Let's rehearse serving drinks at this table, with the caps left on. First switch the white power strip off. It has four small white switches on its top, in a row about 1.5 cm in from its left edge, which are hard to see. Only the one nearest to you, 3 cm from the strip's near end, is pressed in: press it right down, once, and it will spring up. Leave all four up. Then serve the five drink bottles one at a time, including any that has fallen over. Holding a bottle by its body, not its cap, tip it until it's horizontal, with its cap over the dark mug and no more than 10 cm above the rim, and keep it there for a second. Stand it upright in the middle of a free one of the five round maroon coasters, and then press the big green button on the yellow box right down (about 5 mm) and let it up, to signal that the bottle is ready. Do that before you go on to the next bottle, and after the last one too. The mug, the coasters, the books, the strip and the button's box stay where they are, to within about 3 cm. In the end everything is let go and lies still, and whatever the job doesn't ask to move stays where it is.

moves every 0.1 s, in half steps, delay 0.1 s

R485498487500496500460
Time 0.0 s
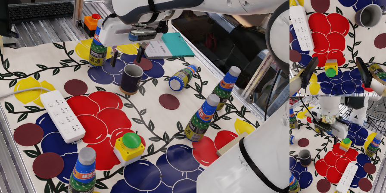C543 R518642432499600497586503551081e576536339

R469496472500492500460
R448496453502488500460
R433494438502484500460
R431494434502484500464
R431490432502484500481
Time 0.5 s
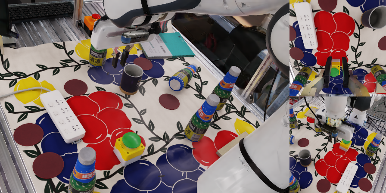C543 R511643427500600496582502557009e575536338

R434488430502484500500
R436486431504486502500
R436486429504486502500
R434484428504486502500
R434484430504484502500
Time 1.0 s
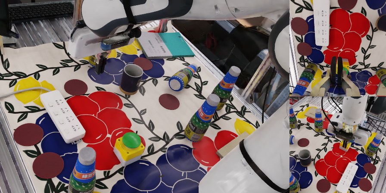C543 R497643416501600497575502566000e573536337

R434484430504484502500
R432484430504484502500
R429482434504486502500
R427482436504486502500
R431482444504486502500
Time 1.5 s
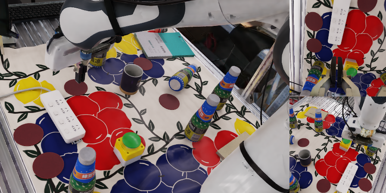C543 R485642402501600498567501575000e572536335

R436486453502488502500
R444490461502490502500
R459494478
R465496484500496500500
R467496486
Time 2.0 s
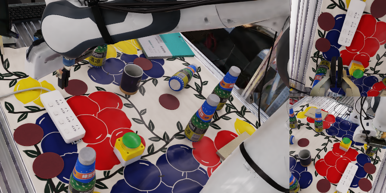C543 R476641393500600499560501580000e571537333

R467496486502498500500
R469496486502498500500
R471496486502496500500
R473496489
R472496491
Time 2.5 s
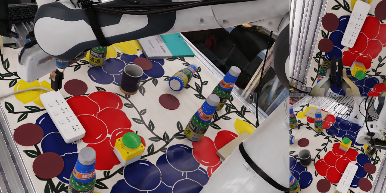C543 R472641390500600499558501581000e569537334

R472496491502498500500
R476496495
R482496497
R486496501
R488496503
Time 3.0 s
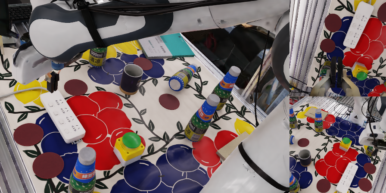C543 R470641388500600499557501582000e568537334

R488496503
R488496503
R490496501
R492498502
hold
hold
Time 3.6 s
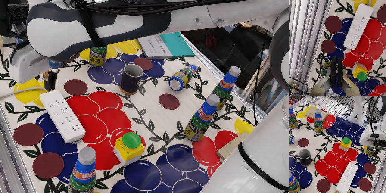C543 R469640389499600500557501582000e568537335

hold
hold
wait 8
R510518505500508498500
R516538509500514500500
R521566513500524500500
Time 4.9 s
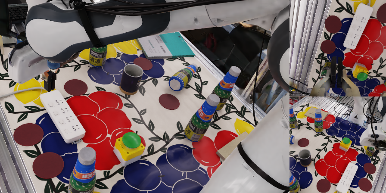C543 R469641389500600500558500581000e567537335

R527590519500528500500
R529602526500532502500
R531606528500532502500
R530604530502534502500
R531602528502534504500
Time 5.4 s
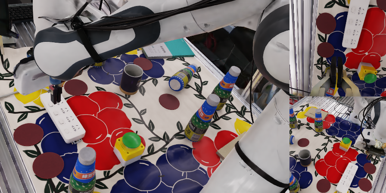C543 R473655391502600499572499569000e564539339

R523574521502526504500
R525574519502524504500
R525576521502526504500
R529586524504532504500
R525572519502524502500
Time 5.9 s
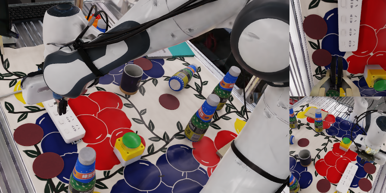C543 R477670394502600499583499555000e559541345

R523580517502520502500
R517580515502514504500
R513580515502514504500
R513576511502512504500
R512566509502508504500
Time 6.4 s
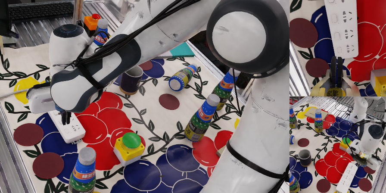C543 R480684396502600499589499545000e554545351

R508554506502504504500
R506542506
R506532506
R504526506
R504524506
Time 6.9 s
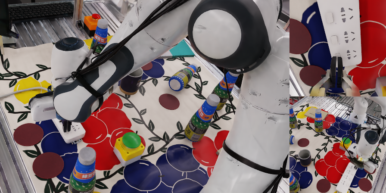C543 R481693396502600498590499543000e549548356

R502524506
R502526504
R502524504
R502520504
R502520504
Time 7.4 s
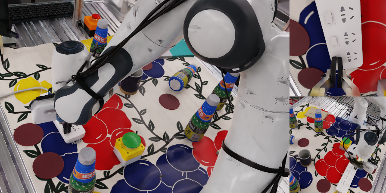C543 R481695396501600499590499543000e548549357

R502520504
R502520504
R502520504
R502520504
R502520504
R502520504
R504496504
R504472502
R507440522508506502540
R510408539512510503540
R517406565518514503540
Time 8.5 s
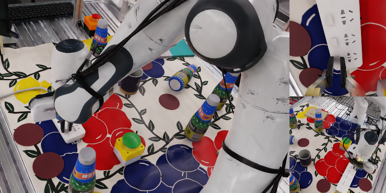C543 R480692398501600500591499542020e549548356

R522416581524518503540
R527438590526520503537
R523464563518516503521
R519474563518516503507
R512474567520516503500
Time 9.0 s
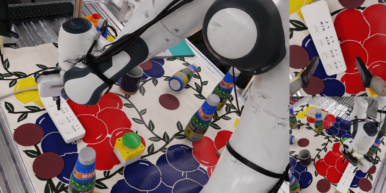C543 R483680413500599513594495533079e555545353

R510470581526518505500
R505476562520514505500
R505476566520514507500
R504476572520514507500
R504474584524516507500
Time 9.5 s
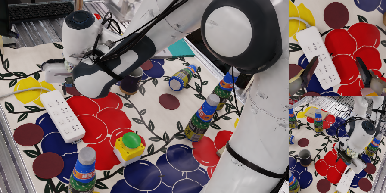C543 R485675426502597526597492522080e555545353

R503482566518512507500
R500484570518514507500
R500486574520514507500
R499482586524516505500
R498490568518512505500
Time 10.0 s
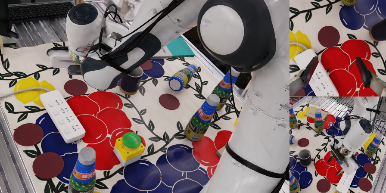C543 R488669440504592538599492511080e555545355

R498488572518512505500
R498486576520514505500
R501482588524516507500
R498488570518512505500
R500488572518512505500
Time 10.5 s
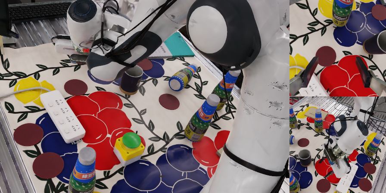C543 R489665455507586550600493499080e552547357

R498486576520514505500
R501482588524516505500
R500486570518512503500
R500488574518512503500
R502488572518512503500
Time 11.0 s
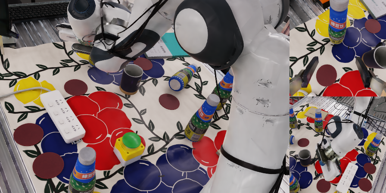C543 R491661468510580560599496489080e549550360

R504486574520514503500
R504488568518512501500
R501494550514508501500
R500506540508506500500
R500514532506504500500
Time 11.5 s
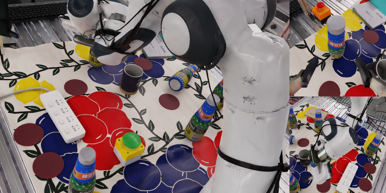C543 R492658480513573567598499481080e545554363

R502516530
R503516528
R503516526504502500500
R503514524
R503514524
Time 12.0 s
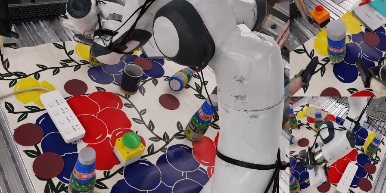C543 R492659484515572568598499479080e543557365

R503514524
R503512520
R501512516
R501510510
R502508508
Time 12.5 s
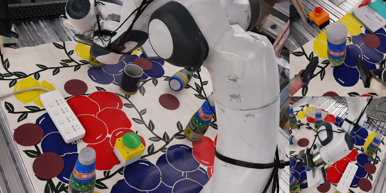C543 R492661487516571569598499478080e541559366

R502508508
R502506508
R502506506
R502506504
R500504502
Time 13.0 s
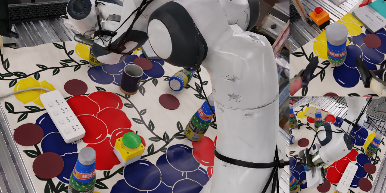C543 R493661488515571569598499479080e541559367

hold
hold
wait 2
R503520518
R506538534
R508540536
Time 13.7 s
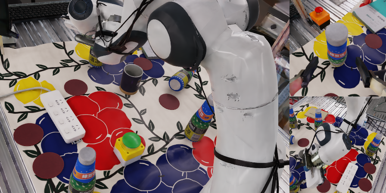C543 R493662489515571569598500479080e541560368

R510546545
R508542542
R504536540
R502530534
R499522526
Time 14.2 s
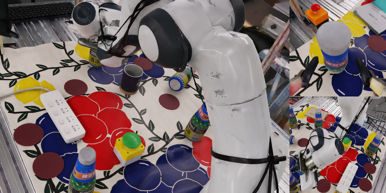C543 R495670495515571569598499479080e538566373

R499518520
R499516518
R499514516
R501516516
R501516516
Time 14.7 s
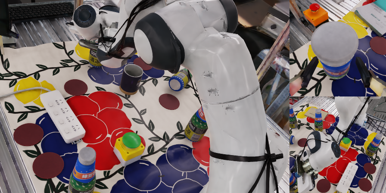C543 R495673499515570569598499480080e537570376

R501514514
R499510510
R498506506
R498504502
hold
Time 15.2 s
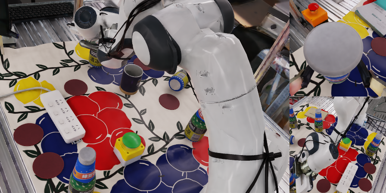C543 R496675501515570569598500479080e537572377

hold
hold
R498502500500500500460
R498502498500500500460
R500502498500500500460
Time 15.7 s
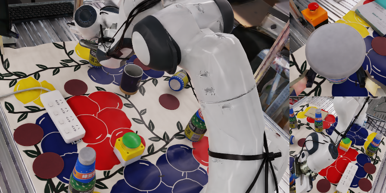C543 R495675501515571569598500479063e537572377

R500502498500500500460
R500502498500500500460
R500502498500500500460
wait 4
R500476498
R500452498
R505424488494502506490
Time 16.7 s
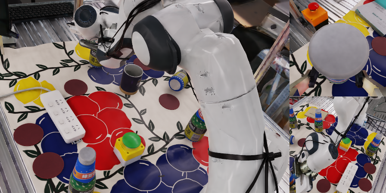C543 R495675501515571569598500479060e537571377

R511398479485502511490
R524408459473504519490
R537430438463504524490
R544458422456504528490
R545478414454504530490
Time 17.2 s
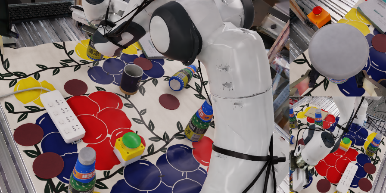C543 R495664499506580559597509477060e546564377

R543488410454504530490
R539492408454504530490
R537490408454502530490
R535488408454502530490
R535486410454502530490
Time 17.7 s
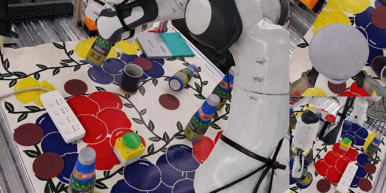C543 R500664488488593535592523470060e560556377

R535486410454502530490
R533486410454500530490
R533488410454500530490
R531488411454500530490
R529488411456502530490
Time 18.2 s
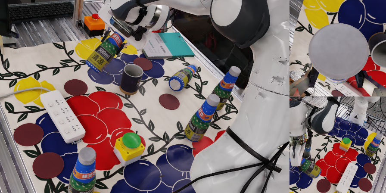C543 R505663477467594508585533460060e571553377

R527486411456502532490
R527486411454502532490
R527486409454500532490
R527486413454500532490
R516488433469500522490
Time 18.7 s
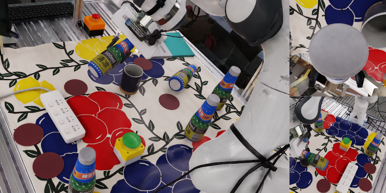C543 R511662465447584484577538448060e578552377

R511490439471500520490
R505492442473500521490
R503494440471500520490
R505496452477498517490
R504504460481498513490
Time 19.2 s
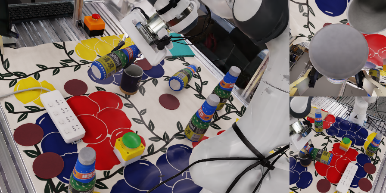C543 R514661457437572471571538441060e582553378

R500508466485498511490
R496510468485498509490
R496510468487498509490
R498510468487498509490
R500506470487500509490
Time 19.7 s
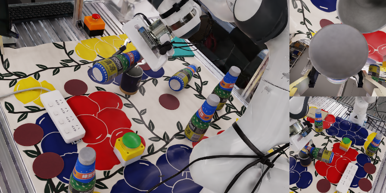C543 R515664454433567467569538438060e584554380

R499502474490500507490
R499498476492498506490
R497494476494498504490
R495492478494498504490
R495490478494498504490
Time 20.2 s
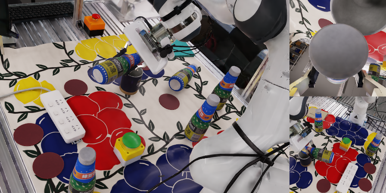C543 R515666454432565466568538437060e585555382

R495490478494498504490
R497492482
R501496486
R503496490
R502498494
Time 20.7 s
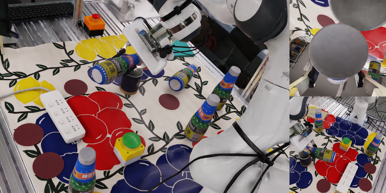C543 R514665452431562464567537436060e585555382

R502496496
R502496498
R500496498
R500496498
hold
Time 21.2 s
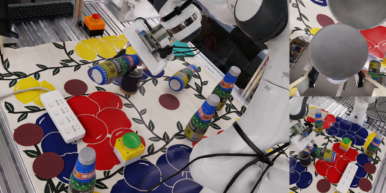C543 R515665451431562463567537436060e585555381

hold
hold
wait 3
R502482506504498498490
R503460510508498496490
R511432525520494491490
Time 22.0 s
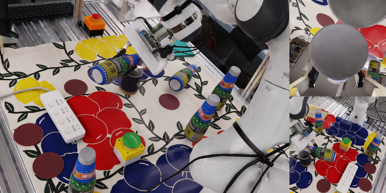C543 R515664451431563464568538437060e585554380

R518410537533488486490
R526398545541484480490
R529396552547482474490
R531404558550482473490
R531416564550482471490
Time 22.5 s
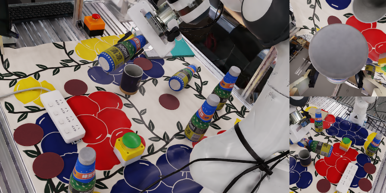C543 R518647457437573474574545449060e583547370

R534434572550482471490
R536446580550482473490
R539460588550482473490
R543468594549482475490
R547480603549482475490
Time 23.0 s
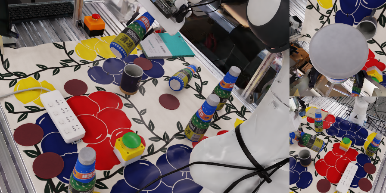C543 R524634468451587493584546471060e581543362

R548486607549482475490
R536494582535486480490
R534502584535486480490
R533510592537486478490
R526512579531488482490
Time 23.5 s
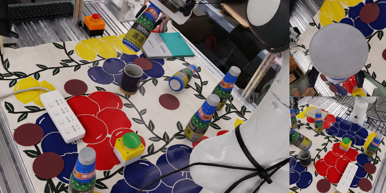C543 R532631482461591513591541490060e580543362

R526526583533488482490
R527536590537486480490
R533552596545484476490
R533564596547482474490
R520554569533486480490
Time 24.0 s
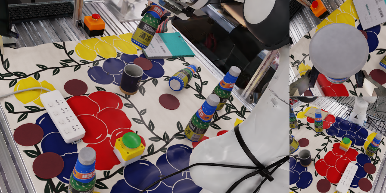C543 R538634495468589532595532506060e581545366

R515562563533486482490
R515564563535486480490
R511554557531488482490
R509568555531486482490
R507574556535484482490
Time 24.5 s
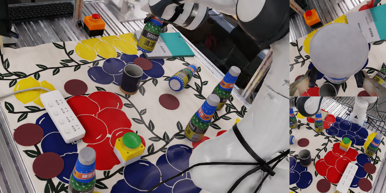C543 R543645504474584548597520517060e581549373

R505570552533486484490
R505580552533486484490
R503580550531486484490
R499576548529486484490
R496564542525488487490
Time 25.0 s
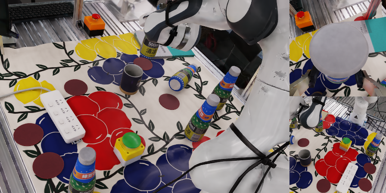C543 R547657511478576562596507525060e581556382

R488554533517490491490
R484544529510492493490
R483534527508492494490
R481528527508494496490
R481526525506494496490
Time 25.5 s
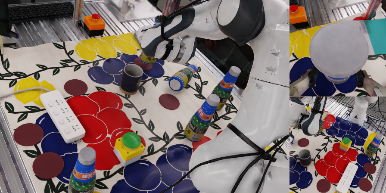C543 R548667512479573566596502528060e581562388

R481528525506494496490
R481528525506494496490
R481528525506494496490
R481526523506494496490
R481520523506494496490
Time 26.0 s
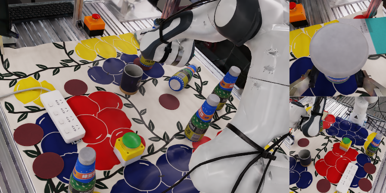C543 R548670512479573566596502528060e580564390

R481514523506494496490
R481510523506494496490
R483508523506494496490
R485508519506494498490
R489510513
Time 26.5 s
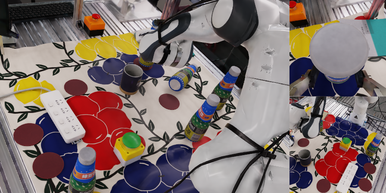C543 R547671514479572567595500530060e580566391

R496506508
R500502504
hold
R502494498
R502494496
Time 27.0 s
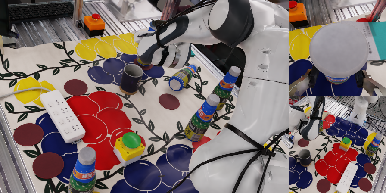C543 R546673516478570567595500531060e580568393

R502496494
R502496494
R502496494
R502496494
R502496494
R502496494
R502498494
R502498492
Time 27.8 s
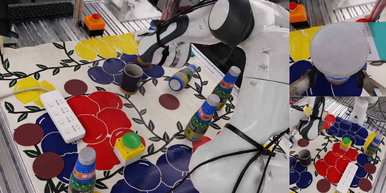C543 R546672516478570568595500531060e580568393

R500500492
R498502492
R498502494
R498502498
hold
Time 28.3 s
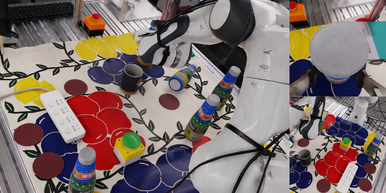C543 R546672515478571567595500531060e580568393

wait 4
R498504504
R498508506
R498510506
R498512506
R498514508
R498514508
R498514508500500500522
R498514508500500500522
R498514508500500500518
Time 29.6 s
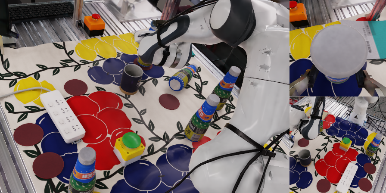C543 R546672515478571567595500531070e580568393

R498514508
R498514508
R498514508
R498510508
R502488494
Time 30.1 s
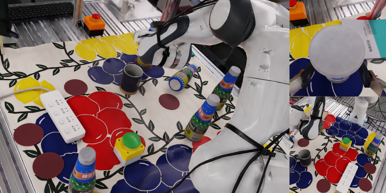C543 R546674515478571567595500531080e580568393

R507468478
R517434449
R526406419
R526406391496500496500
R523418373488500493500
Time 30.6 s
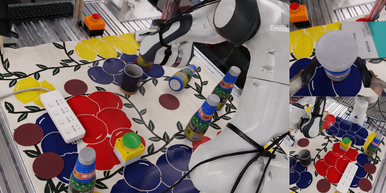C543 R547668513478571567595501531080e581564390

R515440367482498491500
R505464364477496489460
R501480366473496487460
R501492366471496484460
R501492396479500489460
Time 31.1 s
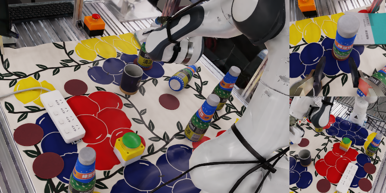C543 R547661494480579558594499534041e581550375

R501492398479500489465
R501492396477500487482
R500494386473498485500
R503488408481500489500
R501484404481500489500
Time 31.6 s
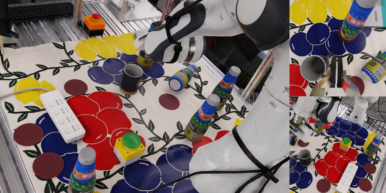C543 R545663478485588544593498537000e578544365

R501488398479498487500
R502492386475498485500
R503488408483498489500
R501486406483498489500
R501488400479498487500
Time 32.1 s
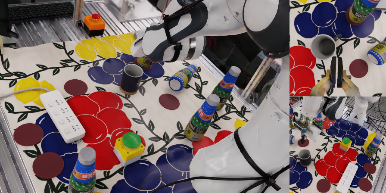C543 R543663464490595531592497540000e577541356

R498492388475498487500
R499488410483500489500
R495486408483498489500
R495488400481498489500
R492492387475496487500
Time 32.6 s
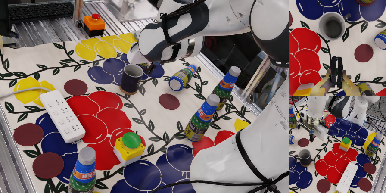C543 R542664450497599516590496543000e576538349

R493490409482498491500
R491490407482498491500
R491490401480498491500
R490492387475498489500
R491490409482500493500
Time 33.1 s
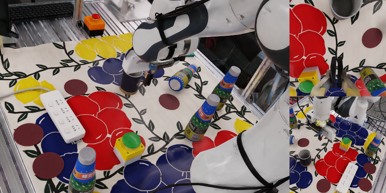C543 R540665435505600502589495546000e575537344

R487490405480500493500
R487492399478498493500
R484494385474498493500
R483492407480500495500
R483492405480500495500
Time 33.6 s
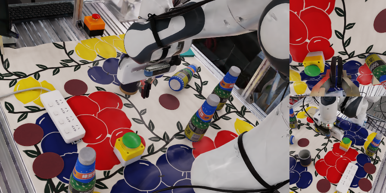C543 R539665420514598487587494550000e575537340

R483492399478500495500
R482492385474500495500
R483492407480500497500
R483492405480500495500
R483494399478500495500
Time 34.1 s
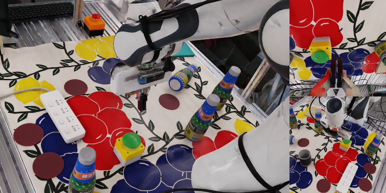C543 R537666406521594474585496553000e574537339

R482496385474500493500
R483496407480500497500
R484518419482502497500
R486536431486502499500
R487548435484504499500
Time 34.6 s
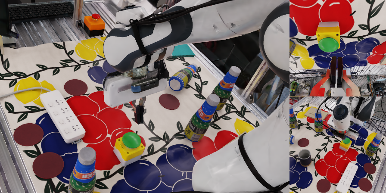C543 R535667393528589464583496555000e572537339

R487546445486504501500
R484546459490504503500
R483544473494504504500
R483540479498506506500
R485536481500504504500
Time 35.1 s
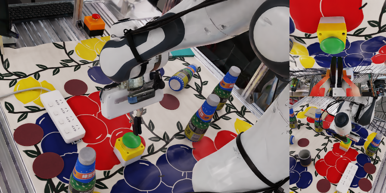C543 R535674388530586459583498556000e570538344

R487530481500504504500
R491528481
R493526484
R493526484
R495524484
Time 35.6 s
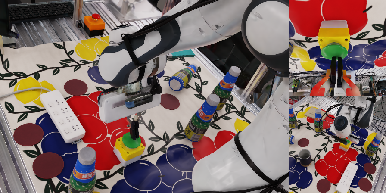C543 R534678387529586458584499555000e569539347

R495520486
R495520486
R495518486
R495518486
R495518486
R495518486
R495516486
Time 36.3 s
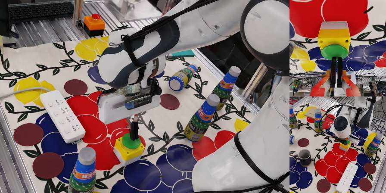C543 R534679387529586458584499555000e569539348

R497512486
R497512488
R497512488
R497488488
R497462488
R514432503498496500540
R529404520496490496540
R548412541494482494540
R565430562494474492540
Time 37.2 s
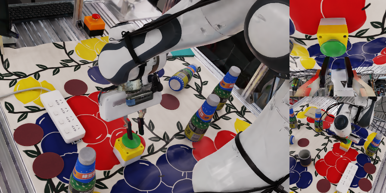C543 R535674388531585458583498556037e570538346

R576452570493472490537
R563468555492478492522
R563476555488478491507
R565480562489476489500
R570480570487472487500
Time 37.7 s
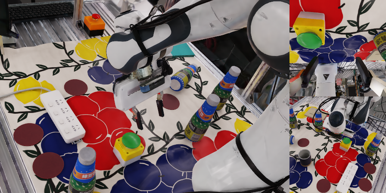C543 R546668398542583463573493568080e571538346

R557482559486478491500
R559482561486480491500
R563482565487478489500
R572480572487474487500
R559480559489480489500
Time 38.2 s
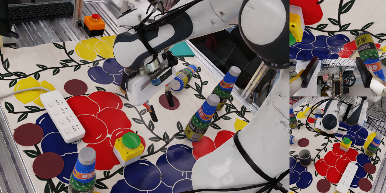C543 R557667410553578467561491579080e571540352

R561480559487480489500
R565478564487478487500
R572476570487474487500
R561478559489480489500
R565480560489480489500
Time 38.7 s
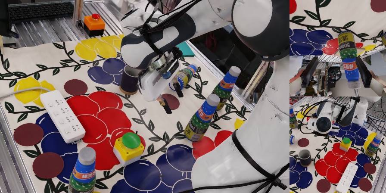C543 R568666421563573473548491587080e571542358

R569478564487478487500
R574476570487476485500
R563478557489482487500
R565478560489480487500
R569478564487478487500
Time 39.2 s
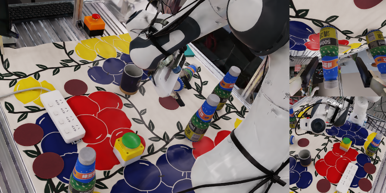C543 R578666432571567480534491593080e571544362

R576476570487476485500
R563478557489482487500
R565480562489482489500
R569480566489478487500
R574480574489474487500
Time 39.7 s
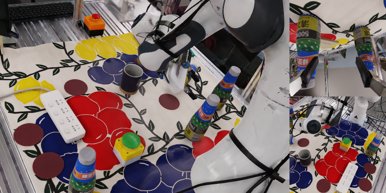C543 R589664443579560488520493598080e572546367

R563484561491480489500
R567484562490482491500
R567484564491480489500
R569482566491480489500
R565482560491482489500
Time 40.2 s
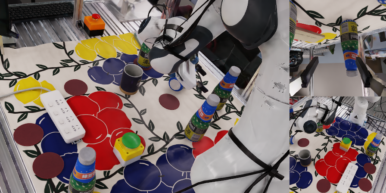C543 R599664454584554498505496600080e573548370

R550484543492488494500
R546488532494492496500
R543492524496494496500
R543492520496496498500
R543492518496496498500
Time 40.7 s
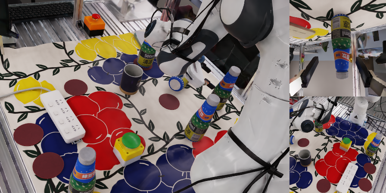C543 R606664460586551503498498600080e574549373

R541492516496498498500
R539490514496498498500
R535490514496498498500
R535490514496496498500
R533488514496498498500
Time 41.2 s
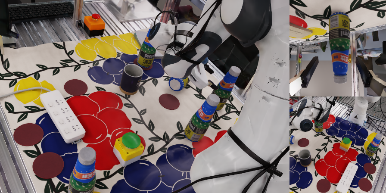C543 R610666461586551504496498600080e575550374

R529486512
R526484509
R521482511
R519482511
R518484509
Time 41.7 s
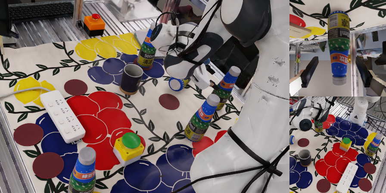C543 R612666462586550504496499600080e576550375

R512488505
R506492500
R500496498
R498496496
R498496496
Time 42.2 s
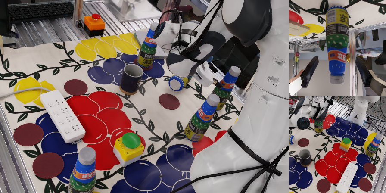C543 R614665463586550504496500600080e577550375

R498496496
R498496496
R498496496
R498496496
R498496496
R498496496
R498496496
R498496496
R498498496
R496498496
R496500496
R498500496
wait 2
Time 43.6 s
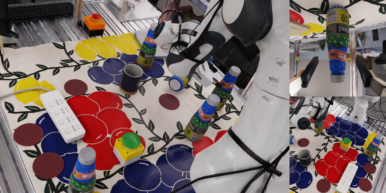C543 R613664463587550504495500600080e576550374

hold
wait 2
R526514501
R546528502
R550530503
R556540505
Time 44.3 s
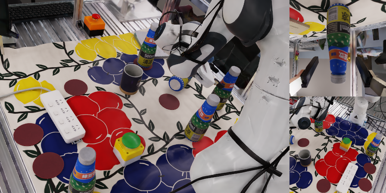C543 R616664462587549504495501600080e577550374

R554544511
R547548513
R541546512
R533542514
R527538513
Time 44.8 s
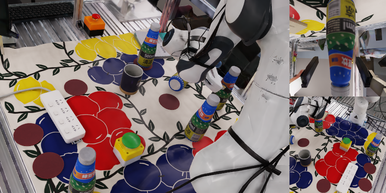C543 R624668462587549504495501600080e579551376

R525534515
R525534515
R525534515
R525534515
R523532515
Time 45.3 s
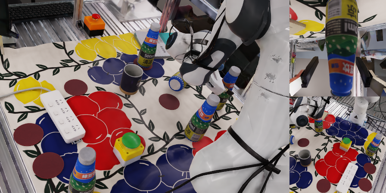C543 R627670461587549504495501600080e580552377

R519530515
R515526517
R511524517
R509524517
R509524517
R509524517
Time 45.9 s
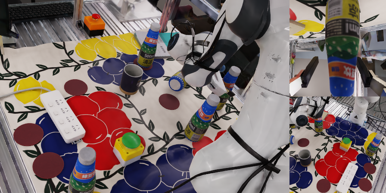C543 R629671461587549504495501600080e580552378

R511520517502500502460
R509516515500500500460
R505508510500500500460
R498508506500500502460
R496508502500500502460
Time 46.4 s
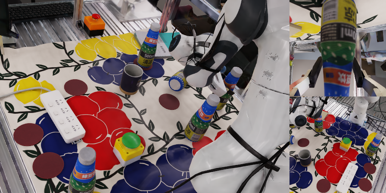C543 R631673463587549504495500600058e581554380

R494508500500500502460
R494508500
R496508500
R496508500
R494508500
R494508500
R496508500
R496508500
R496506500
R494484500
R496460500
R480432497494496506490
R464404490487494509490
R435410481477490519490
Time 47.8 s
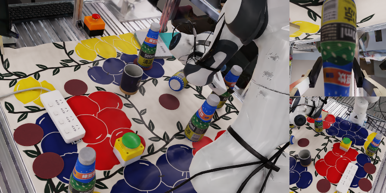C543 R630671465587550505494501600058e581553379

R411426469469486526490
R424448466473488521490
R418468458471486522490
R414482453467484524490
R430486456471488520490
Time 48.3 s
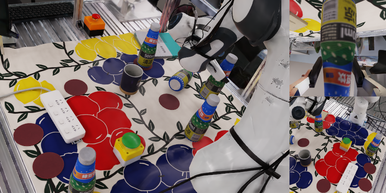C543 R618663465579561504485514598058e580548371

R422482458471486522490
R414480457467486524490
R430478460473488521490
R422476462471486522490
R414476461469484524490
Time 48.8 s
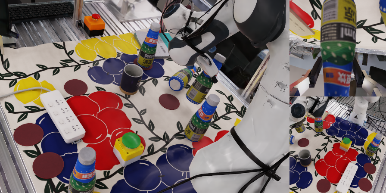C543 R605664462570571499474527593058e579547369

R430476464473486521490
R422474466471484520490
R414476463467484522490
R428476466471488518490
R420474464469486520490
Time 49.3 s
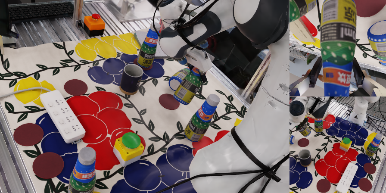C543 R592665460560580494460536584058e578546367

R412474463465484522490
R428476464469488518490
R420478466467486520490
R412482465463484522490
R426486468467486518490
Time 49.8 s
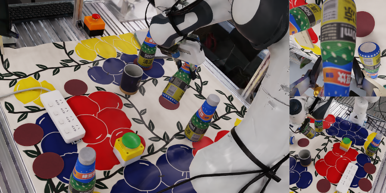C543 R579664457551585486449543574058e577546368

R415488469465484520490
R408490469463482524490
R421488470467486520490
R415486471465484522490
R406486469461484526490
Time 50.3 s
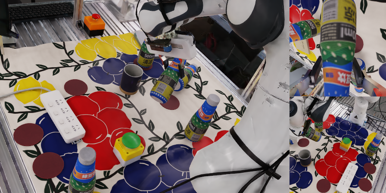C543 R566664454542588476437547561058e575548371

R419486470467486522490
R411486471465484522490
R404486469463482526490
R417484470467484522490
R409484469465484524490
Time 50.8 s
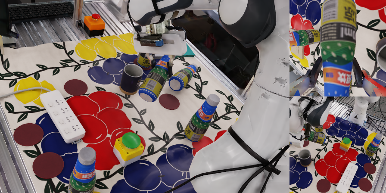C543 R554664452533587465426547547058e574552376

R406484467463482526490
R417482470467484522490
R419482472467484522490
R423482472469486522490
R425480472471486520490
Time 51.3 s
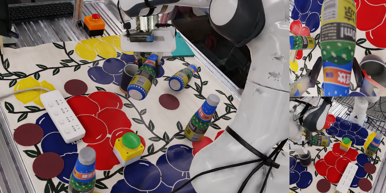C543 R542665450527585454417545534058e572557382

R431480472473488519490
R445478473477490515490
R451482473479492513490
R459486474481492513490
R461488474483492511490
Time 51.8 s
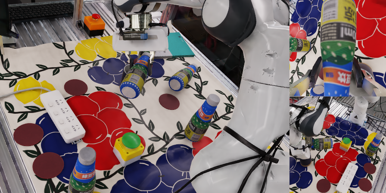C543 R535666449524582448413542526058e570562386

R461488474483492511490
R461488472483492511490
R459488472483492511490
R463484472485494509490
R467480474487494509490
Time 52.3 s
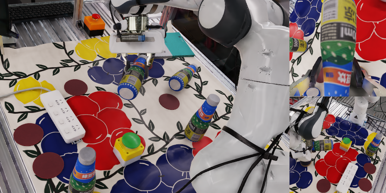C543 R532669449522581445411540522058e569564389

R471476474488496507490
R473472475490496507490
R475470475490496507490
R475472475490496507490
R479474479492496506490
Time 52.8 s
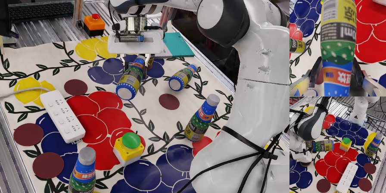C543 R531669448521580443410538521058e569565389

R487482485494496502490
R495488490
R502494496
R504498498
R506500500
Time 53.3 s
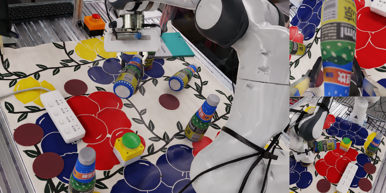C543 R528666446521578441409538517058e568565389

R506500500
R506500500
R506500500
R506500500
R504500500
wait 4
R506484498506502498490
R510466501508502496490
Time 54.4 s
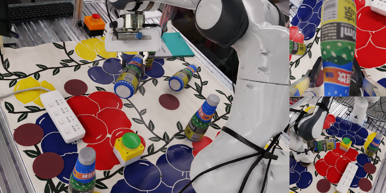C543 R529666446521578441409538518058e568564388

R526458503522506491490
R538454508537508484490
R552460509547510478490
R562466509553510475490
R566474507556510471490
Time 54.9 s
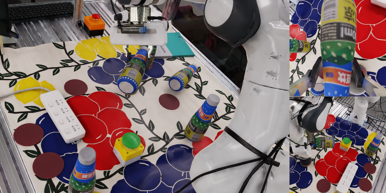C543 R532659448523585452412539527058e570557381

R568480508558510471490
R570488510558510471490
R567492512558510473490
R567496514556508473490
R565496513556508473490
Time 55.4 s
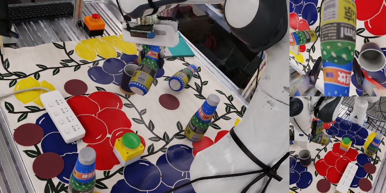C543 R545655451534592479421540547058e572546366

R561498515558508473490
R557498517557508475490
R555498517557508475490
R553498517557506477490
R551500517557506477490
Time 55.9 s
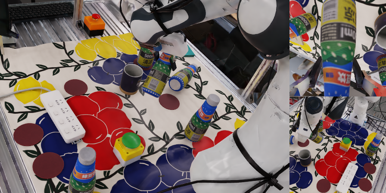C543 R558655454549587505432534565058e574541357

R549502517555506479490
R547504519555504479490
R545506520555504479490
R541512520555504481490
R537518520555504481490
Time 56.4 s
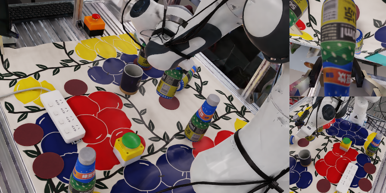C543 R571656457564572528442521579058e575540354

R535528522555502481490
R531538524551502481490
R517536521539502486490
R499544520524498491490
R487542521514496495490
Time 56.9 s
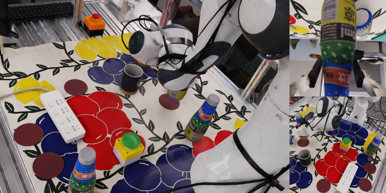C543 R581660458573554542448504585058e574541357

R481538523510494497490
R479532523508494498490
R479528525508492498490
R479526527506492498490
R479526527506494498490
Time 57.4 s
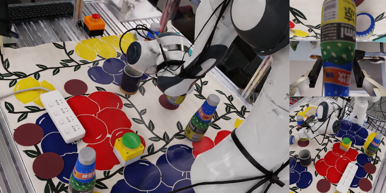C543 R582666457574552543448502586058e573543362

R479528527506494498490
R479526527508494498490
R479522527508492498490
R479516525508492498490
R479510525506492498490
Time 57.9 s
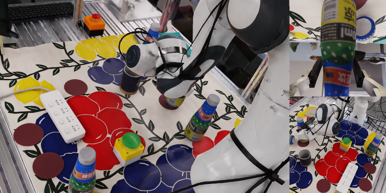C543 R582669457574552543449502586058e572545364

R477508525506492498490
R477506525506492498490
R477506523506492498490
R481508519506494498490
R487508513
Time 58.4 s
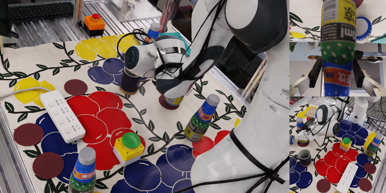C543 R580669459573551546447501584058e572545365

R496506508
R500502504
hold
R504496498
R502496496
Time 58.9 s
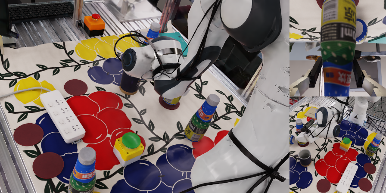C543 R579671461573549547446500584058e571546367

R502496496
R500496496
R500496496
R500496496
R500496496
R500496496
R500496496
R500496496
R500496496
R500496496
R500498496
R500498496
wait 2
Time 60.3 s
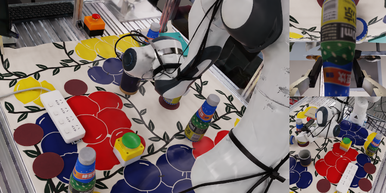C543 R579670461573549547446500584058e571546367

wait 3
R494506500
R488508497
R490512497
R494514498
R498516500
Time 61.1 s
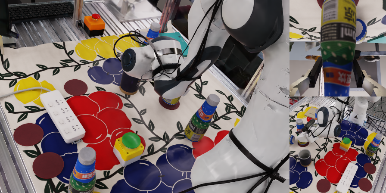C543 R578670460573549548445500583058e571546366

R498516500
R498514502500502500523
R498514502500502500523
R498514502500502500519
R498514502
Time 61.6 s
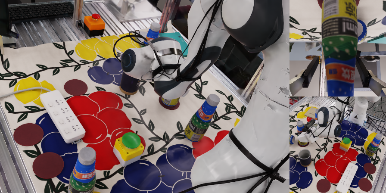C543 R578671460573550548445500584078e571546366

R498514502
R498512504
R498510504
R482492497
R465478486
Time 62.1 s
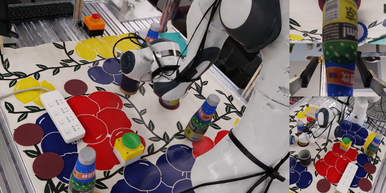C543 R578672459573550547445500584080e570546367

R436454467
R415434445
R414432429498506506500
R424436418496508508500
R444446415493510510500
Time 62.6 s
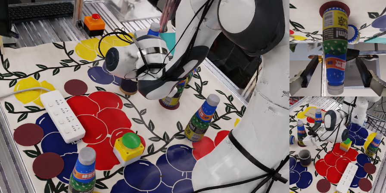C543 R564667454573550547447498585080e567545363

R465464406491514514460
R475476401489516517460
R477484397489518519460
R488484423491512516460
R484486423491512516465
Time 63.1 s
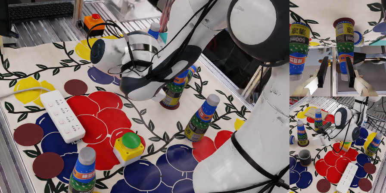C543 R555664438572558538456497590026e567541354

R480488417491516520482
R473492404491518524500
R478488427493512518500
R476488425495512520500
R474490419495514522500
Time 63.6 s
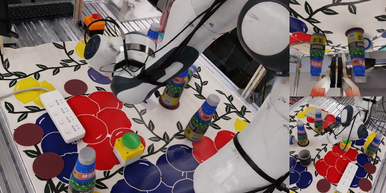C543 R550665425571565528466498594000e567539348

R469492406495518526500
R476490429497514522500
R474490427499514522500
R472492420499516524500
R467496410497518526500
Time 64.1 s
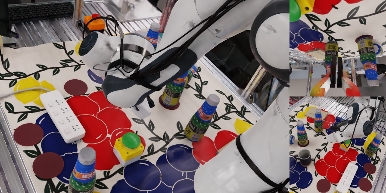C543 R544665412566573518476499597000e569538341

R476492431499514522500
R476492429499514522500
R472494424499516526500
R467496412499520528500
R475494435501514522500
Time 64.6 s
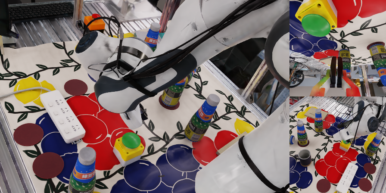C543 R539666398560580507487501599000e570537335

R479512445503510520500
R484530457501510518500
R486544459501510518500
R488540469499508516500
R489540479499506512500
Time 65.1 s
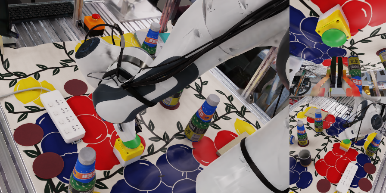C543 R536670389554584504493500600000e572536332

R489538487499504510500
R488538493500504508500
R488534495500502508500
R490530499500500506500
R492526504502500506500
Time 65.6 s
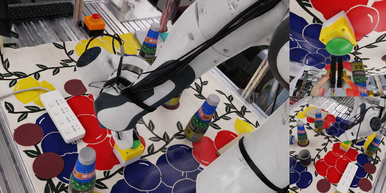C543 R535676386552585501495501600000e570537335

R494524508504500506500
R493524510504498506500
R495520510504498506500
R495518510504498506500
R495516510502498506500
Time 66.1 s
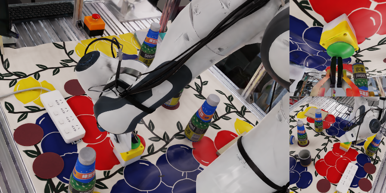C543 R535679385552585501496501600000e568537337

R495514510502498506500
R495514510502498506500
R495514510502498506500
R496512508502500506500
R498512506
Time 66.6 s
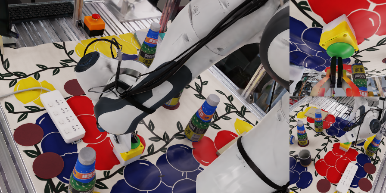C543 R534679386552585502495500600000e568537337

R498512506
R498512504
R498490504
R498466504
R511434515500500500540
R525402523500500496540
R550406537499500486540
R570422546499502482540
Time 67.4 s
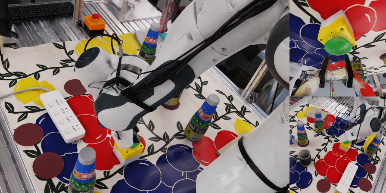C543 R536674388554584504495499600037e570537335

R581444552499502478537
R566464544499500482521
R566470546497500480507
R567472550497498478500
R577474556497498472500
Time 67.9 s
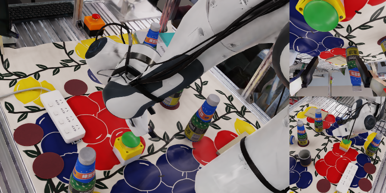C543 R548667396564577504496498600080e572536333

R558478545495500480500
R560480547495502478500
R563478551495502476500
R575476560497502472500
R558480547497502478500
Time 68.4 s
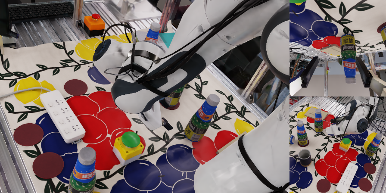C543 R560665404574567505494498600080e571537338

R560482547497504478500
R560480547499502478500
R561478549499502476500
R558480545499504478500
R542482532499504484500
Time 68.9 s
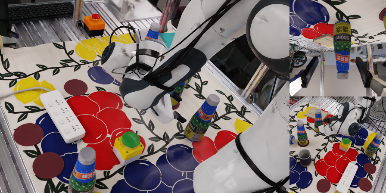C543 R572664412582557506493500600080e570538345

R535488524501504490500
R531492516500504492500
R533492514500504492500
R531492512500504494500
R532492510500504494500
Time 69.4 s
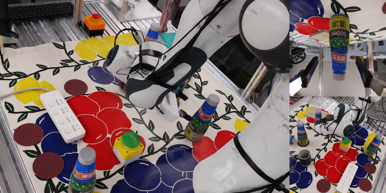C543 R577665415585552505494500600080e570539350

R530492510
R528492507
R528494507
R524494505
R518492505
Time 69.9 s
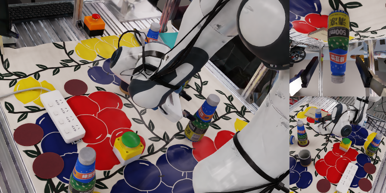C543 R581665417586551504495501600080e570540351

R514492503
R512492503
R510490503
R510490503
R510492503
R508492500
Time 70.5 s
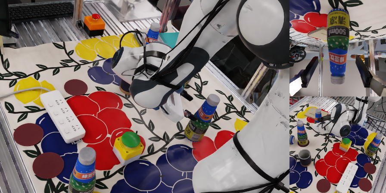C543 R582665417586550504495501600080e570540352

R504492500
R502492500
R500492500
R500492500
R500494498
R500494498
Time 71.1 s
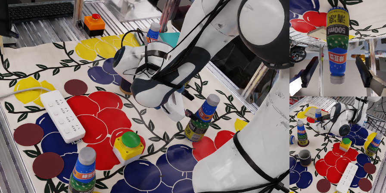C543 R583665417586550504496500600080e570540351

R500498496
R500500496
hold
hold
hold
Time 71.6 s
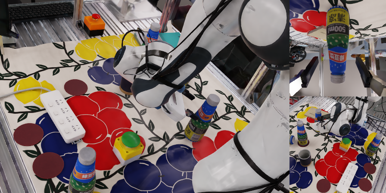C543 R583664417586550504496500600080e571540351

hold
hold
R522514501
R544526502
R546528502
R554534503
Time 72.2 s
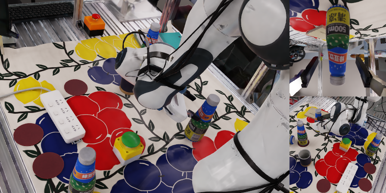C543 R585665417587550505494501600080e571540351

R550534503
R544534504
R538532504
R530530504
R524530503
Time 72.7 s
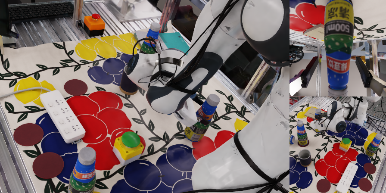C543 R594669417586550504494502600080e573540352

R520530505
R520530505
R522530505
R522530505
R520528503
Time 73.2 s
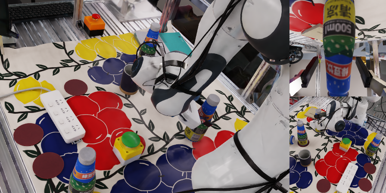C543 R597670417586550505494502600080e573540353

R516526503
R510524505
R506522504
R506520504
R506520504
R506520504
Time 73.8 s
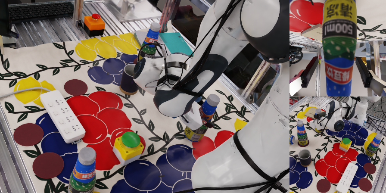C543 R598671417586550505494501600080e574540354

R506518504502502498460
R504514504502502498460
R500506506500502498460
R498506506500502500460
R498506506500502500460
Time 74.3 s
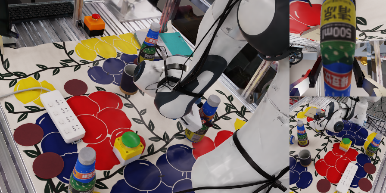C543 R599673417587550505495500600058e573541356

R498504504500502500460
R498504502
R498506502
R498506502
R498506502
R498506502
R498506502
R498504502
R498506502
R498480502
R498454502
R479422511497500510490
R463392516497498520490
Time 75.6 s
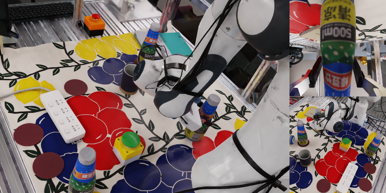C543 R599673418587550505495500600058e574541355

R439392523492498532490
R421402526492494542490
R427428518494494538490
R421450518492494540490
R415466518490494544490
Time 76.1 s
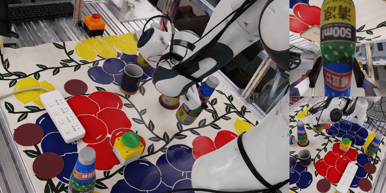C543 R589660425576565505493501600058e577537342

R423474516490494538490
R419474524490494540490
R413474525490492544490
R419476520490492538490
R415474524490492540490
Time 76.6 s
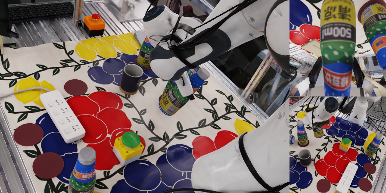C543 R577658431558581503490503599058e578536340

R407476525490492544490
R413480521490492540490
R409482525490490540490
R402486529490490544490
R411490525490492538490
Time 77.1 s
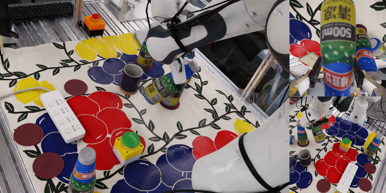C543 R564656437538593501486504599058e578536340

R406492531490490540490
R400494535490490544490
R406494531490490540490
R402494533490490542490
R396494535490490544490
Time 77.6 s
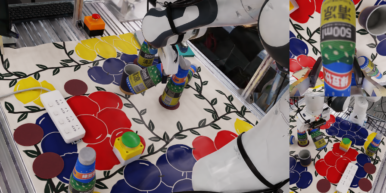C543 R551657443515599498482505598058e577537345

R404492531492490540490
R400494535492488542490
R394496536492488544490
R404494531492488540490
R400498535494488542490
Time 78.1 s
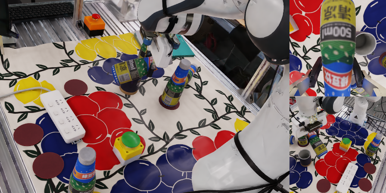C543 R537658449491599493479505598058e575540352

R394500536494488546490
R402498533494490542490
R404500533494490540490
R408500531494490538490
R411496525494488538490
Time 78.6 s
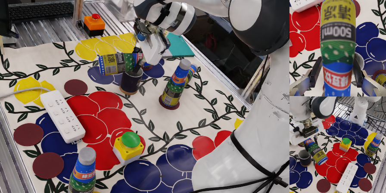C543 R525662455471595489475503597058e572544362

R417492520494490536490
R427492514494490530490
R435490509497490526490
R442488503497490524490
R446486499497492522490
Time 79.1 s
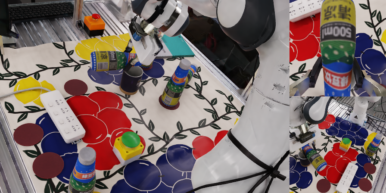C543 R518666460459590487473502596058e571548369

R448486497497492520490
R450484497499492520490
R448484499499492520490
R452482497499492518490
R454478498499492516490
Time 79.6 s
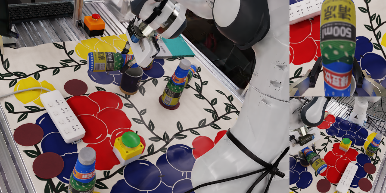C543 R515669461455588485473502596058e570550372

R458474496499492516490
R458470496499494516490
R460468494499494514490
R460468494499494514490
R466472494499494512490
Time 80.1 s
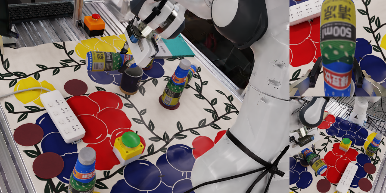C543 R513669461453587485472502596058e570551373

R478480495500496508490
R492490496
R502496496
R504498496
R504498496
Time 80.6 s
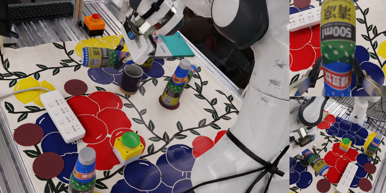C543 R510666461449585483469500595058e570551373

R502498496
R502500494
R502498494
R502498494
R502500494
R502500494
R502500496
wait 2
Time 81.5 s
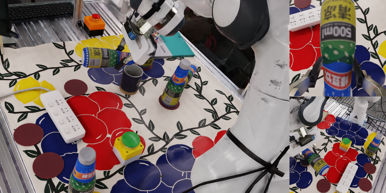C543 R510666460449585483469501595058e570550373

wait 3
R496488502504498496490
R494474502506498492490
R486474501515492483490
R480480499524486471490
R472492497530484460490
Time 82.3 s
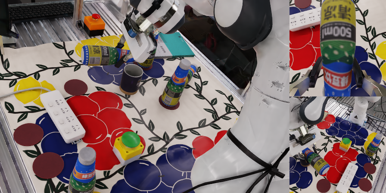C543 R509663461452586485467498594058e570549371

R468500494534484456490
R466504496534484456490
R472504499536482456490
R478504503536482456490
R482502507536484458490
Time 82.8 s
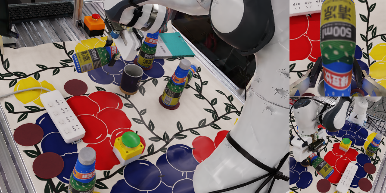C543 R502663459476597499454489588058e565547366

R480500509536484458490
R478498509538482460490
R474496509538482460490
R470496508538482460490
R468496508538482460490
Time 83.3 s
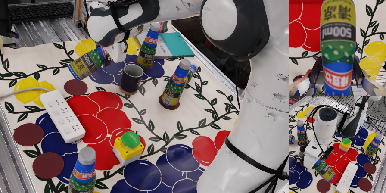C543 R498663459501598519441485579058e559547362

R467498510538482460490
R467502512536482460490
R467504516536482458490
R465504522538480458490
R459500526540480458490
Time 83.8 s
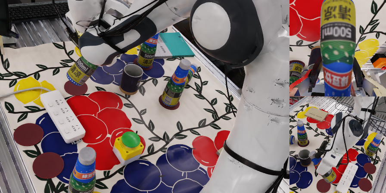C543 R494662456520590540428486568058e553547358

R454500530540480458490
R452498530540482458490
R450498529542482458490
R450496529542480458490
R448502529544478458490
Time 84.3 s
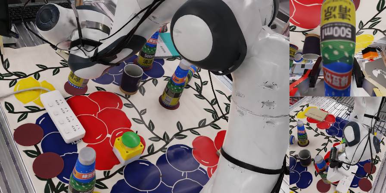C543 R489662456534573560417493556058e545551356

R446508529544478458490
R454520530536484470490
R462528528525490481490
R470528530519492491490
R476520533516494495490
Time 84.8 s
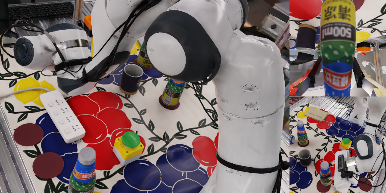C543 R484666455541556572412502548058e536557356

R478512531514494497490
R477510527514494497490
R475512525512494499490
R473514525512494499490
R473514525512494499490
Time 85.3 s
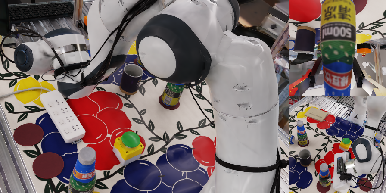C543 R485670457542554573412502548058e533559357

R473510525512494499490
R473506523512494499490
R473502523512492499490
R475500523512492499490
R475498523512492499490
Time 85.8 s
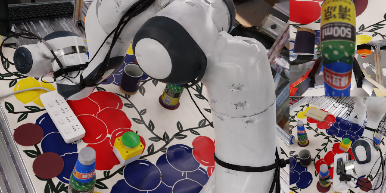C543 R485671457542554573412503548058e532561357

R475498523512494499490
R477500519510494501490
R483502513508496500490
R490502505
R496502502
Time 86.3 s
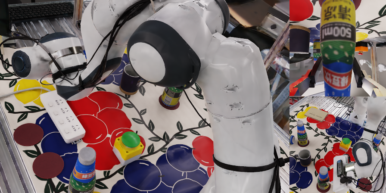C543 R482671459540550577411500546058e530562357

hold
R504496500
R504496500
R504498498
R502498496
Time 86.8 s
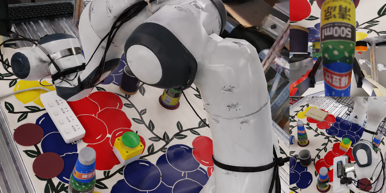C543 R481671460540549577411500546058e529563357

R502498496
R502498496
R502498496
R502498496
R502498496
R504498496
R504498496
R504498496
R504500496
R502500496
hold
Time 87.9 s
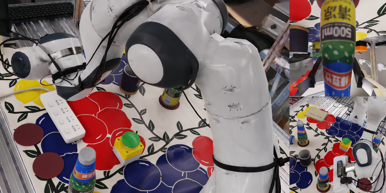C543 R481671460540549577411500546058e530563357

hold
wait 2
R496504500
R494508502
R496510502
R496514502
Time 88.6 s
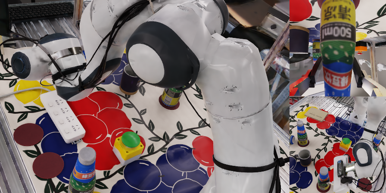C543 R481671459539550577411500545058e530562357

R498514504
R498516504
R498514506500502500523
R498514506500502500523
R498514506500502500519
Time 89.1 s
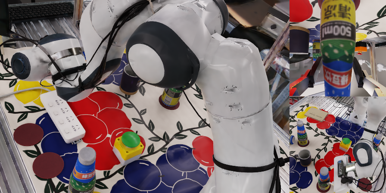C543 R481671459539550577411500545069e530563357

R498514506
R498514506
R496512506
R496508506
R485492489
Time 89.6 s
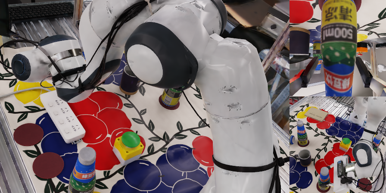C543 R482673459540550577411500546080e530563357

R476476469
R461452434
R455430403
R480428387498512502500
R508434380494518504500
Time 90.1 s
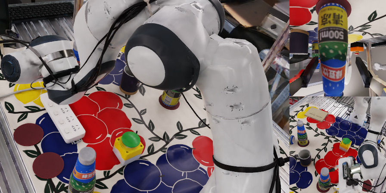C543 R475670453539550578411499545080e529562355

R533450400492520504500
R567468411490526507460
R588482419489532509460
R592488423489532511460
R594490419489534511460
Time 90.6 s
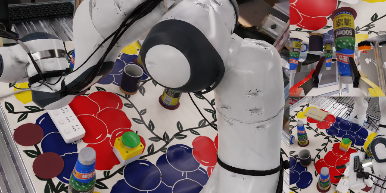C543 R478664438546555570418496557041e534556350

R595490413487536513465
R591488417487534513482
R591488415487534513500
R595488413487536515500
R591488417487534513500
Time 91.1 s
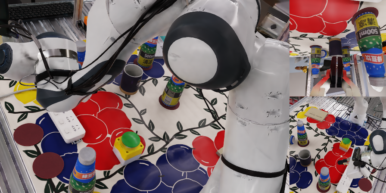C543 R490665427553563556432493573000e540551347

R595488415487534513500
R597488413487536515500
R591488417487534513500
R593488415487534515500
R593490411487534515500
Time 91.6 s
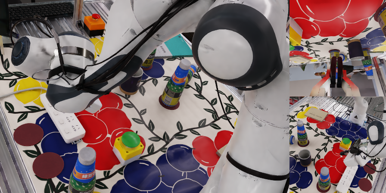C543 R503666416557571541449492586000e549545345

R589492415487532515500
R589492413487534517500
R589494411487534519500
R583494416487532519500
R585496414487534519500
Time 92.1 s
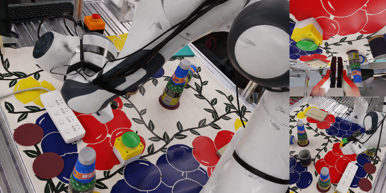C543 R516666405559577525468494595000e559540341

R585498412487534521500
R581500416487532521500
R572520424489528519500
R562536433489524517500
R551548441491520516500
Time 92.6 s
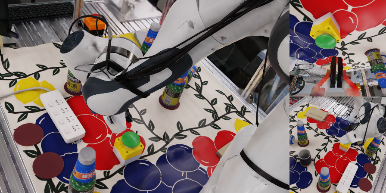C543 R528667394555583510487497599000e570537337

R539540452491516512500
R526538463494510508500
R516532471494508506500
R509532476496506506500
R509534478496506504500
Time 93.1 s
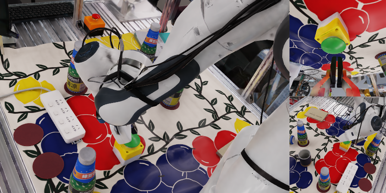C543 R533674390551586506493498600000e572537337

R511534481494504502500
R511532483494504502500
R511530485494504502500
R511530485496504502500
R511526485496504502500
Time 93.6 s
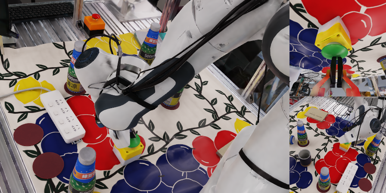C543 R533678389551586505493498600000e569537339

R511520485
R511518485
R511516485
R511516485
R511516485
R511514485
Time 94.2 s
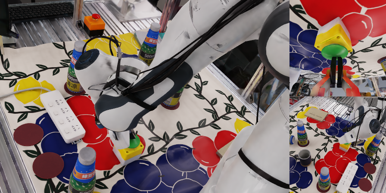C543 R533679389550586505494498600000e569537339

R511514485
R511514485
R511488485
R511464485
R493428480496510498540
R475392473494516496540
R448390465494524494540
R424402458494526494540
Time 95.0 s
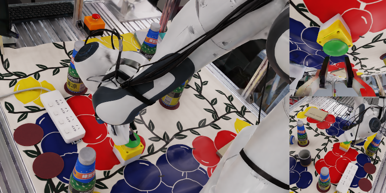C543 R532673388552586500500500600037e570537338

R412422453495528490537
R432448462495522490521
R430458464495522488507
R426464464493526486500
R416458462493530484500
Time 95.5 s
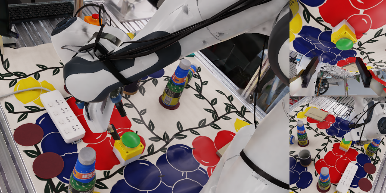C543 R519662383553584490516501599080e568537337

R430464468493524486500
R424460468493524488500
R422458464493526486500
R414450459493530486500
R428456466495522488500
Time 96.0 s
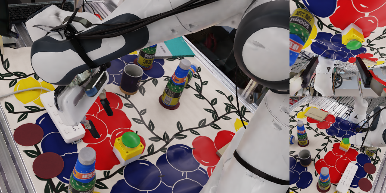C543 R507657378555581479534502594080e558540341

R424456464493524488500
R422454462493526488500
R412448457491530485500
R430454466493522488500
R426462456493526488500
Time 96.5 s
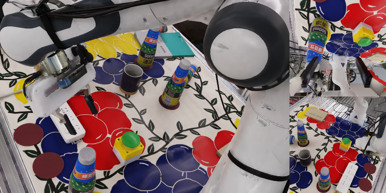C543 R494652374555577467550501586080e550544344

R425468444491532485500
R437470445493528486500
R471494444493520488500
R503516444494512492500
R525528441494508494500
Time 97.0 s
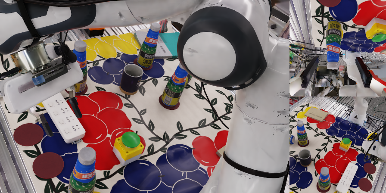C543 R484651367552573456565500576080e543549347

R533530444496506496500
R533526448
R529516451
R524506455
R518496459
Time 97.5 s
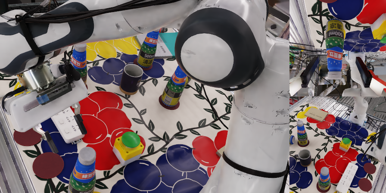C543 R489660362554570453567498574080e542549347

R516490463
R514486465
R514486465
R514486465
R514486465
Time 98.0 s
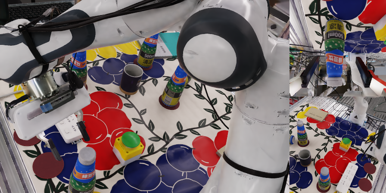C543 R491664359554570453567498574080e543549346

R510482468
R507478472
R503476474
R501474474
R501474476
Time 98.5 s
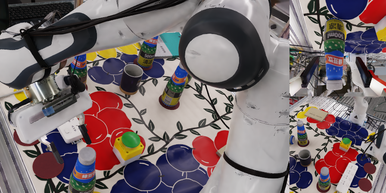C543 R492665358554570453567498574080e543548346

R501474476
R503476478
R505482484
R505490490
R504498498
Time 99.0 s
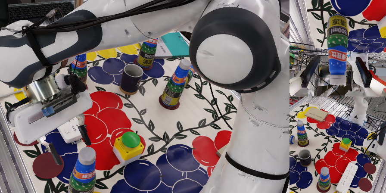C543 R492662355553571453567499574080e546546344

R502504502
R500506504
R498506504
R496504506
R496504506
R496504506
R496504506
R496504506
R496502506
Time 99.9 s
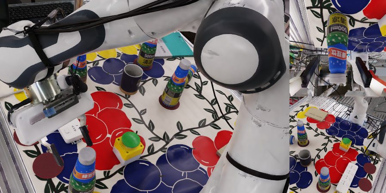C543 R493661355553571453567499574080e547546344

R494502506
R494500504
R496498502
hold
hold
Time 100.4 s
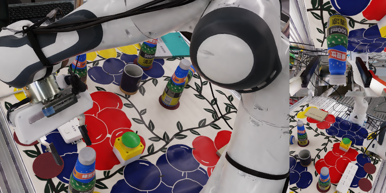C543 R492662356553571453567499574080e546546344

hold
R502498498
R519518483
R532536472
R534538472
R536544468
R534542466
R530540468
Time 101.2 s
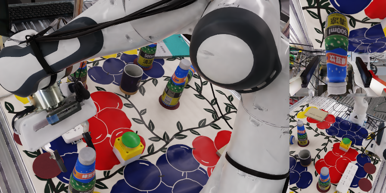C543 R496666353553570452568499573080e546546344

R528534469
R523528473
R519522477
R517518479
R517518479500496506500
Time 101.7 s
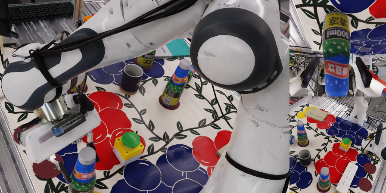C543 R500672350554569452568498573080e546546344

R517518479500496506500
R519518479
R517516481
R513510485
R509506486
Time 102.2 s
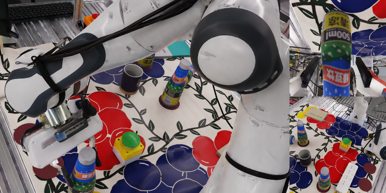C543 R502674348553569451568499573080e545546344

R507504488
R507504488
R507504488
R507502488
R506498492502498502460
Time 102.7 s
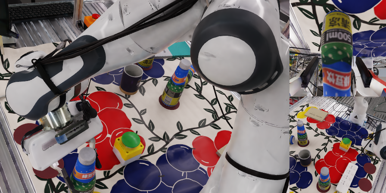C543 R502675347553570452567500574080e546546343

R506494496502500502460
R504492500502500502460
R502494502502502500460
R500496502500502500460
R500498502500502500460
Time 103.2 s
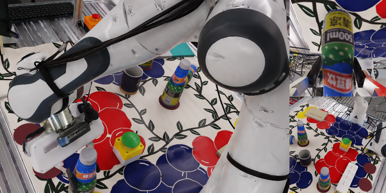C543 R503675346552571453567500574061e547545342

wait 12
R498476500
R498452500
R501424518498494506490
R504402538495490516490
R509416567493482528490
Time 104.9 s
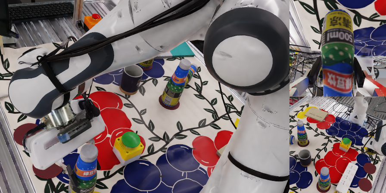C543 R502671347551571452567501574061e550544342

R517438591492476538490
R522464579494478530490
R530484582494474532490
R528498584496470534490
R522504567499474528490
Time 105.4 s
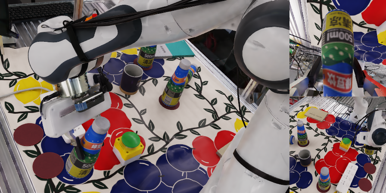C543 R503661360539578451559520578061e560540341

R524500575496474532490
R524498583496470536490
R520496571498474530490
R522494577498474532490
R522494583496472536490
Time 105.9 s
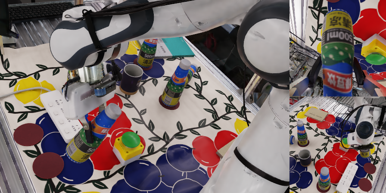C543 R505662373528583451544534583061e563539343

R518494567498474530490
R518494573496476532490
R516492579494474536490
R509492563494478530490
R506492572494478534490
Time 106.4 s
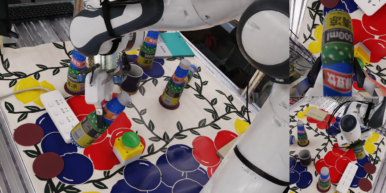C543 R509663386517586452525544586061e565539345

R502492580492476538490
R496494568494478532490
R500498578492478534490
R499504586492474536490
R496506572492478530490
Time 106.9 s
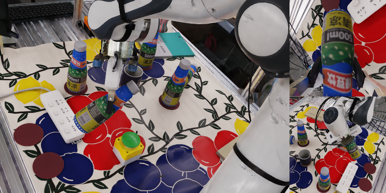C543 R511661398504586450505550586061e567540348

R500508582490476532490
R499506588488474533490
R498504572489476527490
R502504580488476529490
R501504586488474533490
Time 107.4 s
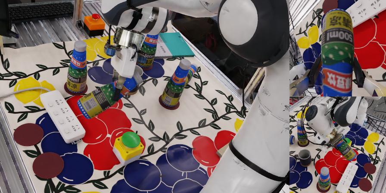C543 R512661412492584446484552584061e564542355

R498502570490476530490
R502502580488476531490
R503502586488472535490
R500502570488476529490
R502504580488474531490
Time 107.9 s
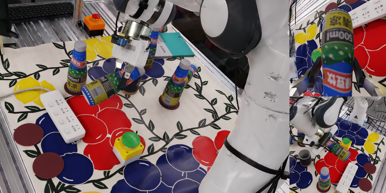C543 R514661425482579441464550579061e561548365

R502506584488474533490
R496504570488476529490
R498506572490478530490
R497508564491478528490
R495506560491478526490
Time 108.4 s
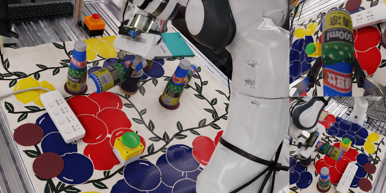C543 R516661437474572436447545572061e560556376

R493506554491480524490
R492506540493484518490
R492510530493486514490
R493514522493488512490
R491514518493488510490
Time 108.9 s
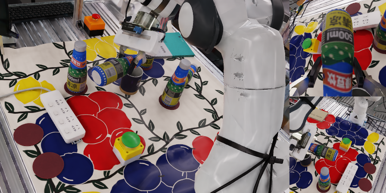C543 R517661445471567432437540567061e560563385

R493516518495488510490
R493516518495488510490
R495516518495490510490
R495514516493490510490
R495510512494492508490
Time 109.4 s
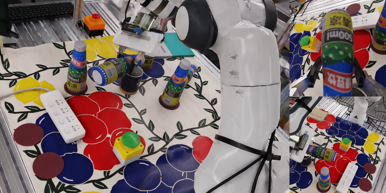C543 R517664448470565430434538564061e560567388

R496506508496492506490
R494504506496494506490
R492500502496494504490
R492500502496494504490
R494502502498494504490
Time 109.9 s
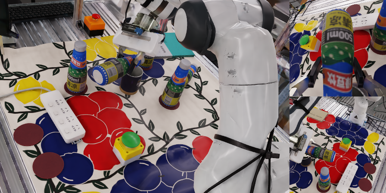C543 R517664449470564429432538563061e560569390

R498504502
R502504502
hold
hold
hold
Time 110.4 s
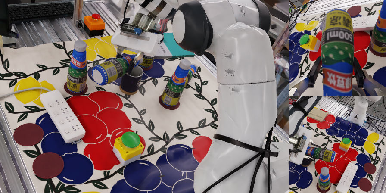C543 R516665449470563428430537561061e560571391

hold
hold
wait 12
R502502496
R502502496
R500502496
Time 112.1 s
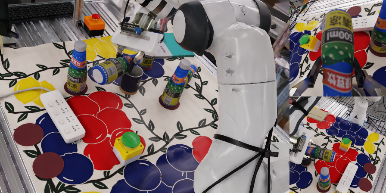C543 R516665449470563428430537561061e560571391

hold
hold
hold
hold
R496486496502502494490
R493472490503504490490
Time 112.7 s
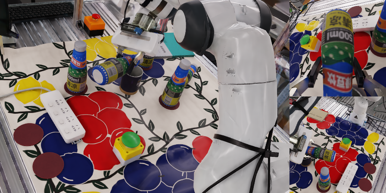C543 R516664449471563428430537561061e560570390

R482464467505512478490
R471462446508520466490
R462466426512524459490
R460470414515526453490
R465476410515528453490
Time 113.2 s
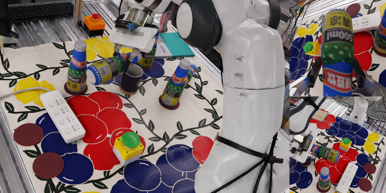C543 R512659442476569432442546567061e559562383

R469480410515528453490
R472486414515530453490
R474492419515530453490
R472496422515530453490
R470496424514530455490
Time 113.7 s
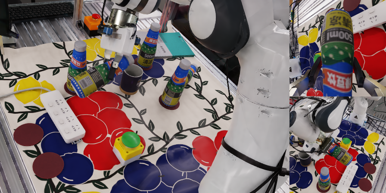C543 R504655425490580441470554578061e557550366

R468498426514530455490
R466498426514530455490
R464500426514530455490
R462502426516530455490
R460502428516530455490
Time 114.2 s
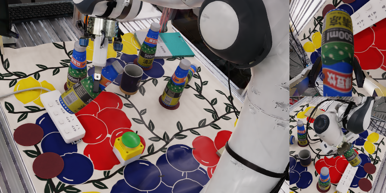C543 R497655408507585448500552585061e557545356

R458504428516530455490
R458504430516530455490
R458504430514530455490
R460506430513530453490
R460508430511530452490
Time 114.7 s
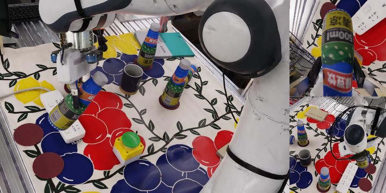C543 R490656392523586454529539587061e553545350

R457514434511530450490
R451518437511528450490
R447526439511528448490
R443530441511528448490
R443538445511526450490
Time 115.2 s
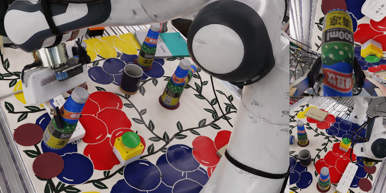C543 R484658375539580454554520582061e546547348

R446542453510524456490
R452540461508520462490
R461542480503514474490
R470540494501510484490
R476536505498508492490
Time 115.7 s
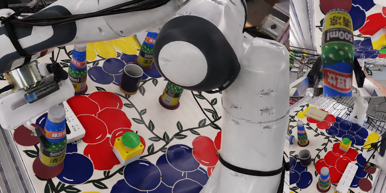C543 R479664365552573455564501577061e536554348

R480530507498508494490
R480526507498508496490
R478526507498508498490
R478526507498506500490
R476530507498506500490
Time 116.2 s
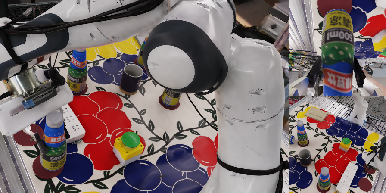C543 R479669365554571454565499576061e533557349

R476528507498506500490
R476524507498506500490
R476520507498506500490
R476516507498506500490
R474514507498506502490
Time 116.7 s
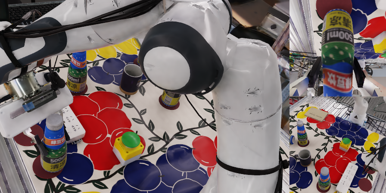C543 R479671365554570454565499576061e531558350

R476512507498506502490
R476512507498506502490
R478512505498506500490
R484510503498506500490
R490506501
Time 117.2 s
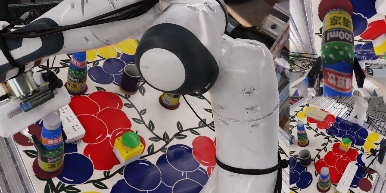C543 R477672366554571454566499575061e530559350

hold
R502494500
R504490498
R506490496
R506492496
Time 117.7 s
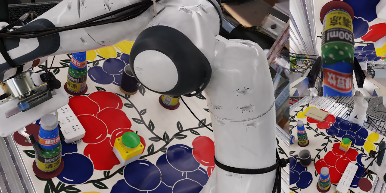C543 R475674366553571453567500574061e529561351

R506492496
R504492496
R504494498
R504494498
R504496498
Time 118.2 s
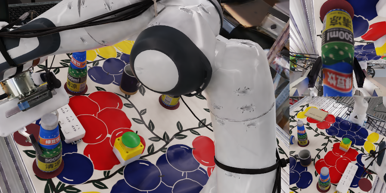C543 R476673366553570452567500574061e529561351

R504498498
R504502498
R504502498
R504504498
R504502498
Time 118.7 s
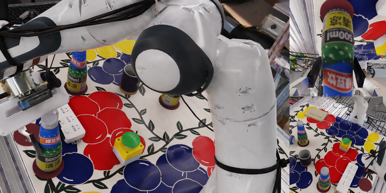C543 R476672366553570452567500574061e529560351

hold
hold
hold
hold
hold
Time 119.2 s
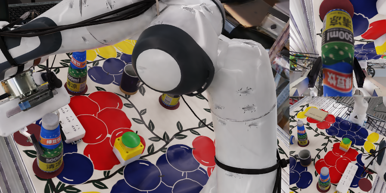C543 R476672366553570452567500574061e530560351

R498504502
R498504502
R498504502
R492506506
R487510509
R490512507
R490514507
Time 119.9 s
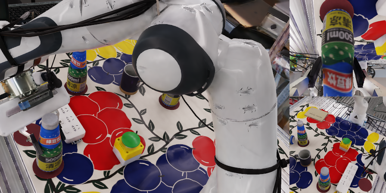C543 R476672366553571453567500574061e530560351

R492516508
R492516506
R492516506498500498521
R492516506498500498521
R492514506498500498517
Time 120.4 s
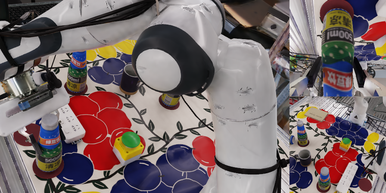C543 R476673366552571453567500574070e529560351

R492514506
R492512506
R492512506
R490508505
R481488515
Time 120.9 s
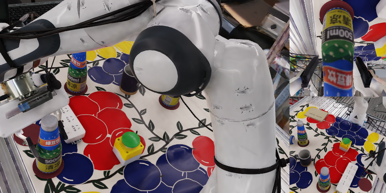C543 R476674366553570453567499574080e529561351

R473466525
R458432540
R445406553
R453378548
R466362538
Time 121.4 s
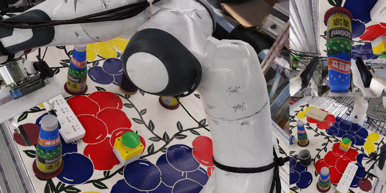C543 R469666371552570452567501574080e527564353

R491356528502502500460
R509354519504502500460
R545382514508506502460
R575406512508506502460
R600430511508508502465
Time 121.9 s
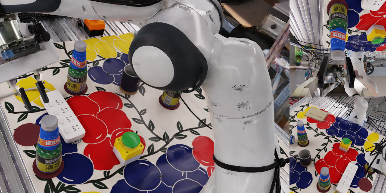C543 R466643377550572452569501573026e531561354

R620454508508508502483
R628470507510506503500
R630480507512506505500
R602486499510502505500
R602490499508500506500
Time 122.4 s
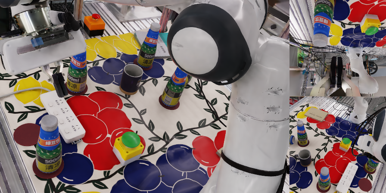C543 R481635380546574451574499567000e543550350

R606494502510500507500
R616498506510500509500
R596498503508500506500
R600502503508500508500
R604506503510500509500
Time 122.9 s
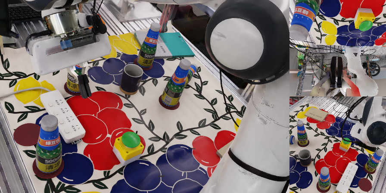C543 R495635382542576451577499564000e555543346

R614514504512502509500
R594510501510500509500
R594522499510500509500
R594534499510500509500
R600546501512500509500
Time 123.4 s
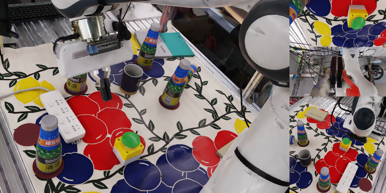C543 R508637384537579452580499560000e565539343

R600562499512502509500
R594570499510502509500
R588576497510502509500
R568554494508498506500
R562556493508496506500
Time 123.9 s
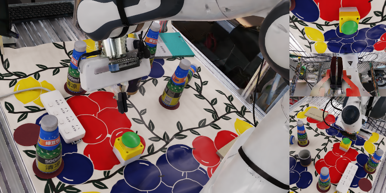C543 R521650386532582453583499555000e572537341

R560558495510496507500
R564570497512498509500
R556552495508498506500
R552558493506496506500
R542562494506494504500
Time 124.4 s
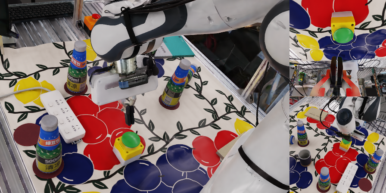C543 R528662386528585455585499552000e572537341

R536566494506494504500
R534566494504494502500
R528560495502494500500
R524552495502494500500
R518542497500494502500
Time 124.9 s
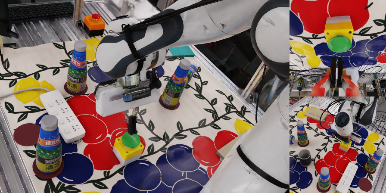C543 R531672386527586457586499552000e570538343

R516534495500494502500
R514528493500494502500
R512526493500494504500
R513524491500494504500
R513524491498494504500
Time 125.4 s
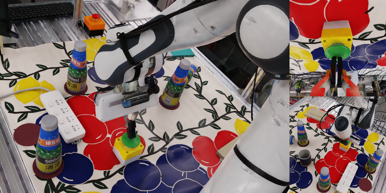C543 R532678387528586458585498552000e567539346

R511522489498496504500
R511520489
R511520489
R511518489
R511516489
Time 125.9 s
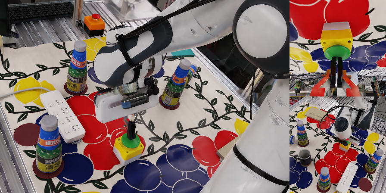C543 R532679387528586458585498553000e566539347

R511516489
R511514489
R511514489
R511514489
R511514489
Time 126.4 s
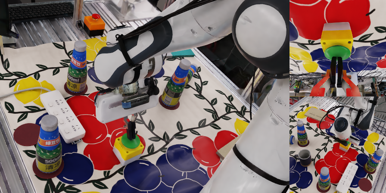C543 R532679387528586458584499553000e566539346

R511514489
R511488489
R511464489
R518420501502502502540
R523380511502506500540
R538352540508514500540
R551338567512520501540
R547376557512518499537
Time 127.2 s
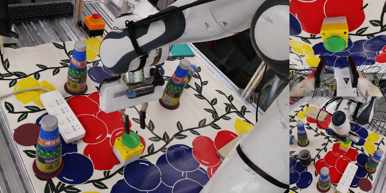C543 R534668390525586456587501550051e572538343

R553382563512520497521
R557386565512522495507
R564384583512526493500
R571378598514530493500
R571394596512528493500
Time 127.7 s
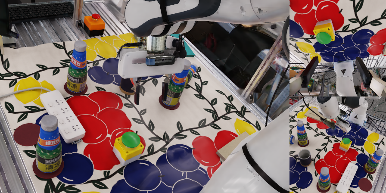C543 R541649404516590459593500536080e582536338

R567412588510526493500
R560428577509522490500
R547448557507516490500
R545458558507516488500
R549464567505518488500
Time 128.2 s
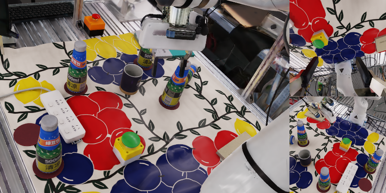C543 R551636420508592463598500521080e584536339

R554464577505520488500
R549468565503516488500
R548472569503516490500
R548474571503516490500
R550474579504518492500
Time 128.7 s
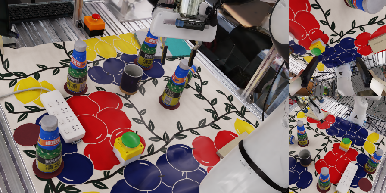C543 R559634433506594466599497511080e581537344

R541476564502516494500
R541480566502516496500
R538482570502518498500
R542484580502520498500
R534486568502516498500
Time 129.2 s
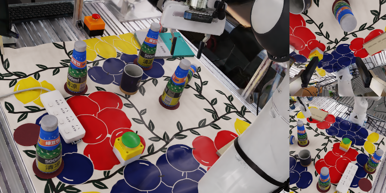C543 R567633446505595469600494500080e578539351

R536492572502516498500
R536496574504516500500
R540498582504518500500
R532496570504514500500
R534502574504514500500
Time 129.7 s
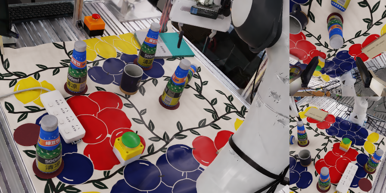C543 R575634458502596471599494488080e575543361

R534508578506516500500
R538512584508518500500
R532508570506514498500
R532514570506516498500
R530520572506516500500
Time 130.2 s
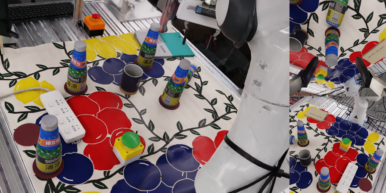C543 R582639471499597475597495478080e572549371

R534526578508520500500
R529520566506516498500
R529528564506516498500
R525534563506518498500
R524542567506520498500
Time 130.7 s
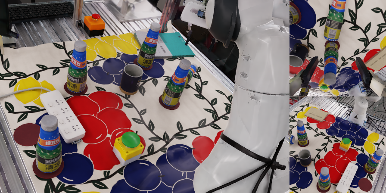C543 R588647482497598478595496469080e572556381

R519530555506518498500
R517536555506518498500
R515540557506520498500
R517548561508522500500
R511536553506518500500
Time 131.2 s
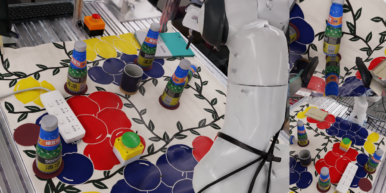C543 R594659491495598482591497459080e573564389

R513540555506518500500
R513540555506518500500
R511540557506518500500
R509536553506516500500
R502518542504512500500
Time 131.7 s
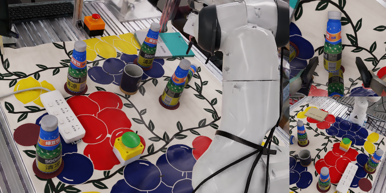C543 R599671498494599486587498450080e574572396

R496512532504508500500
R491506526504506500500
R487504521504506500500
R487502519504506502500
R487500517504506502500
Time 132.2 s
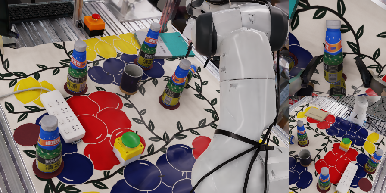C543 R600678501494599487585498448080e575578399

R489500517502506502500
R491498516502506502500
R491498518502506502500
R489496517504506502500
R489490517
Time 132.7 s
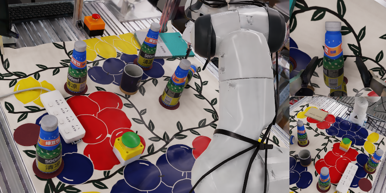C543 R601681502494599487584499446080e576580400

R487484515
R485480513
R485478513
R485478513
R487480511
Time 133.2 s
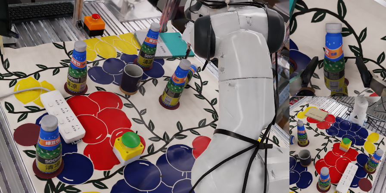C543 R600682503493599489584499446080e576580400

R492484506
R496490498
R498494494
R501496490
R498496492
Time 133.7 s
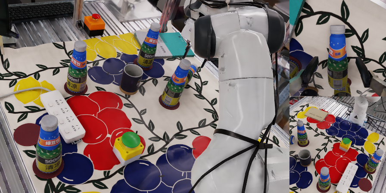C543 R599680505493599490583500445080e576580401

R498496494
R498496496
R498498496
hold
hold
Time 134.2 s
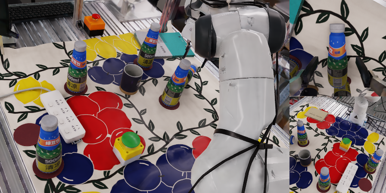C543 R599680504492599489583500444080e576580400

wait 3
R498530494
R496554492
R496554494
R500562500
R502560506
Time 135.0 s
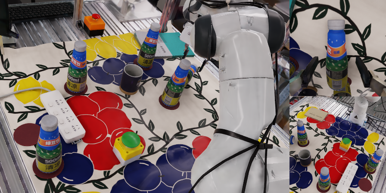C543 R598685501492599487583500444080e576581401

R504558508
R503554510
R505546512
R505540512
R505534514
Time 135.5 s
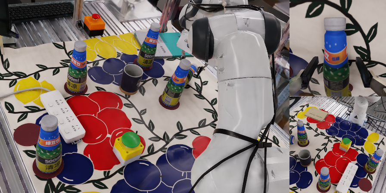C543 R597692500492599487583499444080e575583402

R505532514
R505532514
R505534512
R507532512
R507526512
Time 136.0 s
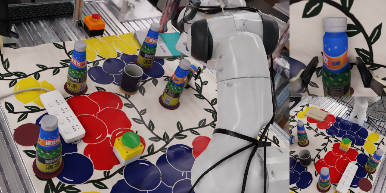C543 R597696500492599487583499444080e575584402

R507520514
R507516514
R507514516504496498500
R507514516504496498500
R505514514
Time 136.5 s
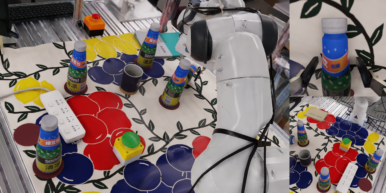C543 R597697500492599488583499444080e575585403

R505512512502498498460
R503506510502498498460
R502502508500498498460
R502498506500500500460
R502498502500500500460
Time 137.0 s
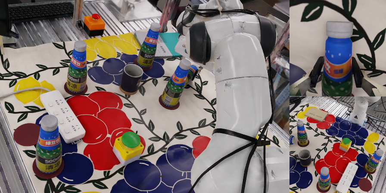C543 R597699501493599489584500445056e575587403

R502498498500500500460
R502498496
R500498496
R500498496
R500498496
R500498496
R500498496
hold
hold
R498500496
R498500496
R498500496
R498500496
R498500496
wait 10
R500472500
R500446500
R500402500
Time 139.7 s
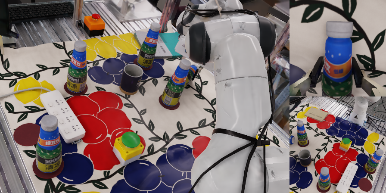C543 R598698502493599489584500445056e575586403

R500366500500498500490
R502342498500496500490
R504332494498492500490
R508332492498486500490
R510336495498482500490
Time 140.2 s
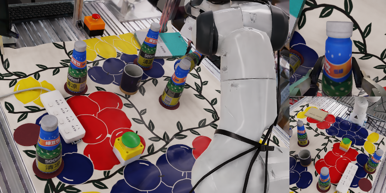C543 R596674502489599489584503447056e575576398

R506342494500476500490
R502346494502470502490
R477366475502462504490
R456384456502456508490
R441420443502458506490
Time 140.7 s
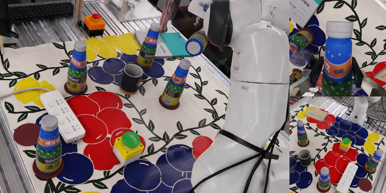C543 R592646499485598488592510462056e577565390

R433452434502462506490
R432474430502466504490
R453488445502474500490
R457492450504476500490
R456492452506474500490
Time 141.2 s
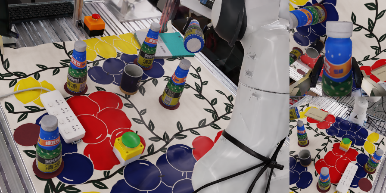C543 R578638487479597484597518483056e576555380

R449490447506472500490
R462490458506478498490
R458490458508476498490
R456494456508474500490
R449496449508470502490
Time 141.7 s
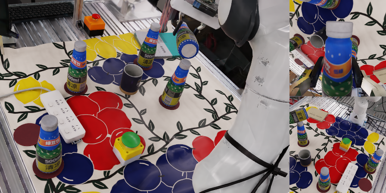C543 R567638478476595481597524498056e575549373

R462496462508478500490
R460504462508476500490
R458512462510474501490
R450520457510470503490
R464514470510478501490
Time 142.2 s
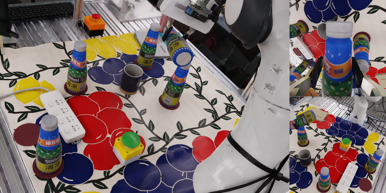C543 R556640468474594478594530515056e575546366

R463524472510476503490
R463532474510476503490
R459544472510472507490
R467534482508480504490
R465542484508480506490
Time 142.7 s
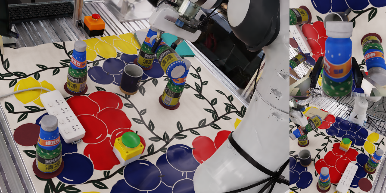C543 R548648459474593475589533531056e574544363

R464544490510480507490
R466546492510480507490
R468546494508482506490
R476530505508488504490
R481526513508492502490
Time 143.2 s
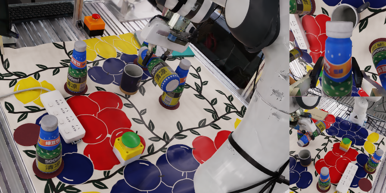C543 R542657452473592472582537543056e573544363

R487526521508496502490
R487526523506496502490
R489526523506496500490
R489524525506496500490
R487522525506498500490
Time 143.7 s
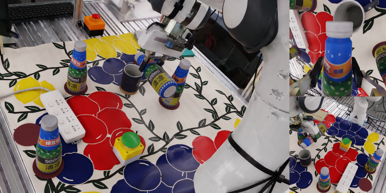C543 R540662450473592472580538547056e572545364

R487520525506498500490
R489520525506498500490
R489516525506498500490
R491512528
R493506528
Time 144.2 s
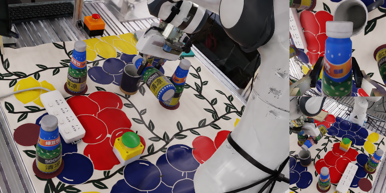C543 R539665449473592471579539548056e571545365

R492502530506500500490
R492502530506500500490
R492500530506502500490
R495500526
R497500522
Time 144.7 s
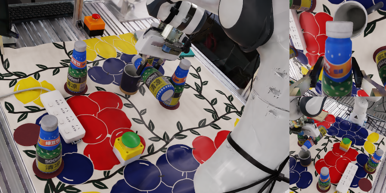C543 R539666450472592473578538549056e571546365

R499500516
R501500512
R502500506
hold
R500498496
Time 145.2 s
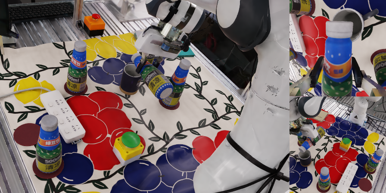C543 R539666453472593474579537549056e570546367

R498498494
R498496494
R500496494
R500496494
R500496496
R500496496
R500496496
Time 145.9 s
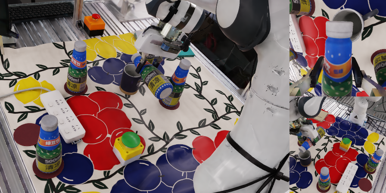C543 R538666453472592474579537549056e570547367

R500496496
R500496496
R502496498
hold
hold
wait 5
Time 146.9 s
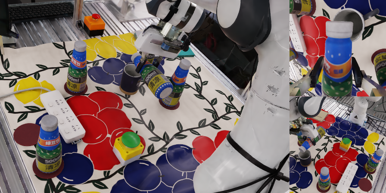C543 R538666453472592474579538549056e571546366

R502502498
R496484494502498502490
R489468489504496506490
R467454474507488516490
R446446459513482529490
R446458459513482527490
R443462451514480531490
R437466451518478533490
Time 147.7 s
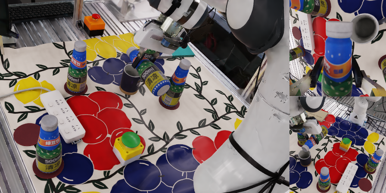C543 R532658449463590475571544555056e573543361

R448474461516482529490
R444478459518480531490
R436478457520480533490
R448486465519484527490
R442488461520482529490
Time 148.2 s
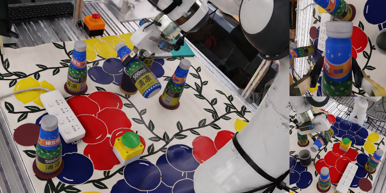C543 R520652441448582476553553566056e575540354

R436490457522480533490
R446494465519484527490
R442496461521484527490
R434496458520482531490
R444498465519484525490
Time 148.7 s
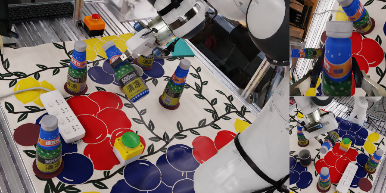C543 R510649433435572476535556575056e575539350

R438500459521484527490
R432500454520482531490
R442500461519484527490
R440502455519482527490
R433502450518482531490
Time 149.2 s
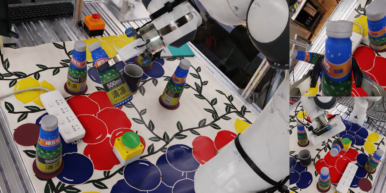C543 R498648426425561475515553583056e574539349

R442502459517484527490
R438508455516482529490
R432510454516480531490
R440512463515484527490
R434520462515482529490
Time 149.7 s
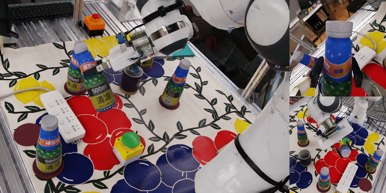C543 R487646417417548471496546589056e573539349

R428524458516480533490
R438524467515484527490
R432528464515484529490
R426526462516482531490
R434524468513484527490
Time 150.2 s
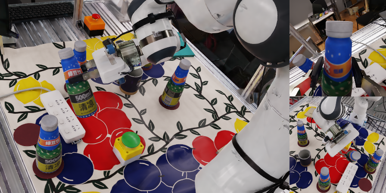C543 R476646408413534465478536591056e569541353

R428528468515482529490
R422530466516480533490
R431528474515484529490
R425536470515484529490
R420540466514482533490
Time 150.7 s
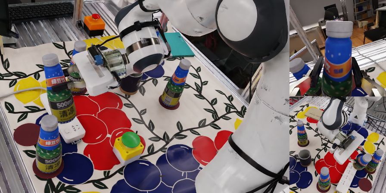C543 R465647400412521457462523590056e563544359

R429538472513484529490
R425546470513484529490
R429550472513486527490
R431550472513486527490
R445544481509490520490
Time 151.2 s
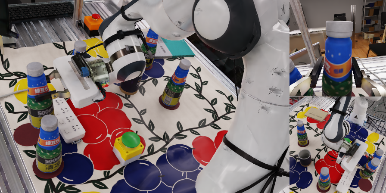C543 R455651393415508449449508586056e557551367

R460550492505494512490
R472552501504498508490
R482550503
R484548503
R486546501
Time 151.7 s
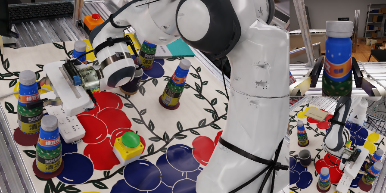C543 R450656391416504445445502584056e552556373

R486542501
R486542501
R486542499
R486540499
R488534499
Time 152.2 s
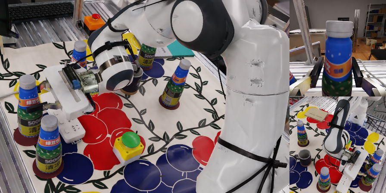C543 R450660391416504445445502584056e551559375

R488530499
R488524499
R488522499
R488522499
R488522499
R488522499
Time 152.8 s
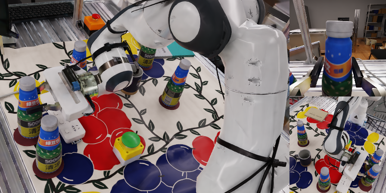C543 R450662391416504445445501584056e550560376

R490518497
R494512500
R498504500
R500498502
R502496502
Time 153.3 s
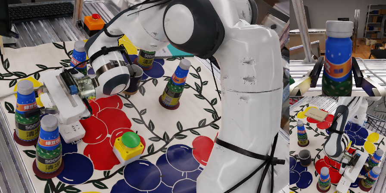C543 R448665390416503446446501584056e548562377

R502496502
R502496500
R504496500
R504498500
R504498500
R504496500
R502496498
R504496498
R504498498
R504498496
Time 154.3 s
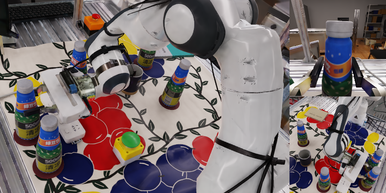C543 R448664391416503446446500584056e548562377

R504500496
R504500496
hold
hold
hold
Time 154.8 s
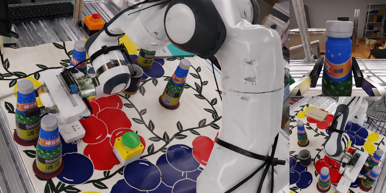C543 R449664390416504446446500584056e549562377

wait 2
R494504508
R489510515
R489514513
R489518513
R489520511
R489522511
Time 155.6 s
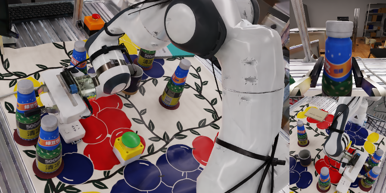C543 R449665391416505446446501584055e549562377

R489520509500498502526
R489520509500498502526
R489518509500498502521
R489518509
R489518509
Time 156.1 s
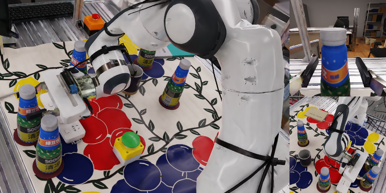C543 R449665391416505446446501584080e549562377

R490518507
R494514506
R517508515
R543498524
R568484536
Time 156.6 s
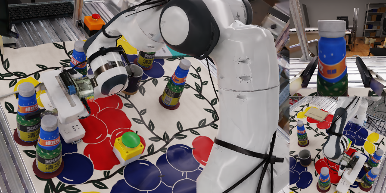C543 R448668393416504447447501585080e548565379

R586470547
R588462545
R572416532
R555372517502496498500
R564366493513486491460
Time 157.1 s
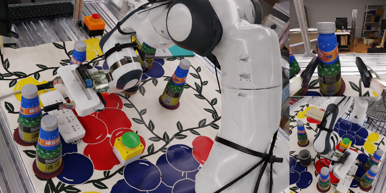C543 R459665403415503447447500585080e553563381

R584378472525476481460
R604422457531472476460
R617462454533474474460
R598490459525482479465
R596510457525482479483
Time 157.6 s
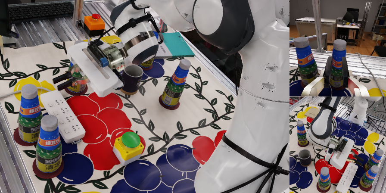C543 R471650403425519437435494576009e560551371

R598518457529478478500
R584516460527480481500
R588510463529480482500
R596508461533476482500
R586504462529480484500
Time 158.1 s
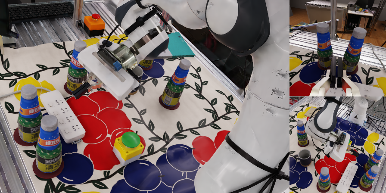C543 R485655399437538432425493565000e564547365

R590504461531478484500
R596506457533476482500
R586504460529480485500
R590506459531478484500
R598508457533476482500
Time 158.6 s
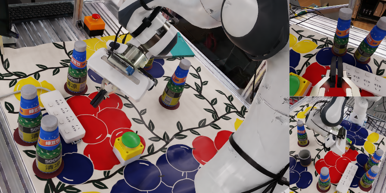C543 R499658396452555432416492553000e568543358

R586506460529478485500
R588506457531476486500
R594508457533474484500
R584508460529478485500
R588508457531476486500
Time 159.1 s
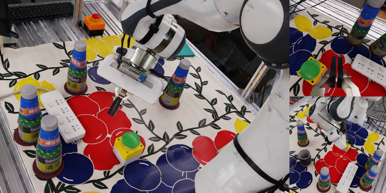C543 R513662392469571437408495539000e572539350

R596510457533474484500
R584508460529476485500
R574524460527480487500
R562538463522482491500
R556548465520484491500
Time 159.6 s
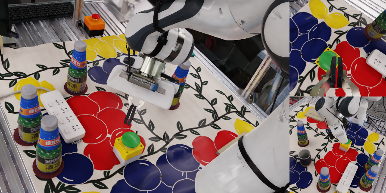C543 R526666390484582446404499527000e576537341

R544540468514486495500
R531536474510490497500
R521530479506492498500
R515530483504492498500
R513530485502494498500
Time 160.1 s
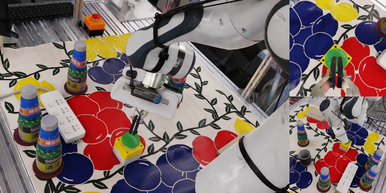C543 R531674387488586450403500524000e576537340

R511532485502494498500
R511530485502494500500
R509528484502494500500
R507526482
R505522482
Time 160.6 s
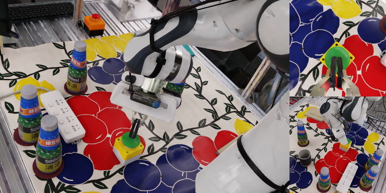C543 R532678388489586451403501523000e575537343

R505518482
R505516482
R505514482
R505514482
R505512482
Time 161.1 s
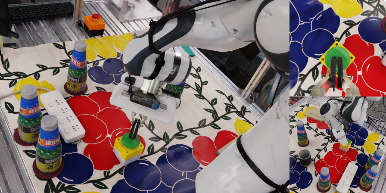C543 R532679388490587451402501522000e574537344

R505512482
R505512482
R505512482
R505496482
R505480482
R505464482
R505450482
R505414482500498500540
R507386482500498500540
R511364487500500498540
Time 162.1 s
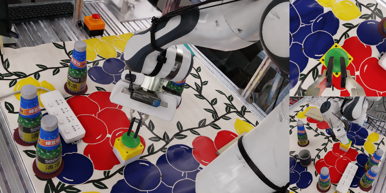C543 R531675387489586450402500521020e576537340

R513352489502500498540
R519350491504502498537
R522352491504502496521
R524394491502502496507
R524434491
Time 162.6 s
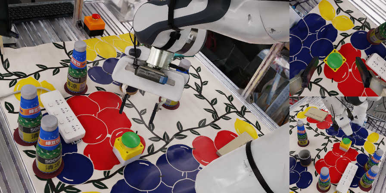C543 R529651387489586451402499520080e584535327

R524468491
R527486489
R524490491
R520490493
R514490495
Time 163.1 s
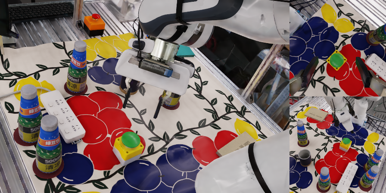C543 R531647386490586451402500521080e587536322

R508490496
R502492496
R500496496
hold
R500504496
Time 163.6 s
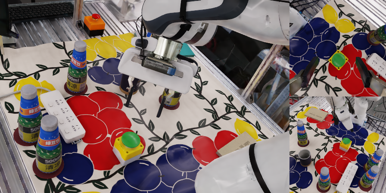C543 R532645386490587451402501521080e588536321

R500506498
R498504500
hold
R498502502
R498502502
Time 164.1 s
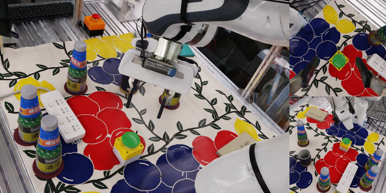C543 R532645385490586451402501521080e588536320

R498502502
R498502502
R498502502
R498502502
R498502502
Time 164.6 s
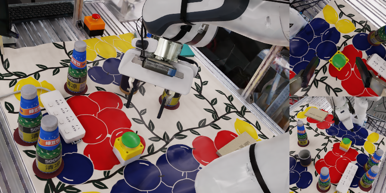C543 R532645385490586451402501521080e588536320

R498502502
hold
hold
hold
hold
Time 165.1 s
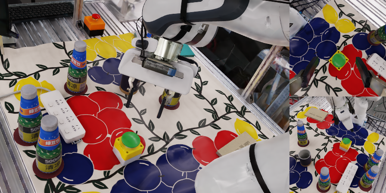C543 R532645385490587451402501521080e588536320

done
